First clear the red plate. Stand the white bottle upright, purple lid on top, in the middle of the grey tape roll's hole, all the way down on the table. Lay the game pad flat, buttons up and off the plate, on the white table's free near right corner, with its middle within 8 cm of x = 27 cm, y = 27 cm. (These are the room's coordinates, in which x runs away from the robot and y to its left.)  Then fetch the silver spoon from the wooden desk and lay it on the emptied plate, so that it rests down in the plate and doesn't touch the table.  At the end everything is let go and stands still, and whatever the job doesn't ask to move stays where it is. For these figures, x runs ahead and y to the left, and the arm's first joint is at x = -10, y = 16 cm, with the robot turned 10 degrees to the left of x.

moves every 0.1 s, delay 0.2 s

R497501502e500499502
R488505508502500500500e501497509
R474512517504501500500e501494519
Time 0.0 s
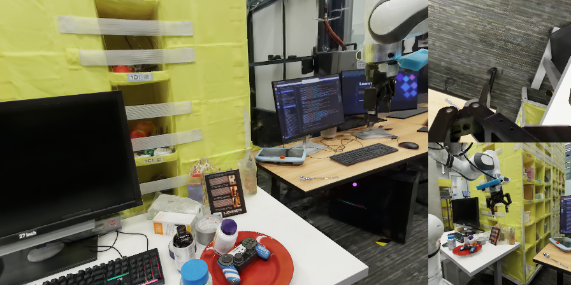C517 R621550424513599506421514440088e647476305

R456520526507502500500e500490532
R438529533509502500500e497487545
R421537535510501500500e491485556
R405543532511501502500e482485563
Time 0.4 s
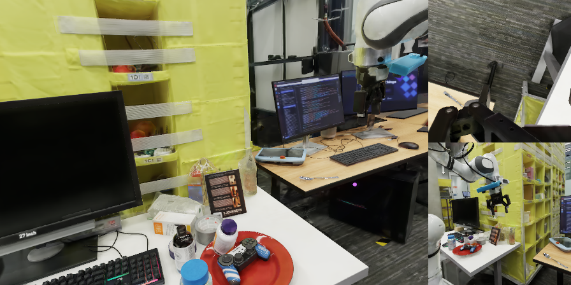C517 R612552427512599511421516441088e647475309

R391548524512500504500e472487565
R380552512512500506500e462489564
R373555496512499509500e453493560
R370558479510498511500e444497552
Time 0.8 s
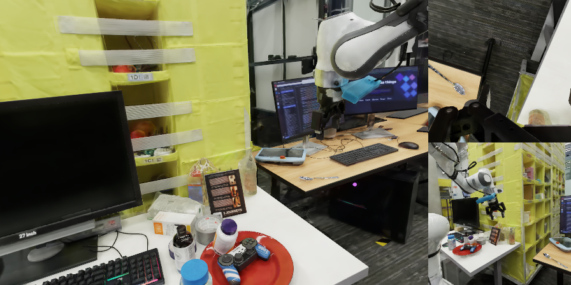C517 R583564435508597522421520443088e643471325

R373558463508496513500e438500543
R381558449505495514500e434504533
R392555439503495514500e434507523
R407552433501495514500e438509514
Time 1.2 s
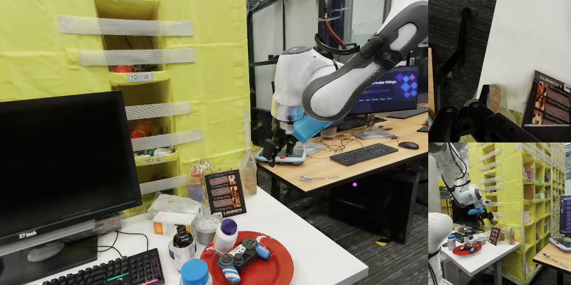C517 R543581426496595532421516441088e629470339

R422546432499495512500e444511506
R438539436498495511500e452511502
R453530448498496509500e462510498
R469519467499498506500e473507496
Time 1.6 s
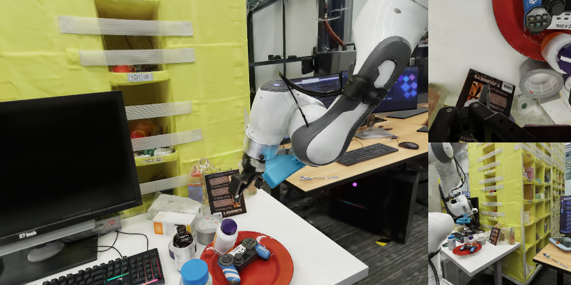C517 R517595407482593532423507437088e613471344

R483509487500499504500e484504497
R490502500
R494498507
R495497507
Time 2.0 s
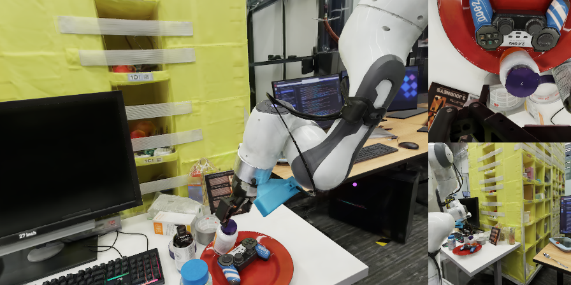C517 R506603391475592529425500434088e604473343

R495498505
R494498504
R495499503
R496500502
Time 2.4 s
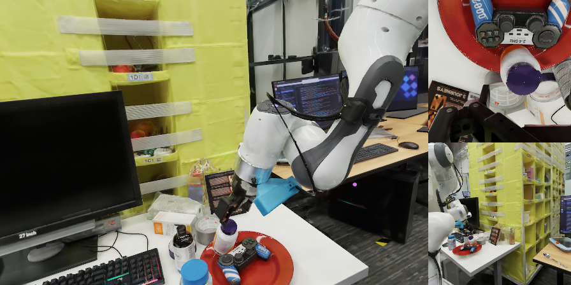C517 R506603392474592529425500434088e604474343

R497501502
R498501501
hold
hold
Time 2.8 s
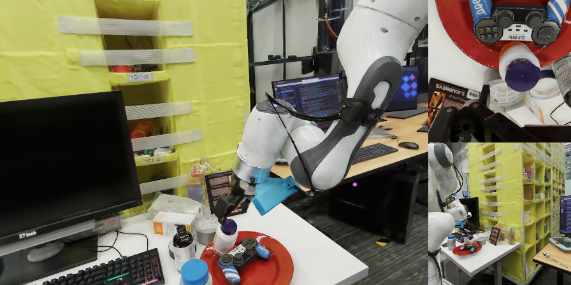C517 R505603393473592530425500434088e603474343

hold
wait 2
R499508503
R496516506500501500500
R494526510
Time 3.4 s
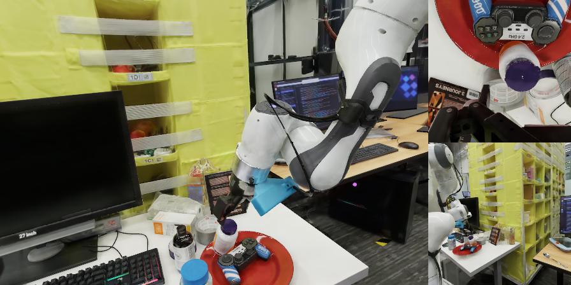C517 R504603393473592530425500434088e602474343

R491534512500502500500
R492527511
R491526511
R491523510
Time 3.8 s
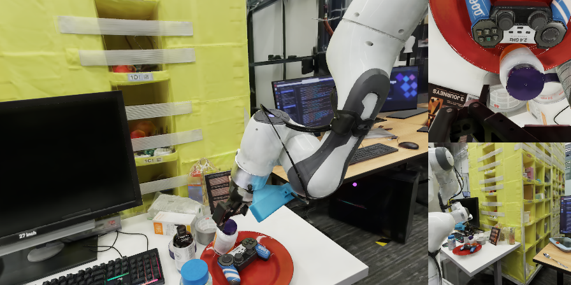C517 R503609395473592530424499435088e597476344

R492521510
R494516509
R495514509
R496512508
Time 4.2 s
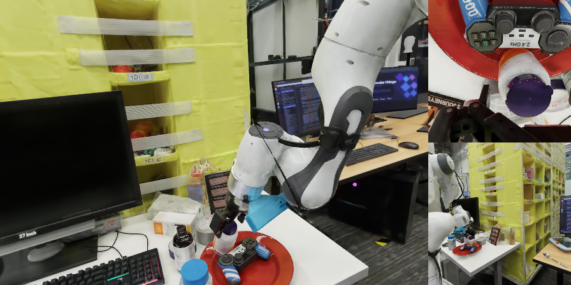C517 R501616396474592530424500435088e589480344

R496511507
R496510507
R497510506
R497510506
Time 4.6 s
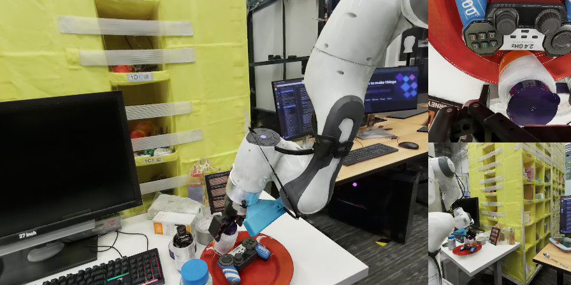C517 R500619398474592530424500435088e585483345

R497510506
R497507505
R498504504
R499502503
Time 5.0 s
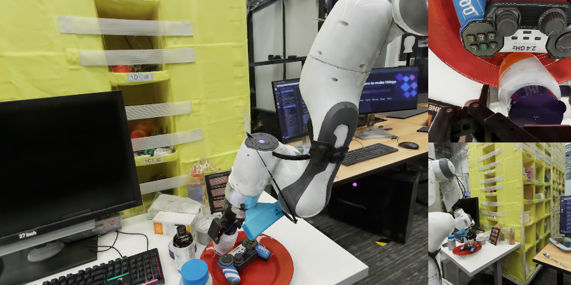C517 R499622399474592531424500435088e583484345

R499501502
R500500502
R500500502
hold
hold
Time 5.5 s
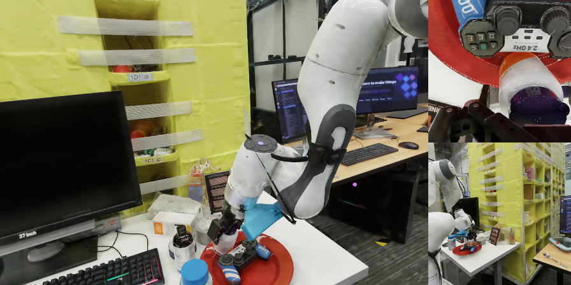C517 R499623400474591531424500435088e582485345

hold
R499501498
hold
hold
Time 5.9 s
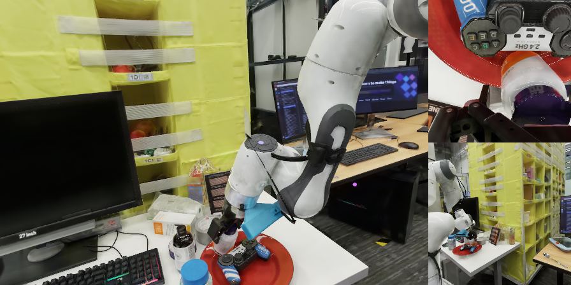C517 R499623400474592530424500435088e582485346

hold
hold
hold
R500500501500500499460
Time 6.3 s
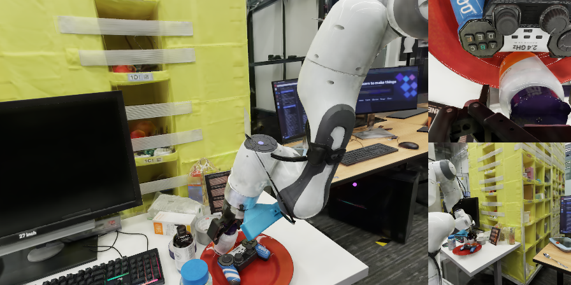C517 R499623400474592530424499436088e582485346

R500500501500499499460
R500500501501499499460
R501500501501500499460
R501500500501500499460
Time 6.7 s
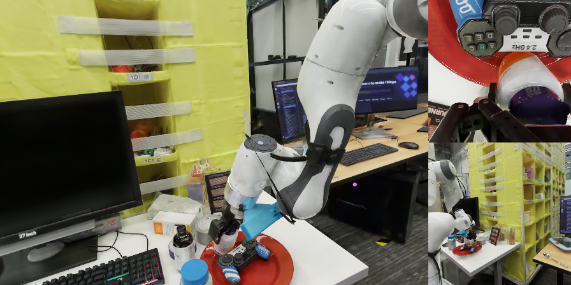C517 R499623400473592530424499435069e582485346

R501500500501500499460
R501500500501500499460
hold
hold
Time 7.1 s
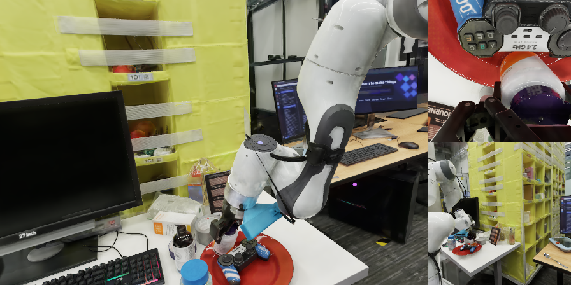C517 R499623400473592530424499435064e582485346

hold
hold
R502488500
R503477499
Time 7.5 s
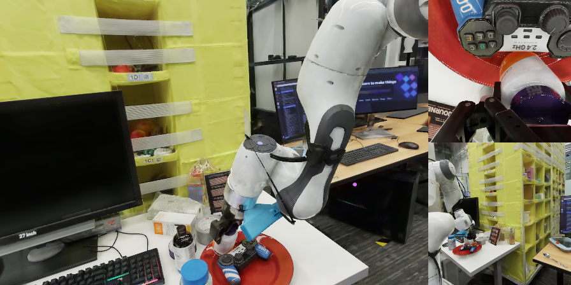C517 R499623399474592530424500435064e582485346

R504464499498500499490
R503452497496500499490
R499448503493500497490
R497448511490499495490
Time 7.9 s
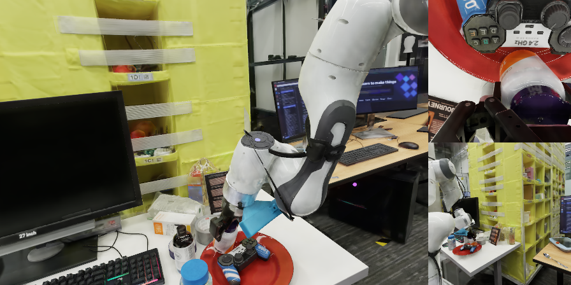C517 R499620400476592531424502436064e584484346

R491459521489499494490
R485471529489498493490
R479484534489498493490
R475493536488498493490
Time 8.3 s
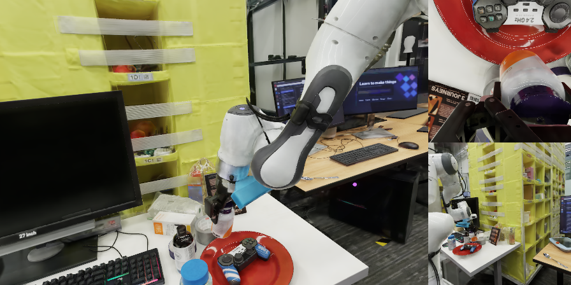C517 R498607404482596523423501436064e592479349

R477499527491499495490
R476502526491499496490
R478503523492499496490
R479501522492499497490
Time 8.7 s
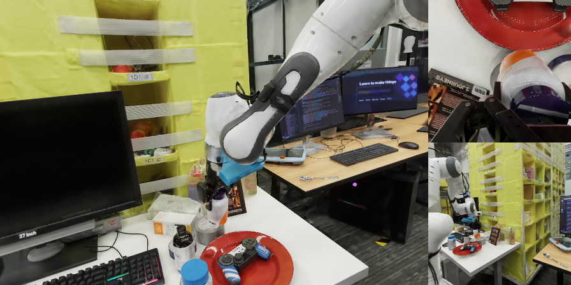C517 R494604413490599513423501436064e589483354

R482499519494499498490
R484502515495499500490
R487504512496499501490
R489505509496500501490
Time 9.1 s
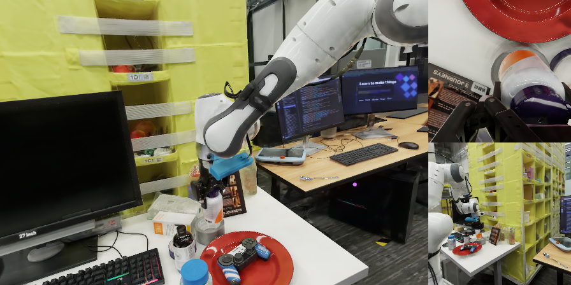C517 R490606419495600508424501436064e584488358

R490504508496500501490
R491503508497500501490
R491502508497500501490
R492502508497500502490
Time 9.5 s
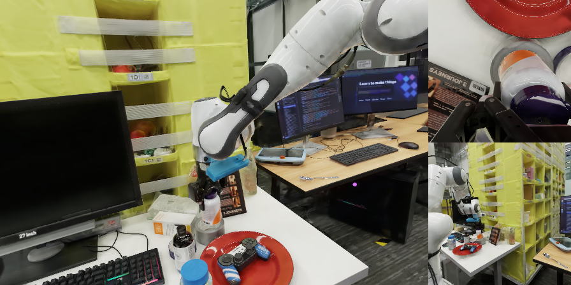C517 R489609421496600506424501435064e581491360

R493500507497500502490
R494498505497500502490
R495496504497500502490
R495494502497500502490
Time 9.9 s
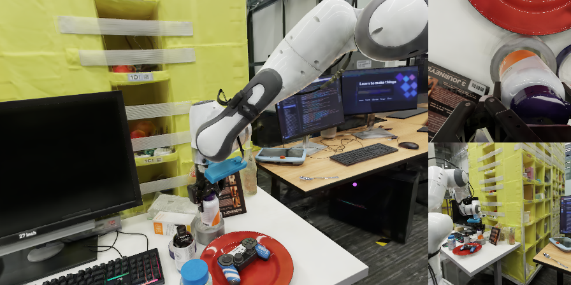C517 R487611422497600506424501435064e579493362

R495493502497500502490
R495493502498500502490
R497494502
R498497502
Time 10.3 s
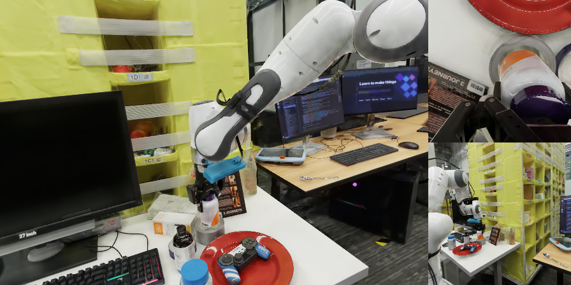C517 R487611423496600504424500435064e579493363

hold
hold
hold
hold
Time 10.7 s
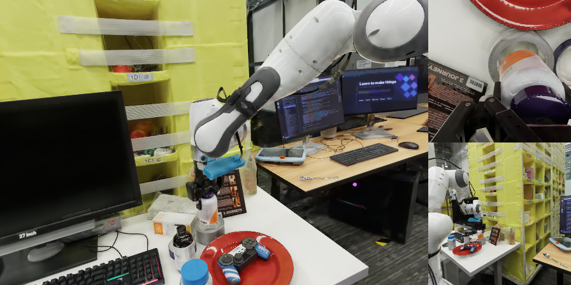C517 R486610423495600503424498436064e579494363

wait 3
R499506500
R496512501499500499490
R496517502
R495520502
R497521502499500499490
R497520502498500499490
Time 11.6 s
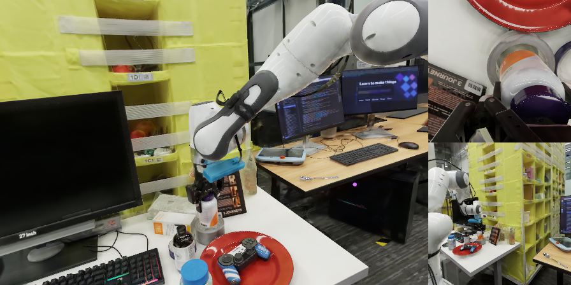C517 R486612423496600503424499436064e579495364

R497513502
R497512502
R498510502
R498510501
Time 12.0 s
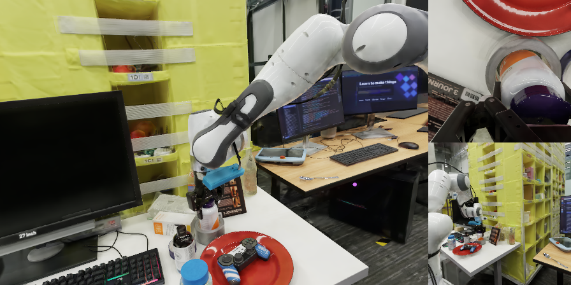C517 R486619423498600501423499436064e576498366

R497507502
R497507502500500501490
R497508503
R497509502
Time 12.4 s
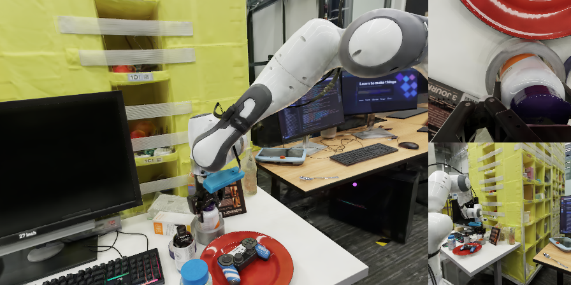C517 R487622422499600500423499436064e575499366

R497510502500500501490
R497508502
R497506502
R497503503
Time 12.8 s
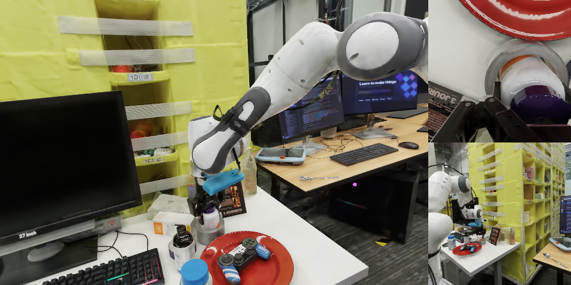C517 R487624422500600499423499436064e574501367

R497502503
R497501502
R497500502
R498500501
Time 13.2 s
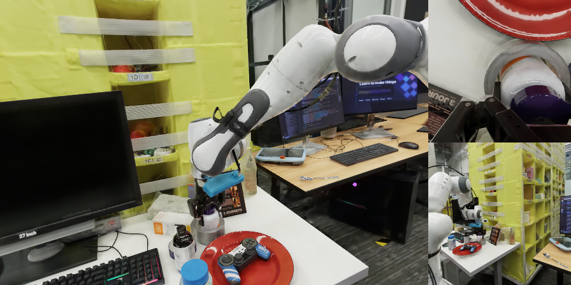C517 R487625423500600499423499436064e574501367

hold
hold
hold
hold
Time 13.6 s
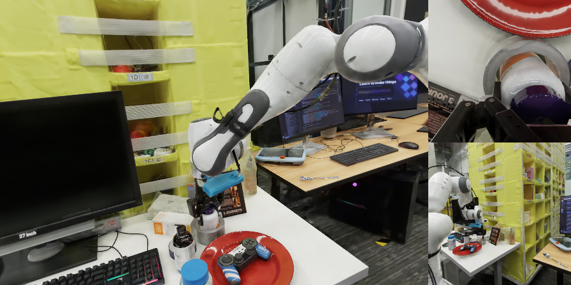C517 R486625423498600500423498436064e574501367

R500500500500500500523
R500500499500500500523
R500500500500500500523
R501500499500500500516
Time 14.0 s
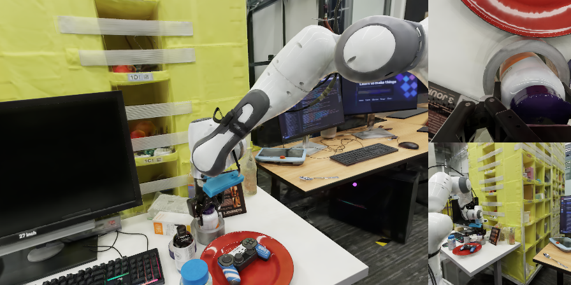C517 R486625423498600500423498436068e574501367

R501500500500500500506
hold
hold
hold
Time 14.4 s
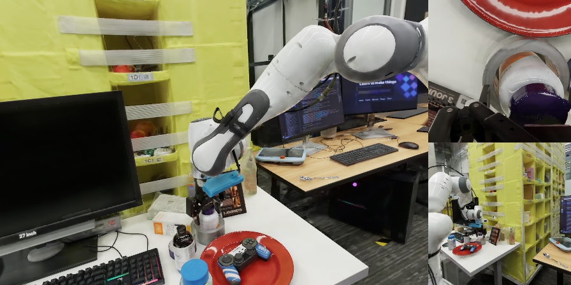C517 R486625423498600500423498436087e574501367

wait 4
R501489499
R501478499
R501468499500493499500
R502461498499485499500
R506459495499479498500
R509459493499476498500
R514465488500474497500
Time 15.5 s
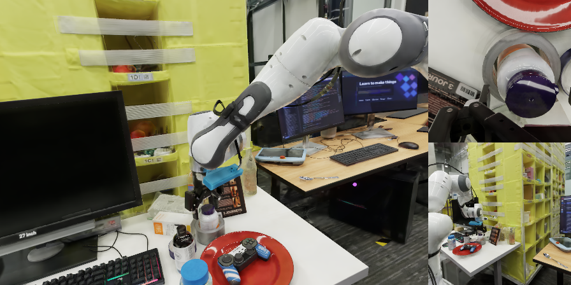C517 R484618423496600500429497429087e576499367

R520471483501473497500
R526480476501472496500
R531487472502472496500
R534492470502472496500
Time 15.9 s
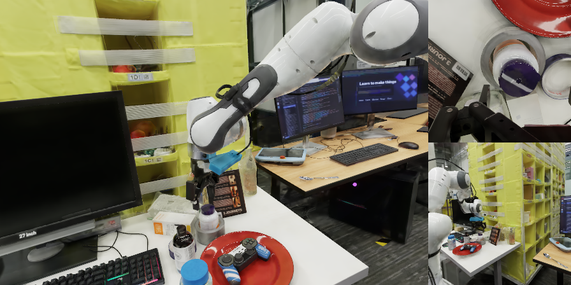C517 R484608421495600498450496414087e580494365

R535494470502472496500
R534495471503473497500
R533496472503473498500
R533496472503472499500
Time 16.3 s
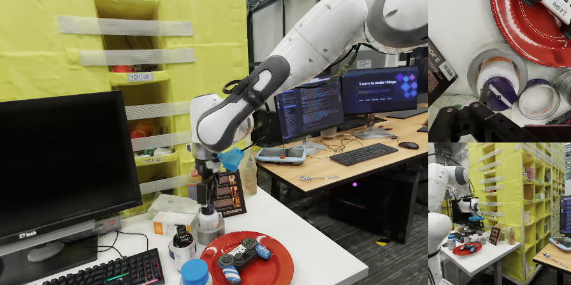C517 R490607412498600497476496403087e585489363

R532496472503472499500
R532499474504472499500
R532501474504472499500
R531505475504472500500
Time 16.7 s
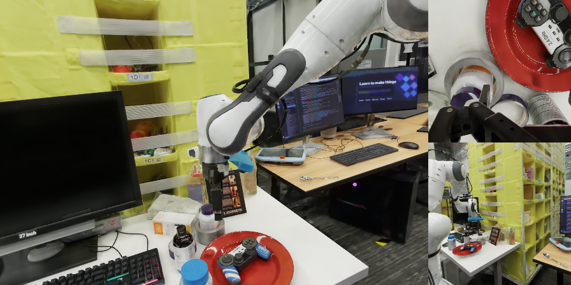C517 R496607404499600496504496400087e589484359

R529509476503473500500
R527512480503474500500
R524513485504477499500
R520512489504480499500
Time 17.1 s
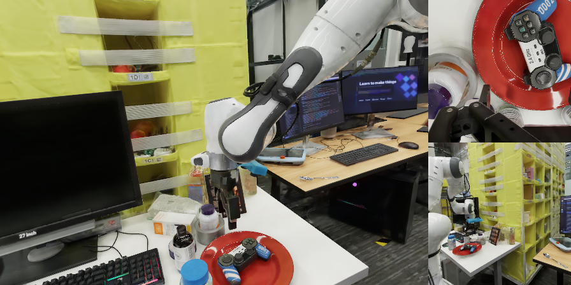C517 R502610395499600496531497405087e593481356

R515507494503486500500
R513505496503489500500
R511504498503490500500
R511504497503490500500
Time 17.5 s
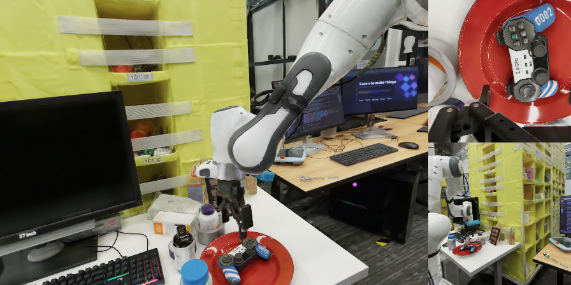C517 R506614391500600497548497412087e594481356

R510505497503491500500
R510505497503491500500
R510505497503491499500
R509504498503492499500
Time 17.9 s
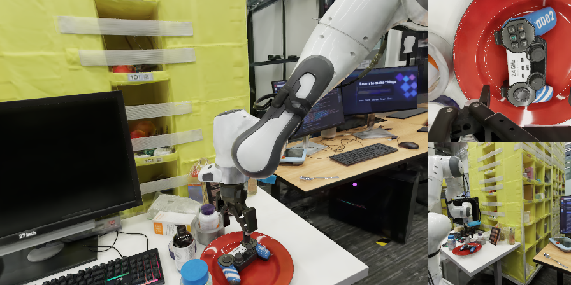C517 R507616390500600497554498416087e594481356

R508502500503495499500
R506501501502497500500
R505500502502498500500
R505500502
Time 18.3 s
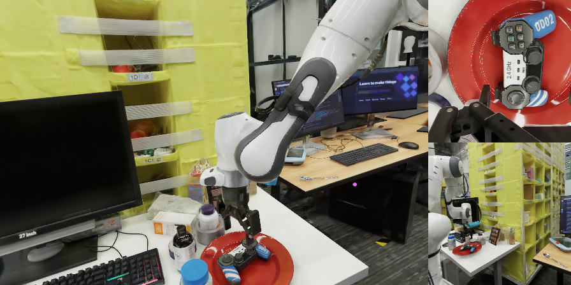C517 R508617389500600497560498420087e594481356

R505499502
R505499501
R504498500
R503498500
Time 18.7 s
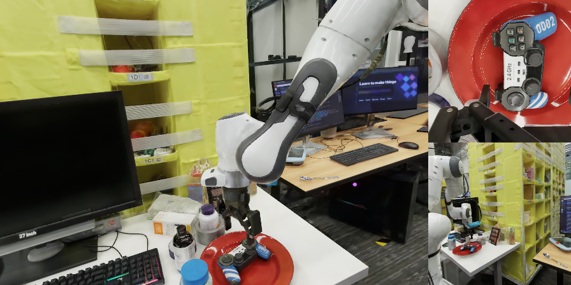C517 R509618389500600498561498421087e594481356

R501498500
hold
hold
hold
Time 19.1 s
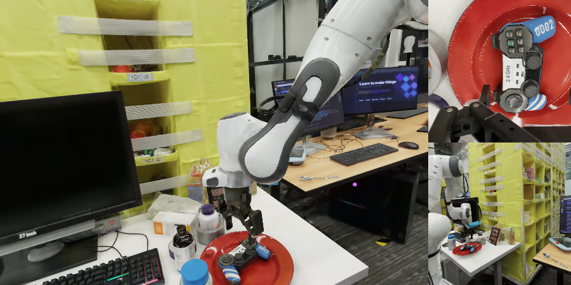C517 R509617389500600499562499422087e595480356

hold
hold
R500511500
R501522500500499500500
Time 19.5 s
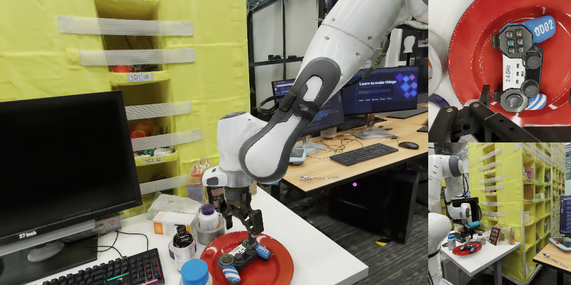C517 R509617389500600499562499421087e595480355

R500531500
R499536500
R498536502500499500500
R497527504
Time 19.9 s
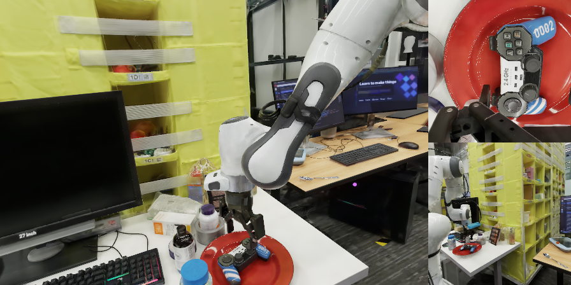C517 R510621388500600500562500422087e593481357

R497523504
R497519504
R496517504
R496516504
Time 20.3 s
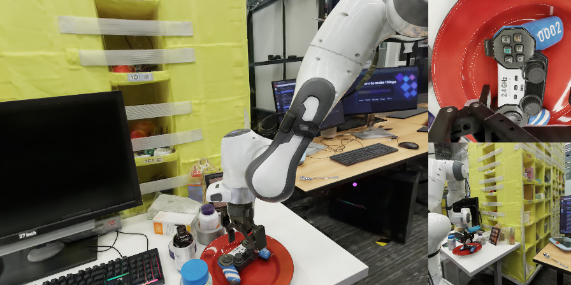C517 R511628388500600499563500422087e590484359

R496516504
R495517504
R495517504
R495515504
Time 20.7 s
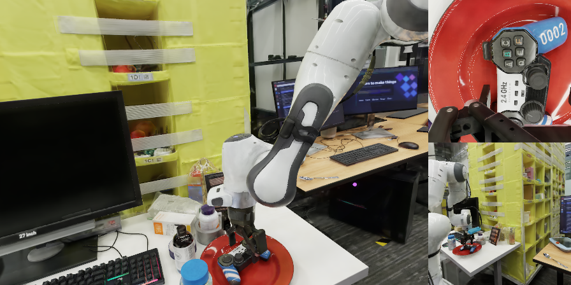C517 R511631388499600499563500422087e589485361

R495512504
R494509505
R494507505
R494506505
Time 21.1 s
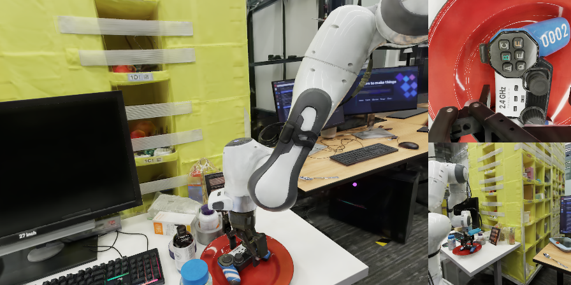C517 R511634388499600499563500422087e588487362

R494506505
R494506504
R495505503
R497504502
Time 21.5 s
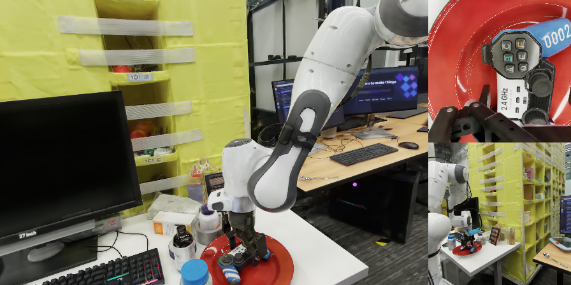C517 R511634388500600500563500422087e587487362

R498501502
R500500501
hold
R501498499
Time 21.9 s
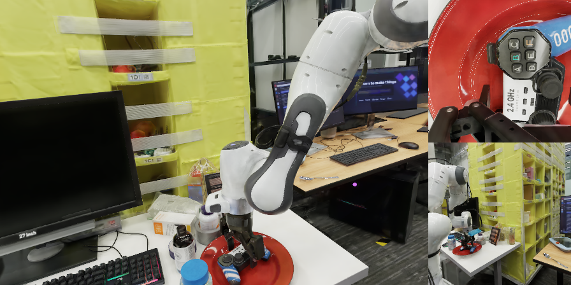C517 R509636389500600500563500422087e585489362

R501498499
R502498499
R502498499
R502498499
R502498499
R502498499
R502498499499500499460
R502498499499500499460
R502498499499500499460
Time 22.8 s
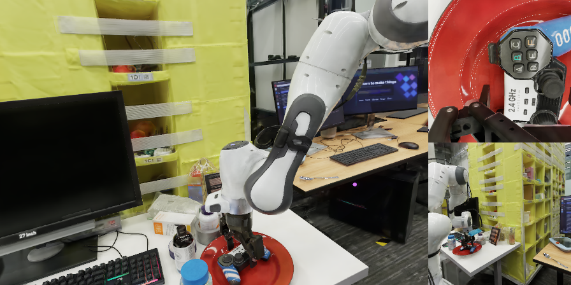C517 R509636389500600500563500422087e585489362

R502498499499500499460
R502498499499500499460
R501499499499500500460
R500499499500500500460
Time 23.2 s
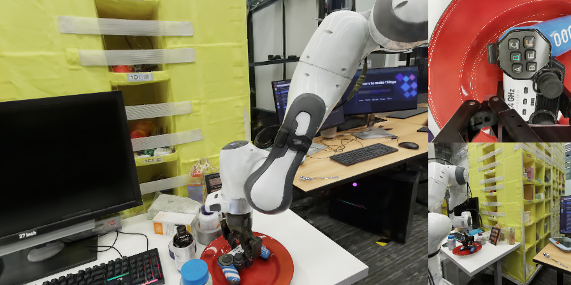C517 R510636389500600500563500422058e585488362

R500499500500500500460
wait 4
R500489500
R500480500
R500465500
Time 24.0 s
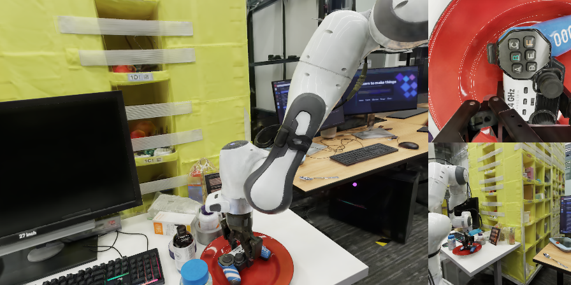C517 R510635389501600500563499422058e586488362

R500453500
R501462499
R502476498
R504491497
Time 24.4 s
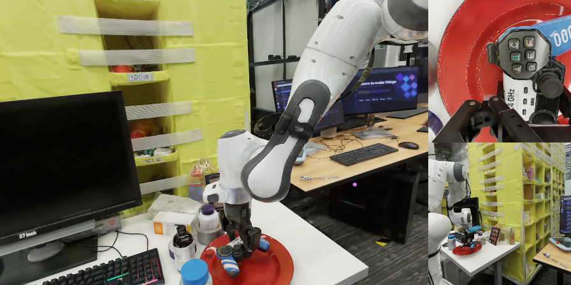C517 R509627390501600500562500422058e589485360

R504501497
R504504497
R502504498
R500503499
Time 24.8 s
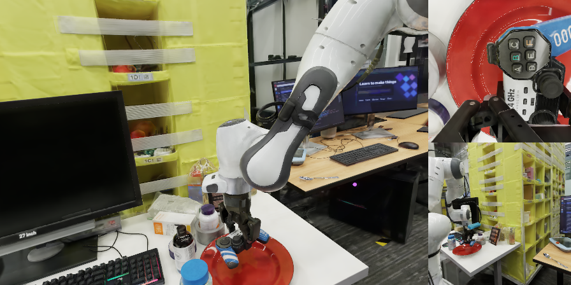C517 R509622390501600501562500422058e592482357

R499501499
R498501500
R498501500
R498501500
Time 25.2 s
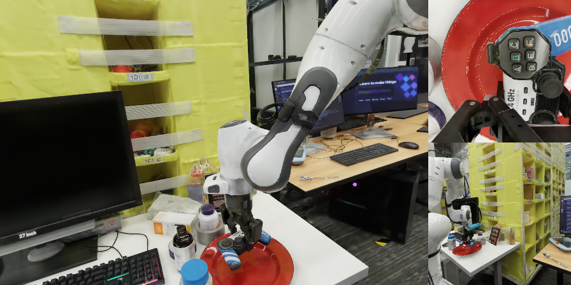C517 R510622389501600500563499422058e592482357

R498501500
R498501500
hold
hold
hold
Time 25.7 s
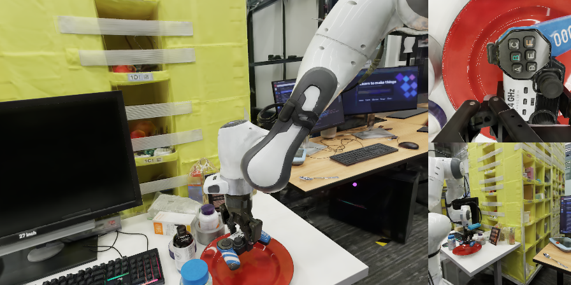C517 R510622389501600500563499422058e592482357

R507500502500508500490
R515500504500517500490
R523500507500524500490
R528498509501528500490
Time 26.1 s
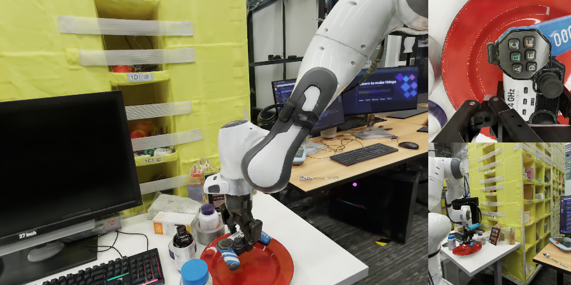C517 R510623389500600499560499420058e593482357

R530496509501529500490
R531494508501530500490
R531493507501530499490
R531493506501530499490
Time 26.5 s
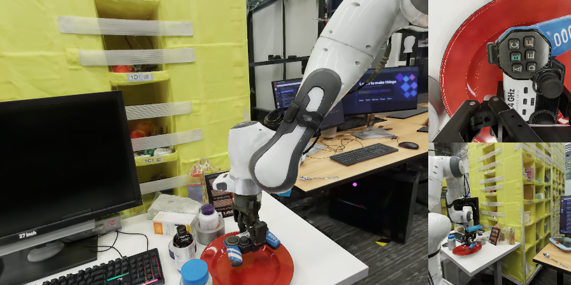C517 R517624391500600498538499407058e594481357

R530493506501530499490
R530493506501530500490
R530494505502530500490
R530494505502530500490
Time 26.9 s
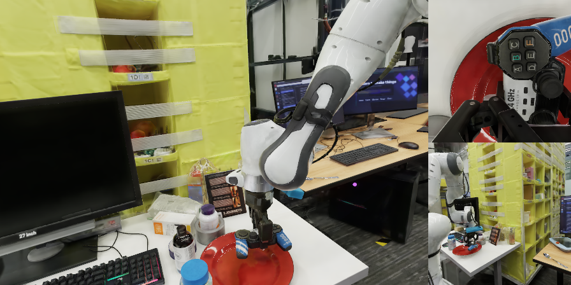C517 R524624393500600498513498401058e598479355

R530494504501530500490
R529494504501530500490
R528494504501530500490
R528494504501530499490
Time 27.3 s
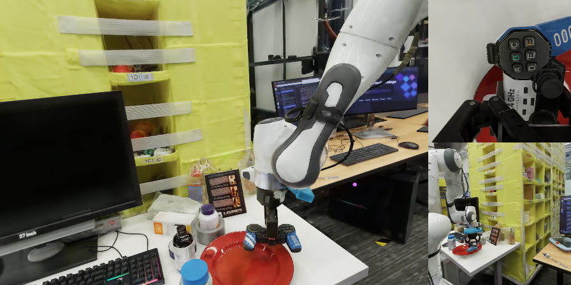C517 R533624395500600499480499402058e601477353

R528494504501530499490
R528494504501531500490
R527494504501530500490
R527494503501530500490
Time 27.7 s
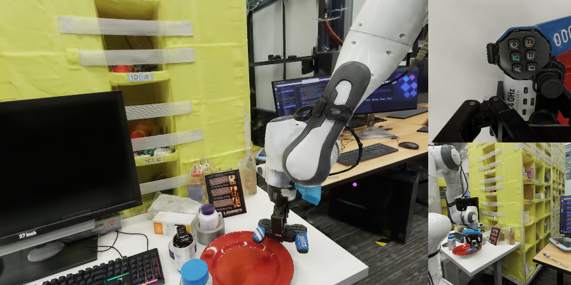C517 R541624398500600499453499412058e605475352

R527494503500530500490
R527494503500530500490
R528495504500530500490
R528495504501530500490
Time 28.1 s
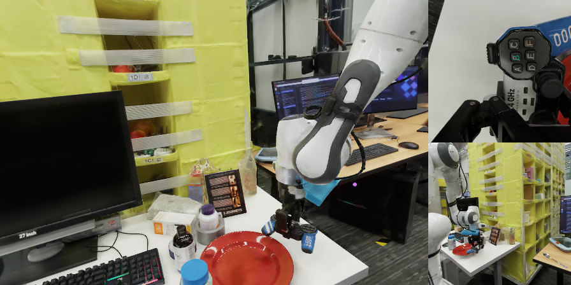C517 R549624399500600499429499429058e608474351

R528498504501527500490
R529501505501524500490
R524510504501516500490
R518517503501510500490
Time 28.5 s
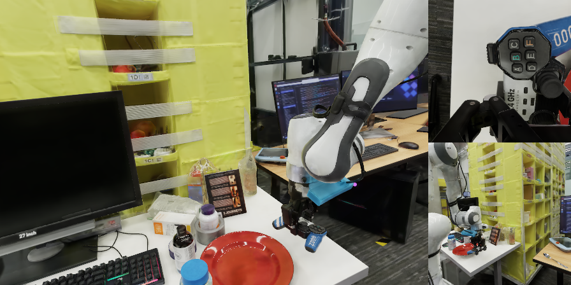C517 R556624401500600499412499452058e611473350

R511520502500505499490
R506520501500503499490
R503519502
R502517503
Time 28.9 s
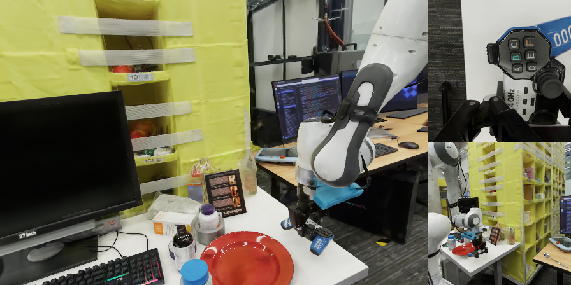C517 R562627401499600500408499460058e611473351

R501516503
R500514503
R500514503
R499513503
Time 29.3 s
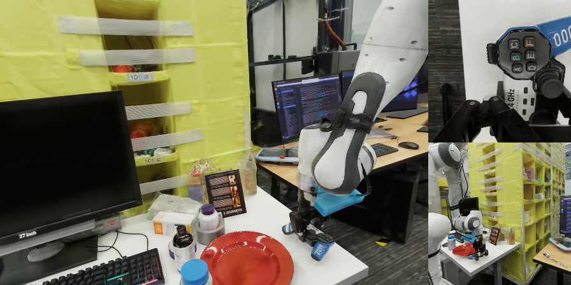C517 R562632401499600500408499461058e608475354

R499512503
R498509504
R497507504
R497505504
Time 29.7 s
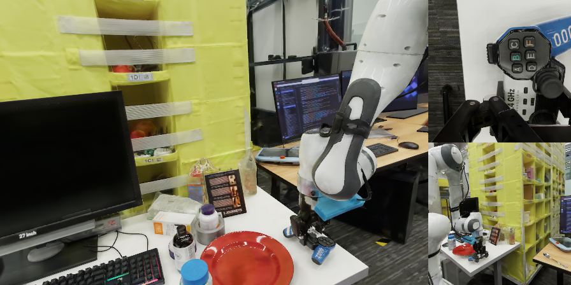C517 R563634401499600501408499462058e606476356

R496503504
R496503504
R496503504
R497503504
R498503502
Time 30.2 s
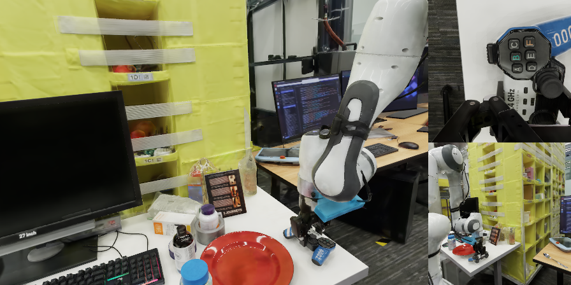C517 R563635401499600501408499462058e605477357

R499502501
hold
hold
R501498499
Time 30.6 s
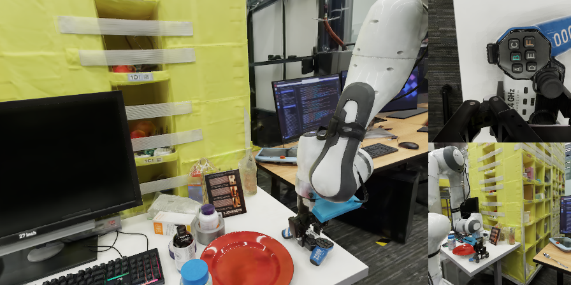C517 R562636402499600501408500462058e604477358

R501498499
R501498499
R501498499
R501498499
R501498499
R501498499
R500498499
R500498500500500500514
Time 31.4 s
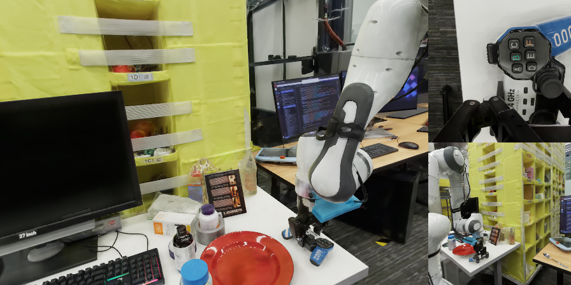C517 R562636402500600500408500462058e603477358

R500498500500500500513
R500498500500500500513
R501499499500500500506
hold
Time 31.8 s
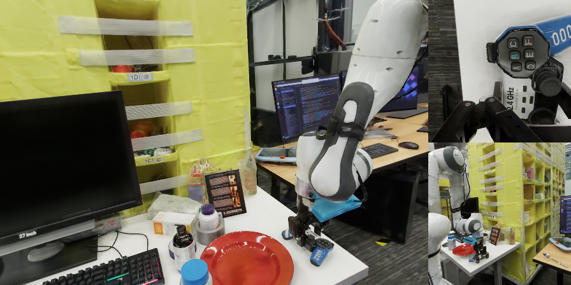C517 R562636402500600500408500462068e604477358

R502502498
R502502498
R502502499
R502502499
R502502499
R501502499
R501490499
R500478500
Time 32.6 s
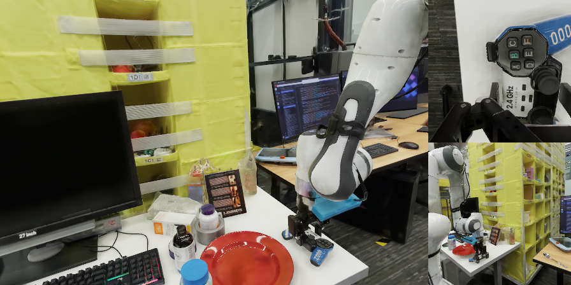C517 R562635402500600500408500462070e604477357

R500463501
R501452502
R505448510
R509449516501499500500
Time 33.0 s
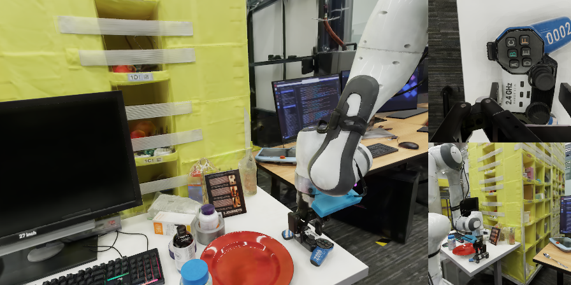C517 R562631402500600499408500462070e608475354

R515462526501495500500
R518475535501491500500
R520488543502488500500
R520497548501487499500
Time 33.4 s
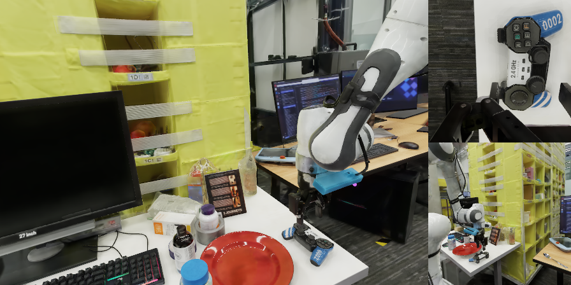C517 R564618406499600499409499460070e617471347

R519501549501486498500
R517504550501486498500
R516506551500486498500
R516508551500486498500
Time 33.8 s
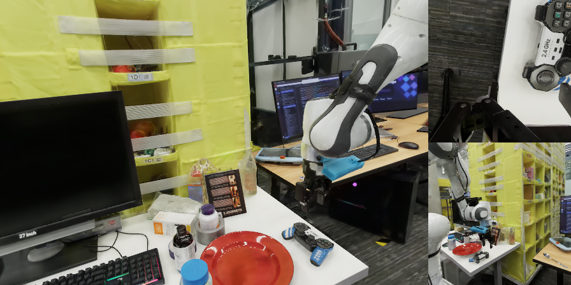C517 R570616416498600500414499450070e620471348

R515508552500487498500
R515508552500487498500
R515507553500487499493
R515507553500486499493
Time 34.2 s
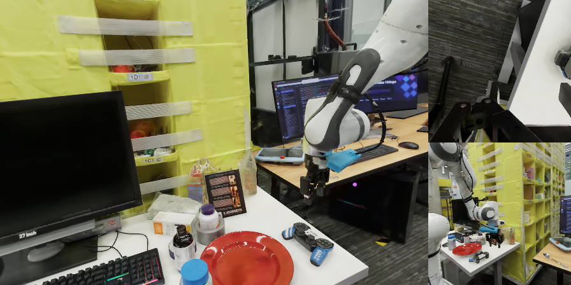C517 R577617430499600501423500436070e617473354

R516507553500486499492
R516507553500487498500
R516508553500487498495
R515508554500487499500
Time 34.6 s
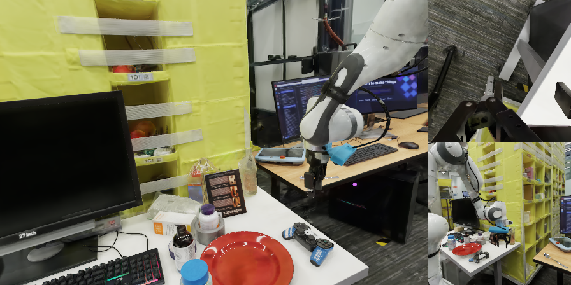C517 R583618443499600501433500426061e614476361

R515508554500487499495
R515508554500486499500
R514507554500486499495
R513508554500486499500
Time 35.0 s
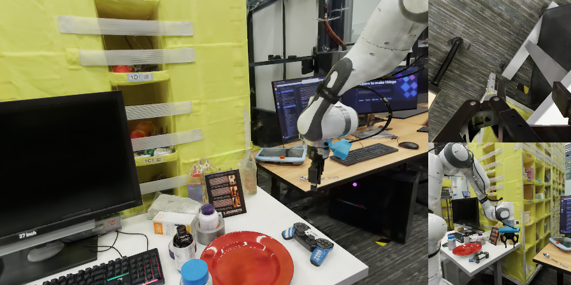C517 R589619456499600501443501418056e612479368

R512508554500487499500
R512508554500487500500
R512508554500487500500
R513508555500486500500
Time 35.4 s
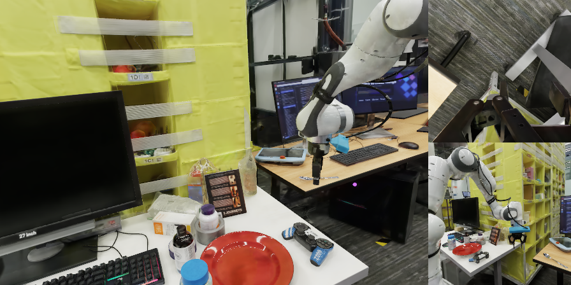C517 R595619469500600501455501411052e612484376

R513508555500486500500
R512508555500486500500
R512508556500487500500
R512509556501487500500
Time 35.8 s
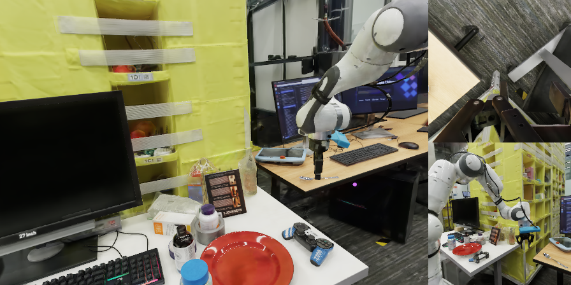C517 R601620481500600501468501405052e613490384

R512509556501487500500
R513509556501486500500
R513509556500486500500
R514508557500486500500
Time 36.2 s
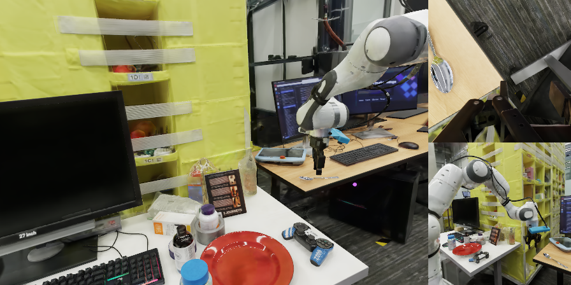C517 R607621494500600502481501402052e615497392

R514508558501487499500
R514508558501488499500
R513509555501491499500
R512509551501495499500
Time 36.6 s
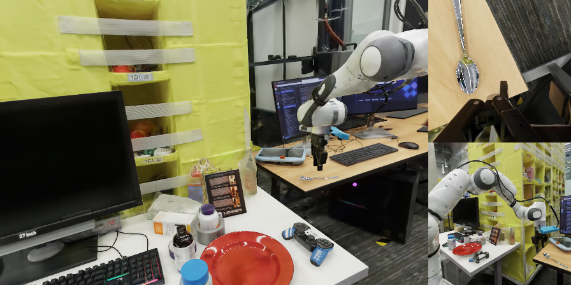C517 R613622507499600501495501400052e618506399

R510508545501497498500
R506507535
R503506530
R502505527
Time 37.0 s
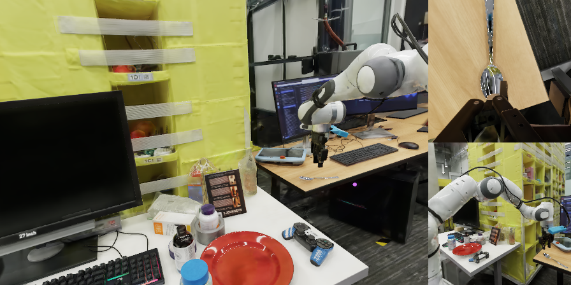C517 R617624518498600501499501400052e620516405

R503504525
R503504523
R504504522
R503504521
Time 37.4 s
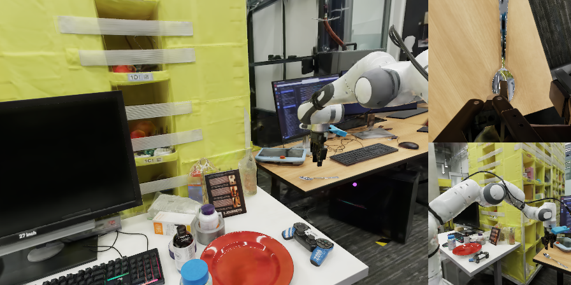C517 R618624522498600501500501400052e621523408

R503503520
R502503519
R501503516
R500503513
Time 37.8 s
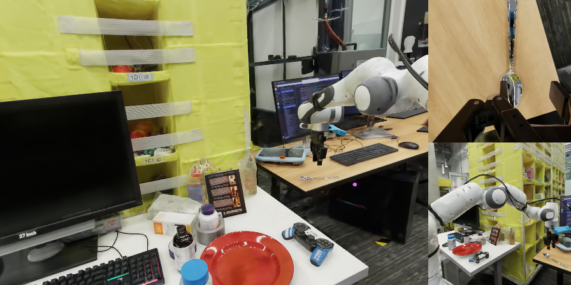C517 R620625526498600501500501400052e622528410

R499503511
R499502509
R499502508
R499501508
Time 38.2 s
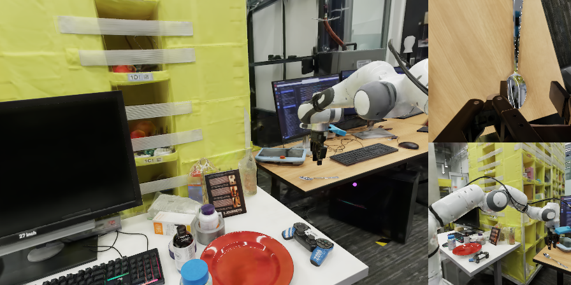C517 R620625527498600501500501400052e623531411

R499501507
R499501506
R500500504
hold
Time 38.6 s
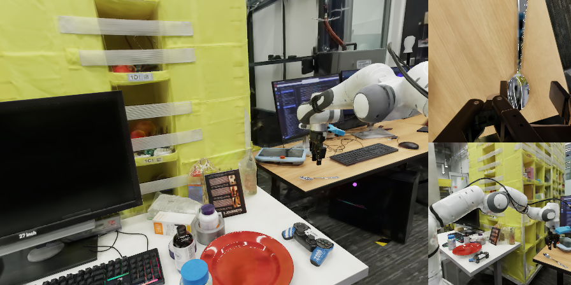C517 R620625529499600501502501400052e623533411

hold
hold
hold
hold
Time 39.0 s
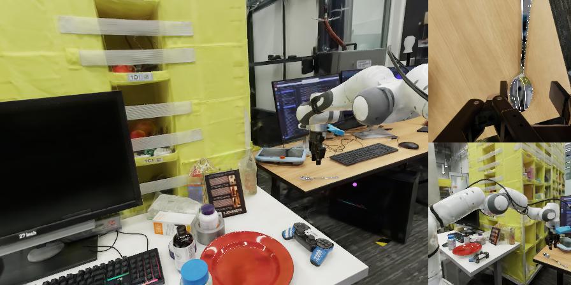C517 R620626530500600502501502400052e623534412

hold
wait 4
R502509498500500500491
R503518497499500500491
R504528497499500500486
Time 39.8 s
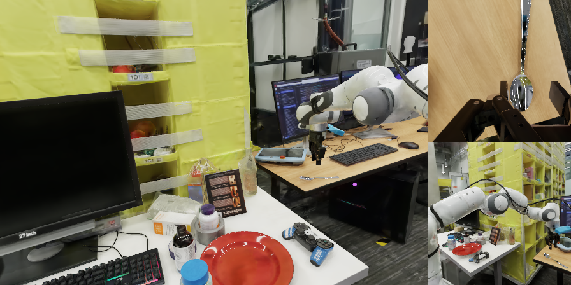C517 R620625530500600502501502400051e623535412

R504536498499499500493
R503537501501499500494
R502534505
R500528509503499500500
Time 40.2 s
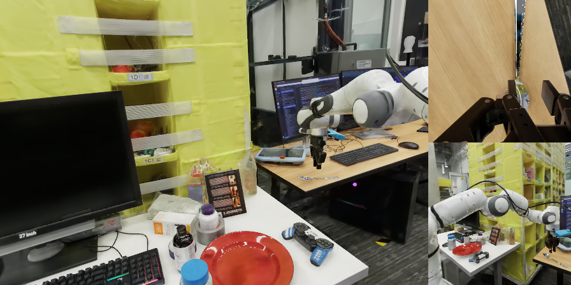C517 R621632527500600499500499400035e623537412

R500518510503499500500
R500514511504499500500
R500512511504499500500
R500512510504499500500
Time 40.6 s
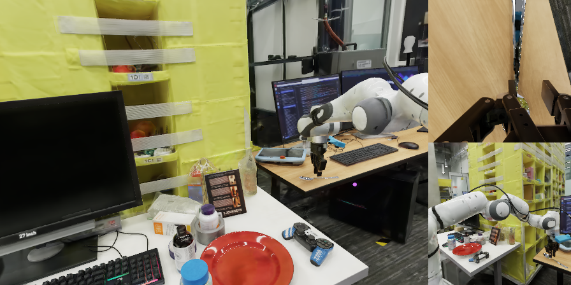C517 R621641526500600498500498400035e623542413

R500512510503499500500
R500512509503499500500
R500513509503499501500
R500512508503499501500
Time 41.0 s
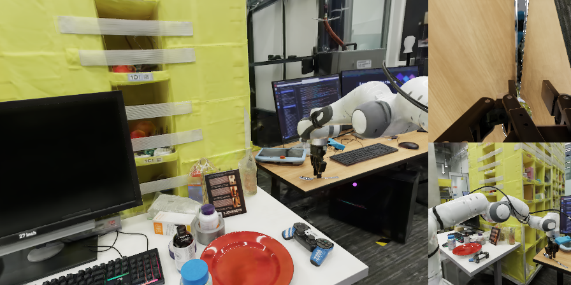C517 R621643527500600498501498400035e623544413

R500509509503499500500
R500506509503499500500
R499503509504499500500
R500502508503499500500
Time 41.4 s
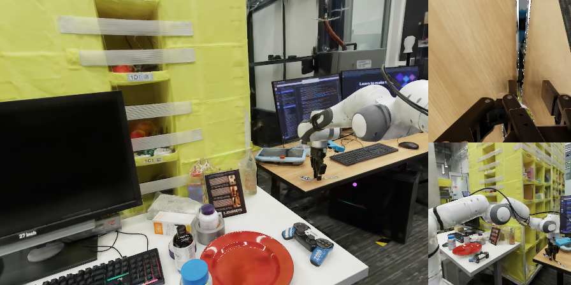C517 R621646527500600498501498400035e624547413

R500502508503499500500
R500502507503499500500
R500502507
R500502505
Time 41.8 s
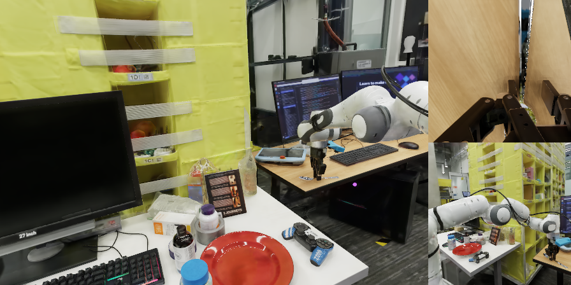C517 R621646528500600499501499400035e624548413

R500502503
hold
hold
hold
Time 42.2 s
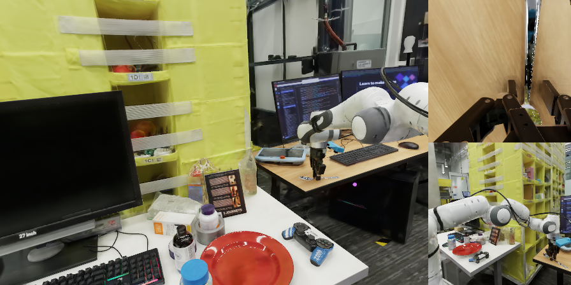C517 R621647529500600501501501400035e624549413

hold
hold
hold
hold
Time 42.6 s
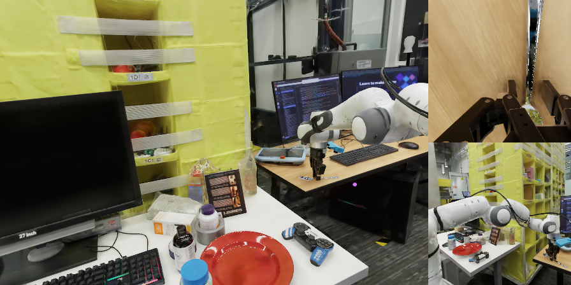C517 R621647529500600501501501400035e624549413

R500500499500500500465
R500500499500500500465
R500500499500500500469
R500500499500500500479
R500500499500500500490
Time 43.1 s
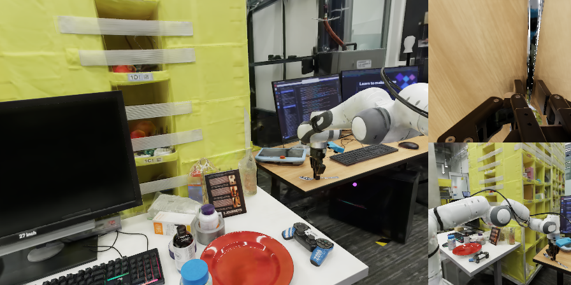C517 R621647529500600501502501400015e624549413

R500500499500500500493
R500500499500500500493
R500500498499500500493
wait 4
R500489498
R500478498
R500461498
R500446497
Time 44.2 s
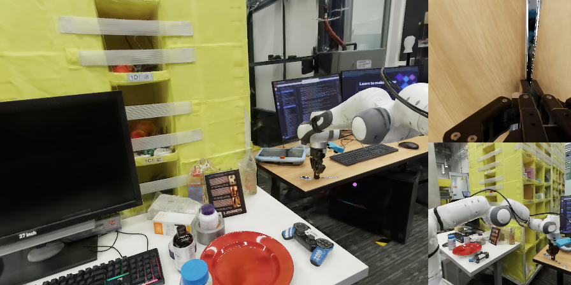C517 R621646530500600502502502400007e624548413

R500454494
R500468492
R500485490
R500496490
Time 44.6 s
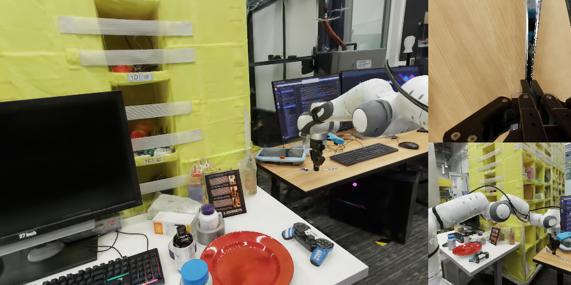C517 R621635532500600503501503400007e624543413

R499499491
R499498492
R499495495
R499494496
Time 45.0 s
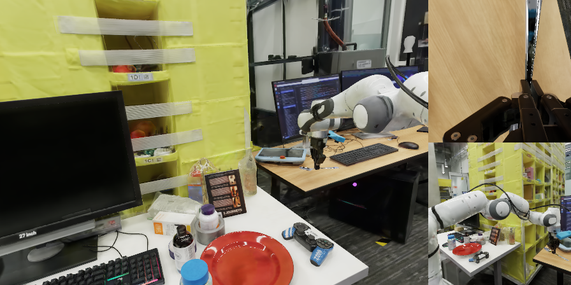C517 R622634530500600502501502400007e624540413

R499495498
R500497499
R500500499
hold
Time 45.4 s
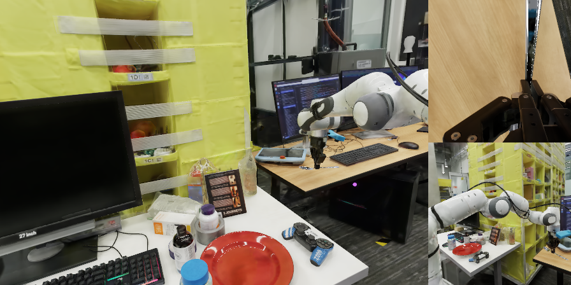C517 R621633529500600501502501400007e624539412

R500502501
R500502502
R500501502
R500501502
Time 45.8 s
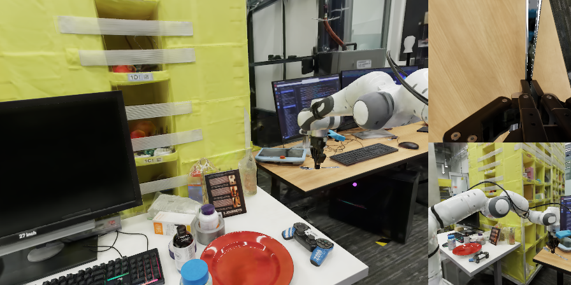C517 R621633528500600500502500400007e623537412

R500501502
R500501502
R500501502
R493498493
R485496483
R478493472
R473488463
R472485456
R473483452
R475484450
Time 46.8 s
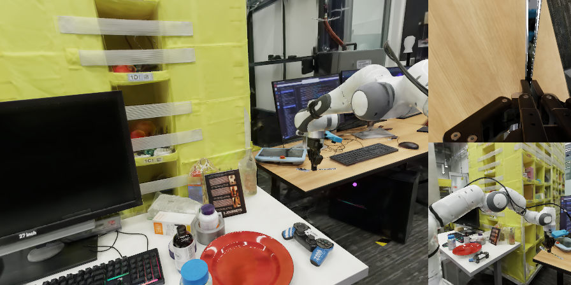C517 R614632524500600501503501400007e620529410

R477485449
R477485449
R478486450501501499493
R478485451
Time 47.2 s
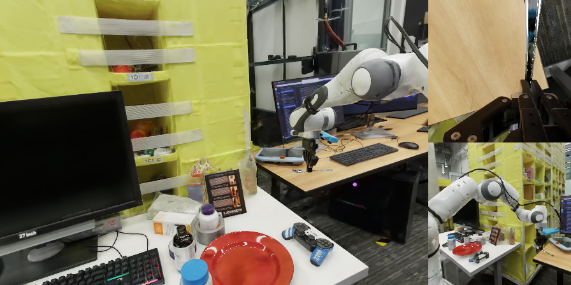C517 R605629512500600500503500400007e616515404

R478485453
R478485454502502499493
R478485455
R479486455502501499493
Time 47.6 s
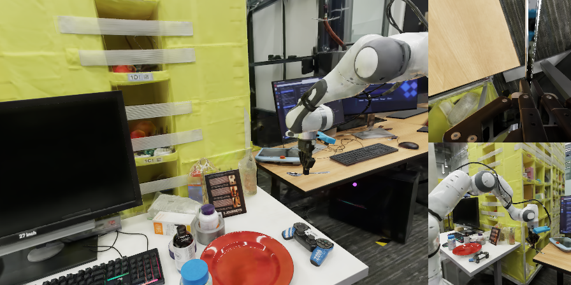C517 R596626500501600499504499400007e613505397

R479486456
R479486457
R479486458502502499493
R479486458
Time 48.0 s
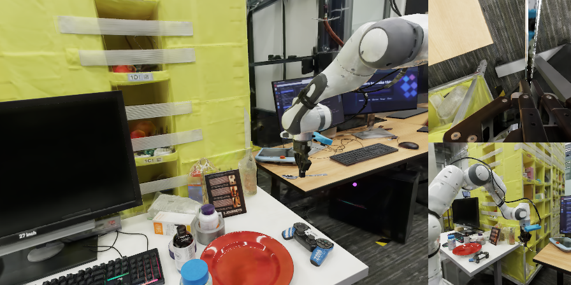C517 R587623488502600499505499400007e610497390

R478487459502501499493
R478487459
R478488460
R478489460502502499493
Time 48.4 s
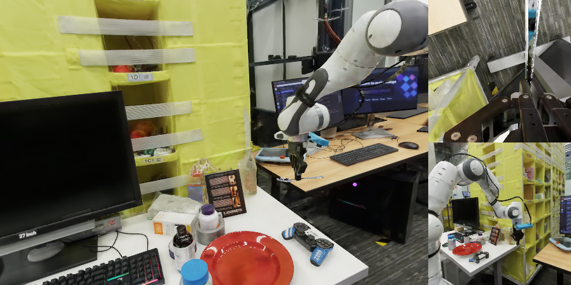C517 R579620476503600499506499400007e608491383

R478490460503502499493
R477491461503502499493
R477492461
R477493462
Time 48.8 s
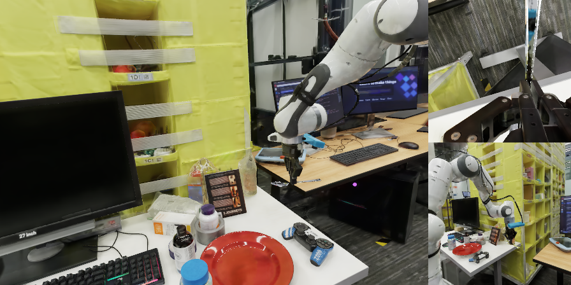C517 R570618464505600499507499400007e607486377

R478493462502501500493
R478494463
R477495463
R477496463502502501493
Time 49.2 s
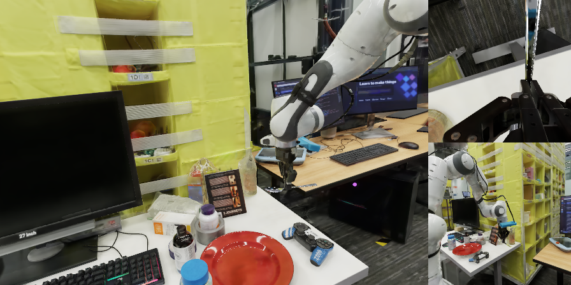C517 R561617452506600499508499400007e605483371

R476497464502502500493
R476498464502502500493
R476498464503502500493
R476499465503502501493
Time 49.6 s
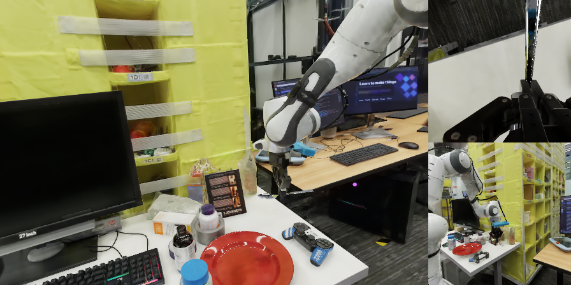C517 R552616441507600499508498400007e604481366

R476500465502501501493
R476500465
R476500466
R475501466502502500493
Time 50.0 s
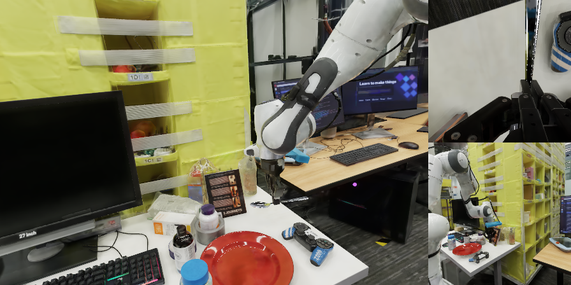C517 R544617429508600499509499400007e602480362

R475501466502502500493
R474501466
R474501466
R474501466
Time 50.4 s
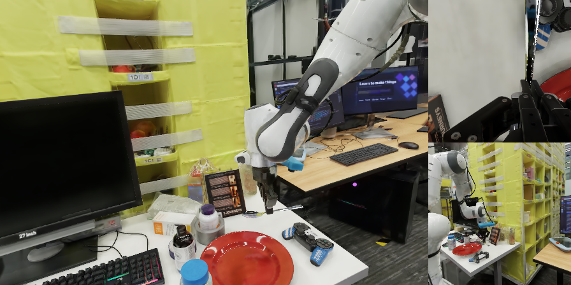C517 R535618417509600500510499401007e600479359

R474502467502502501493
R474502467
R473503467
R473505467
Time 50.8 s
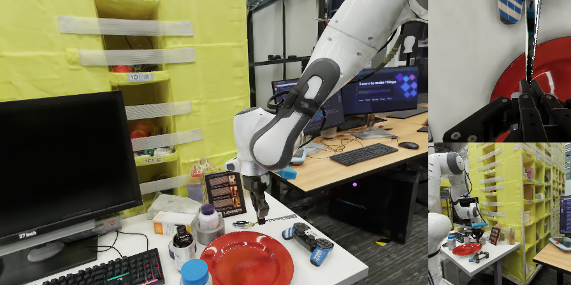C517 R526618405509600500511499401007e598479356

R472507468
R473515470
R473520474
R478519485
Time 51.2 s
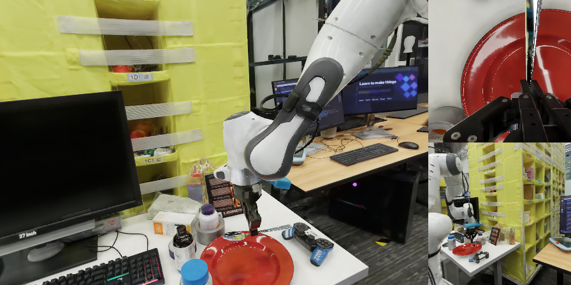C517 R519618393509600501511500401007e595479354

R481524493
R484526499
R486527502
R487524502
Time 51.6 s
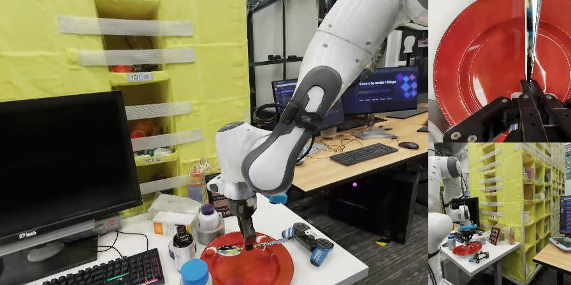C517 R515623386509600501511500401007e591481353

R488522504
R489518505
R490516507
R491515507
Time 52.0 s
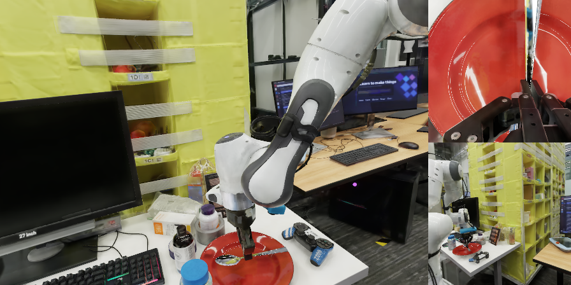C517 R513629384509600500511499401007e587484355

R491514508
R492514508
R492513508
R492510508
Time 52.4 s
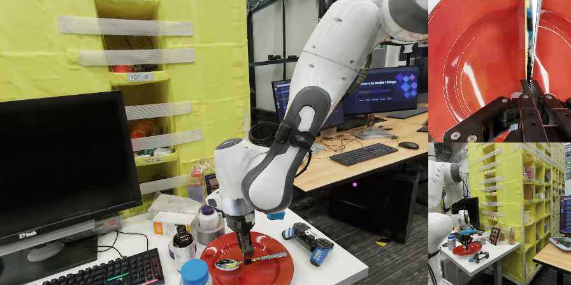C517 R513633384509600500511499401007e585486356

R492508509
R493506509
R493505509
R493504509
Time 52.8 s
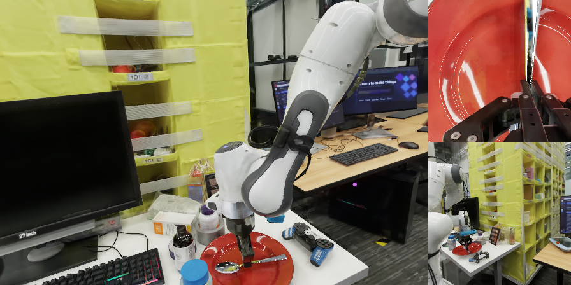C517 R513634384509600500511499401007e584487357

R493504509
R494504507
R496504505
R498502502
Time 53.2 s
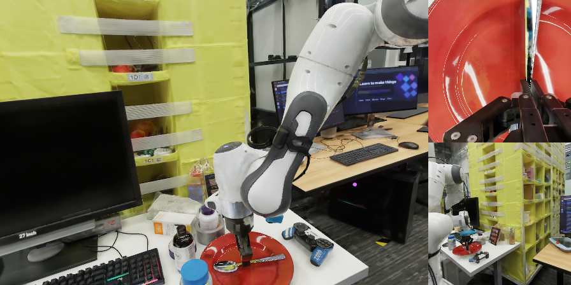C517 R512635385508600501509500400007e583487357

hold
hold
hold
hold
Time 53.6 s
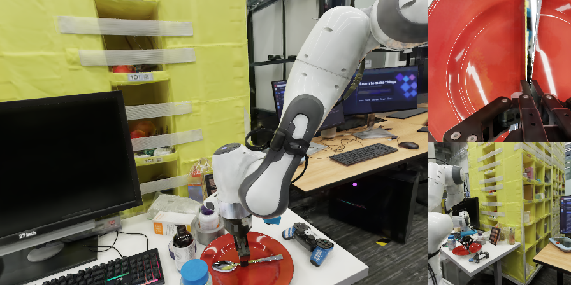C517 R511636386508600501509501400007e582488357

R501499500500500499533
R501499500500500499533
R501499500500500499531
R501499500500500499521
R502499500500500499511
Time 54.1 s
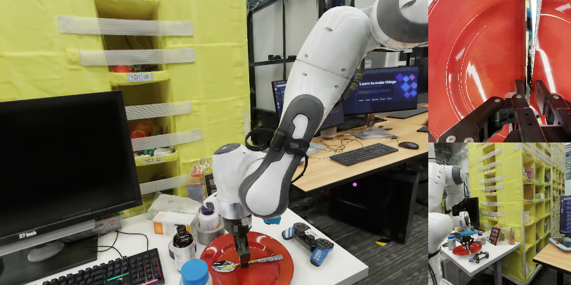C517 R511636386508600501509501400019e582488357

R502499500
R502499499
R501499499
hold
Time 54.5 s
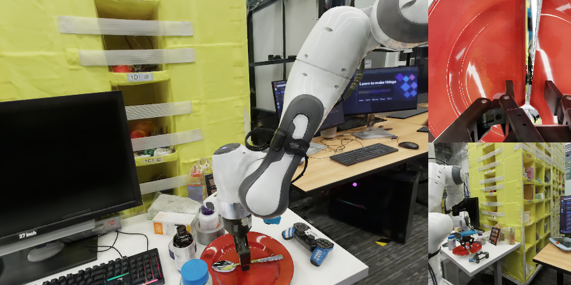C517 R511636386508600502509501400040e582488357

hold
hold
hold
hold
R501488500500500500516
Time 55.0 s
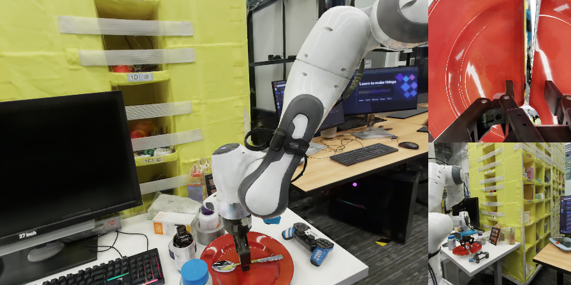C517 R511636386509600501509501400040e582488357

R501477500500500500516
R501460500500500501539
R501446499499500501529
R501437497499500501532
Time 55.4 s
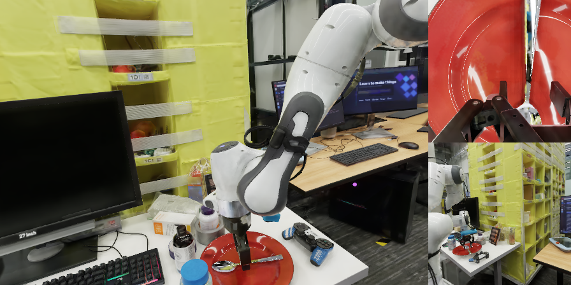C517 R511634386509600502508501400053e583488357

R502434494498499501524
R502453492497499502515
R503473492497499502505
R503491492497499501500
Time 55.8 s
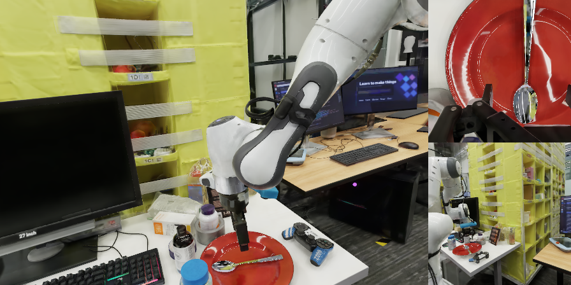C517 R510616388510599504508503400085e591481352

R504502492496499501500
R504505492496499501500
R503505492496498501500
R502503494497499501500
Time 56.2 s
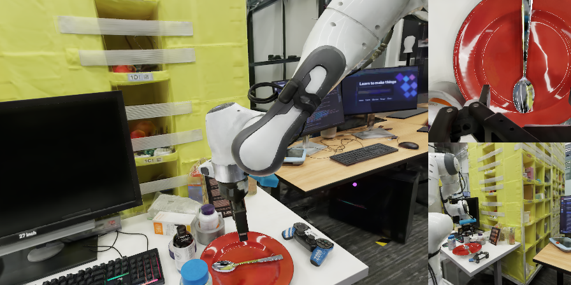C517 R510611388509599504508503400087e595478350

R501502497
hold
hold
hold
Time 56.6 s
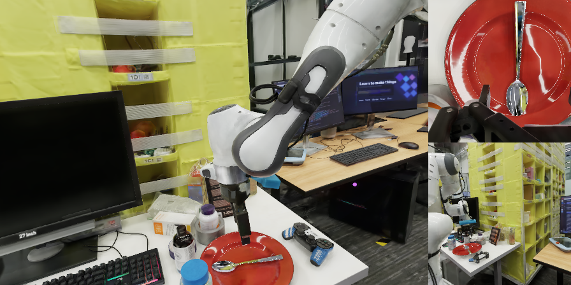C517 R511612386510600501508500400087e595478350

hold
hold
hold
hold
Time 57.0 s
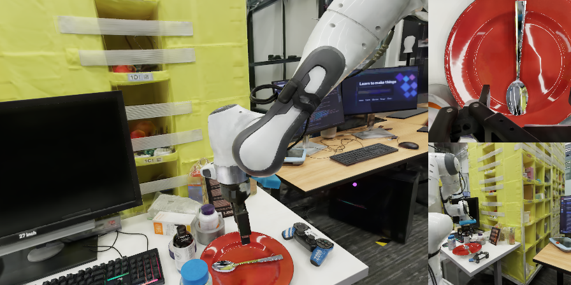C517 R511612386509600501509500400087e595478350

hold
hold
hold
hold
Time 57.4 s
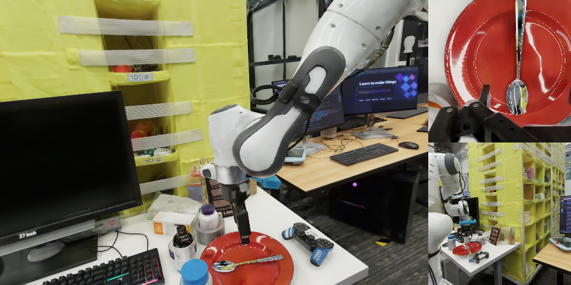C517 R511612386508600501509500400087e595478350

hold
hold
hold
hold
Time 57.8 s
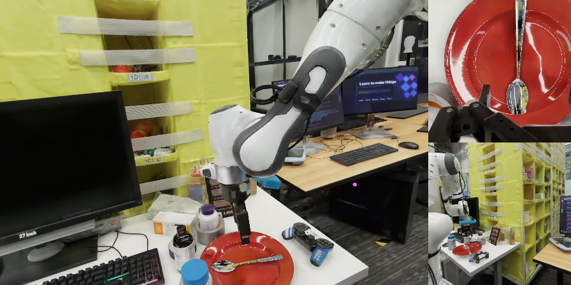C517 R511612386508600501509500400087e595478350

hold
hold
hold
hold
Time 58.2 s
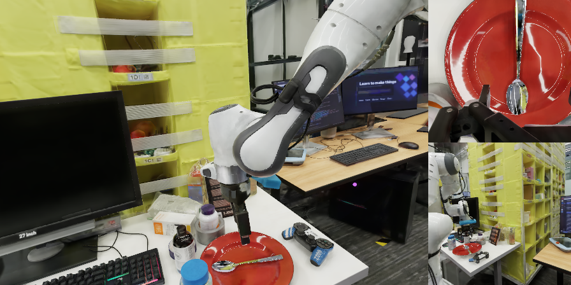C517 R511612386508600501509500400087e595478350

done
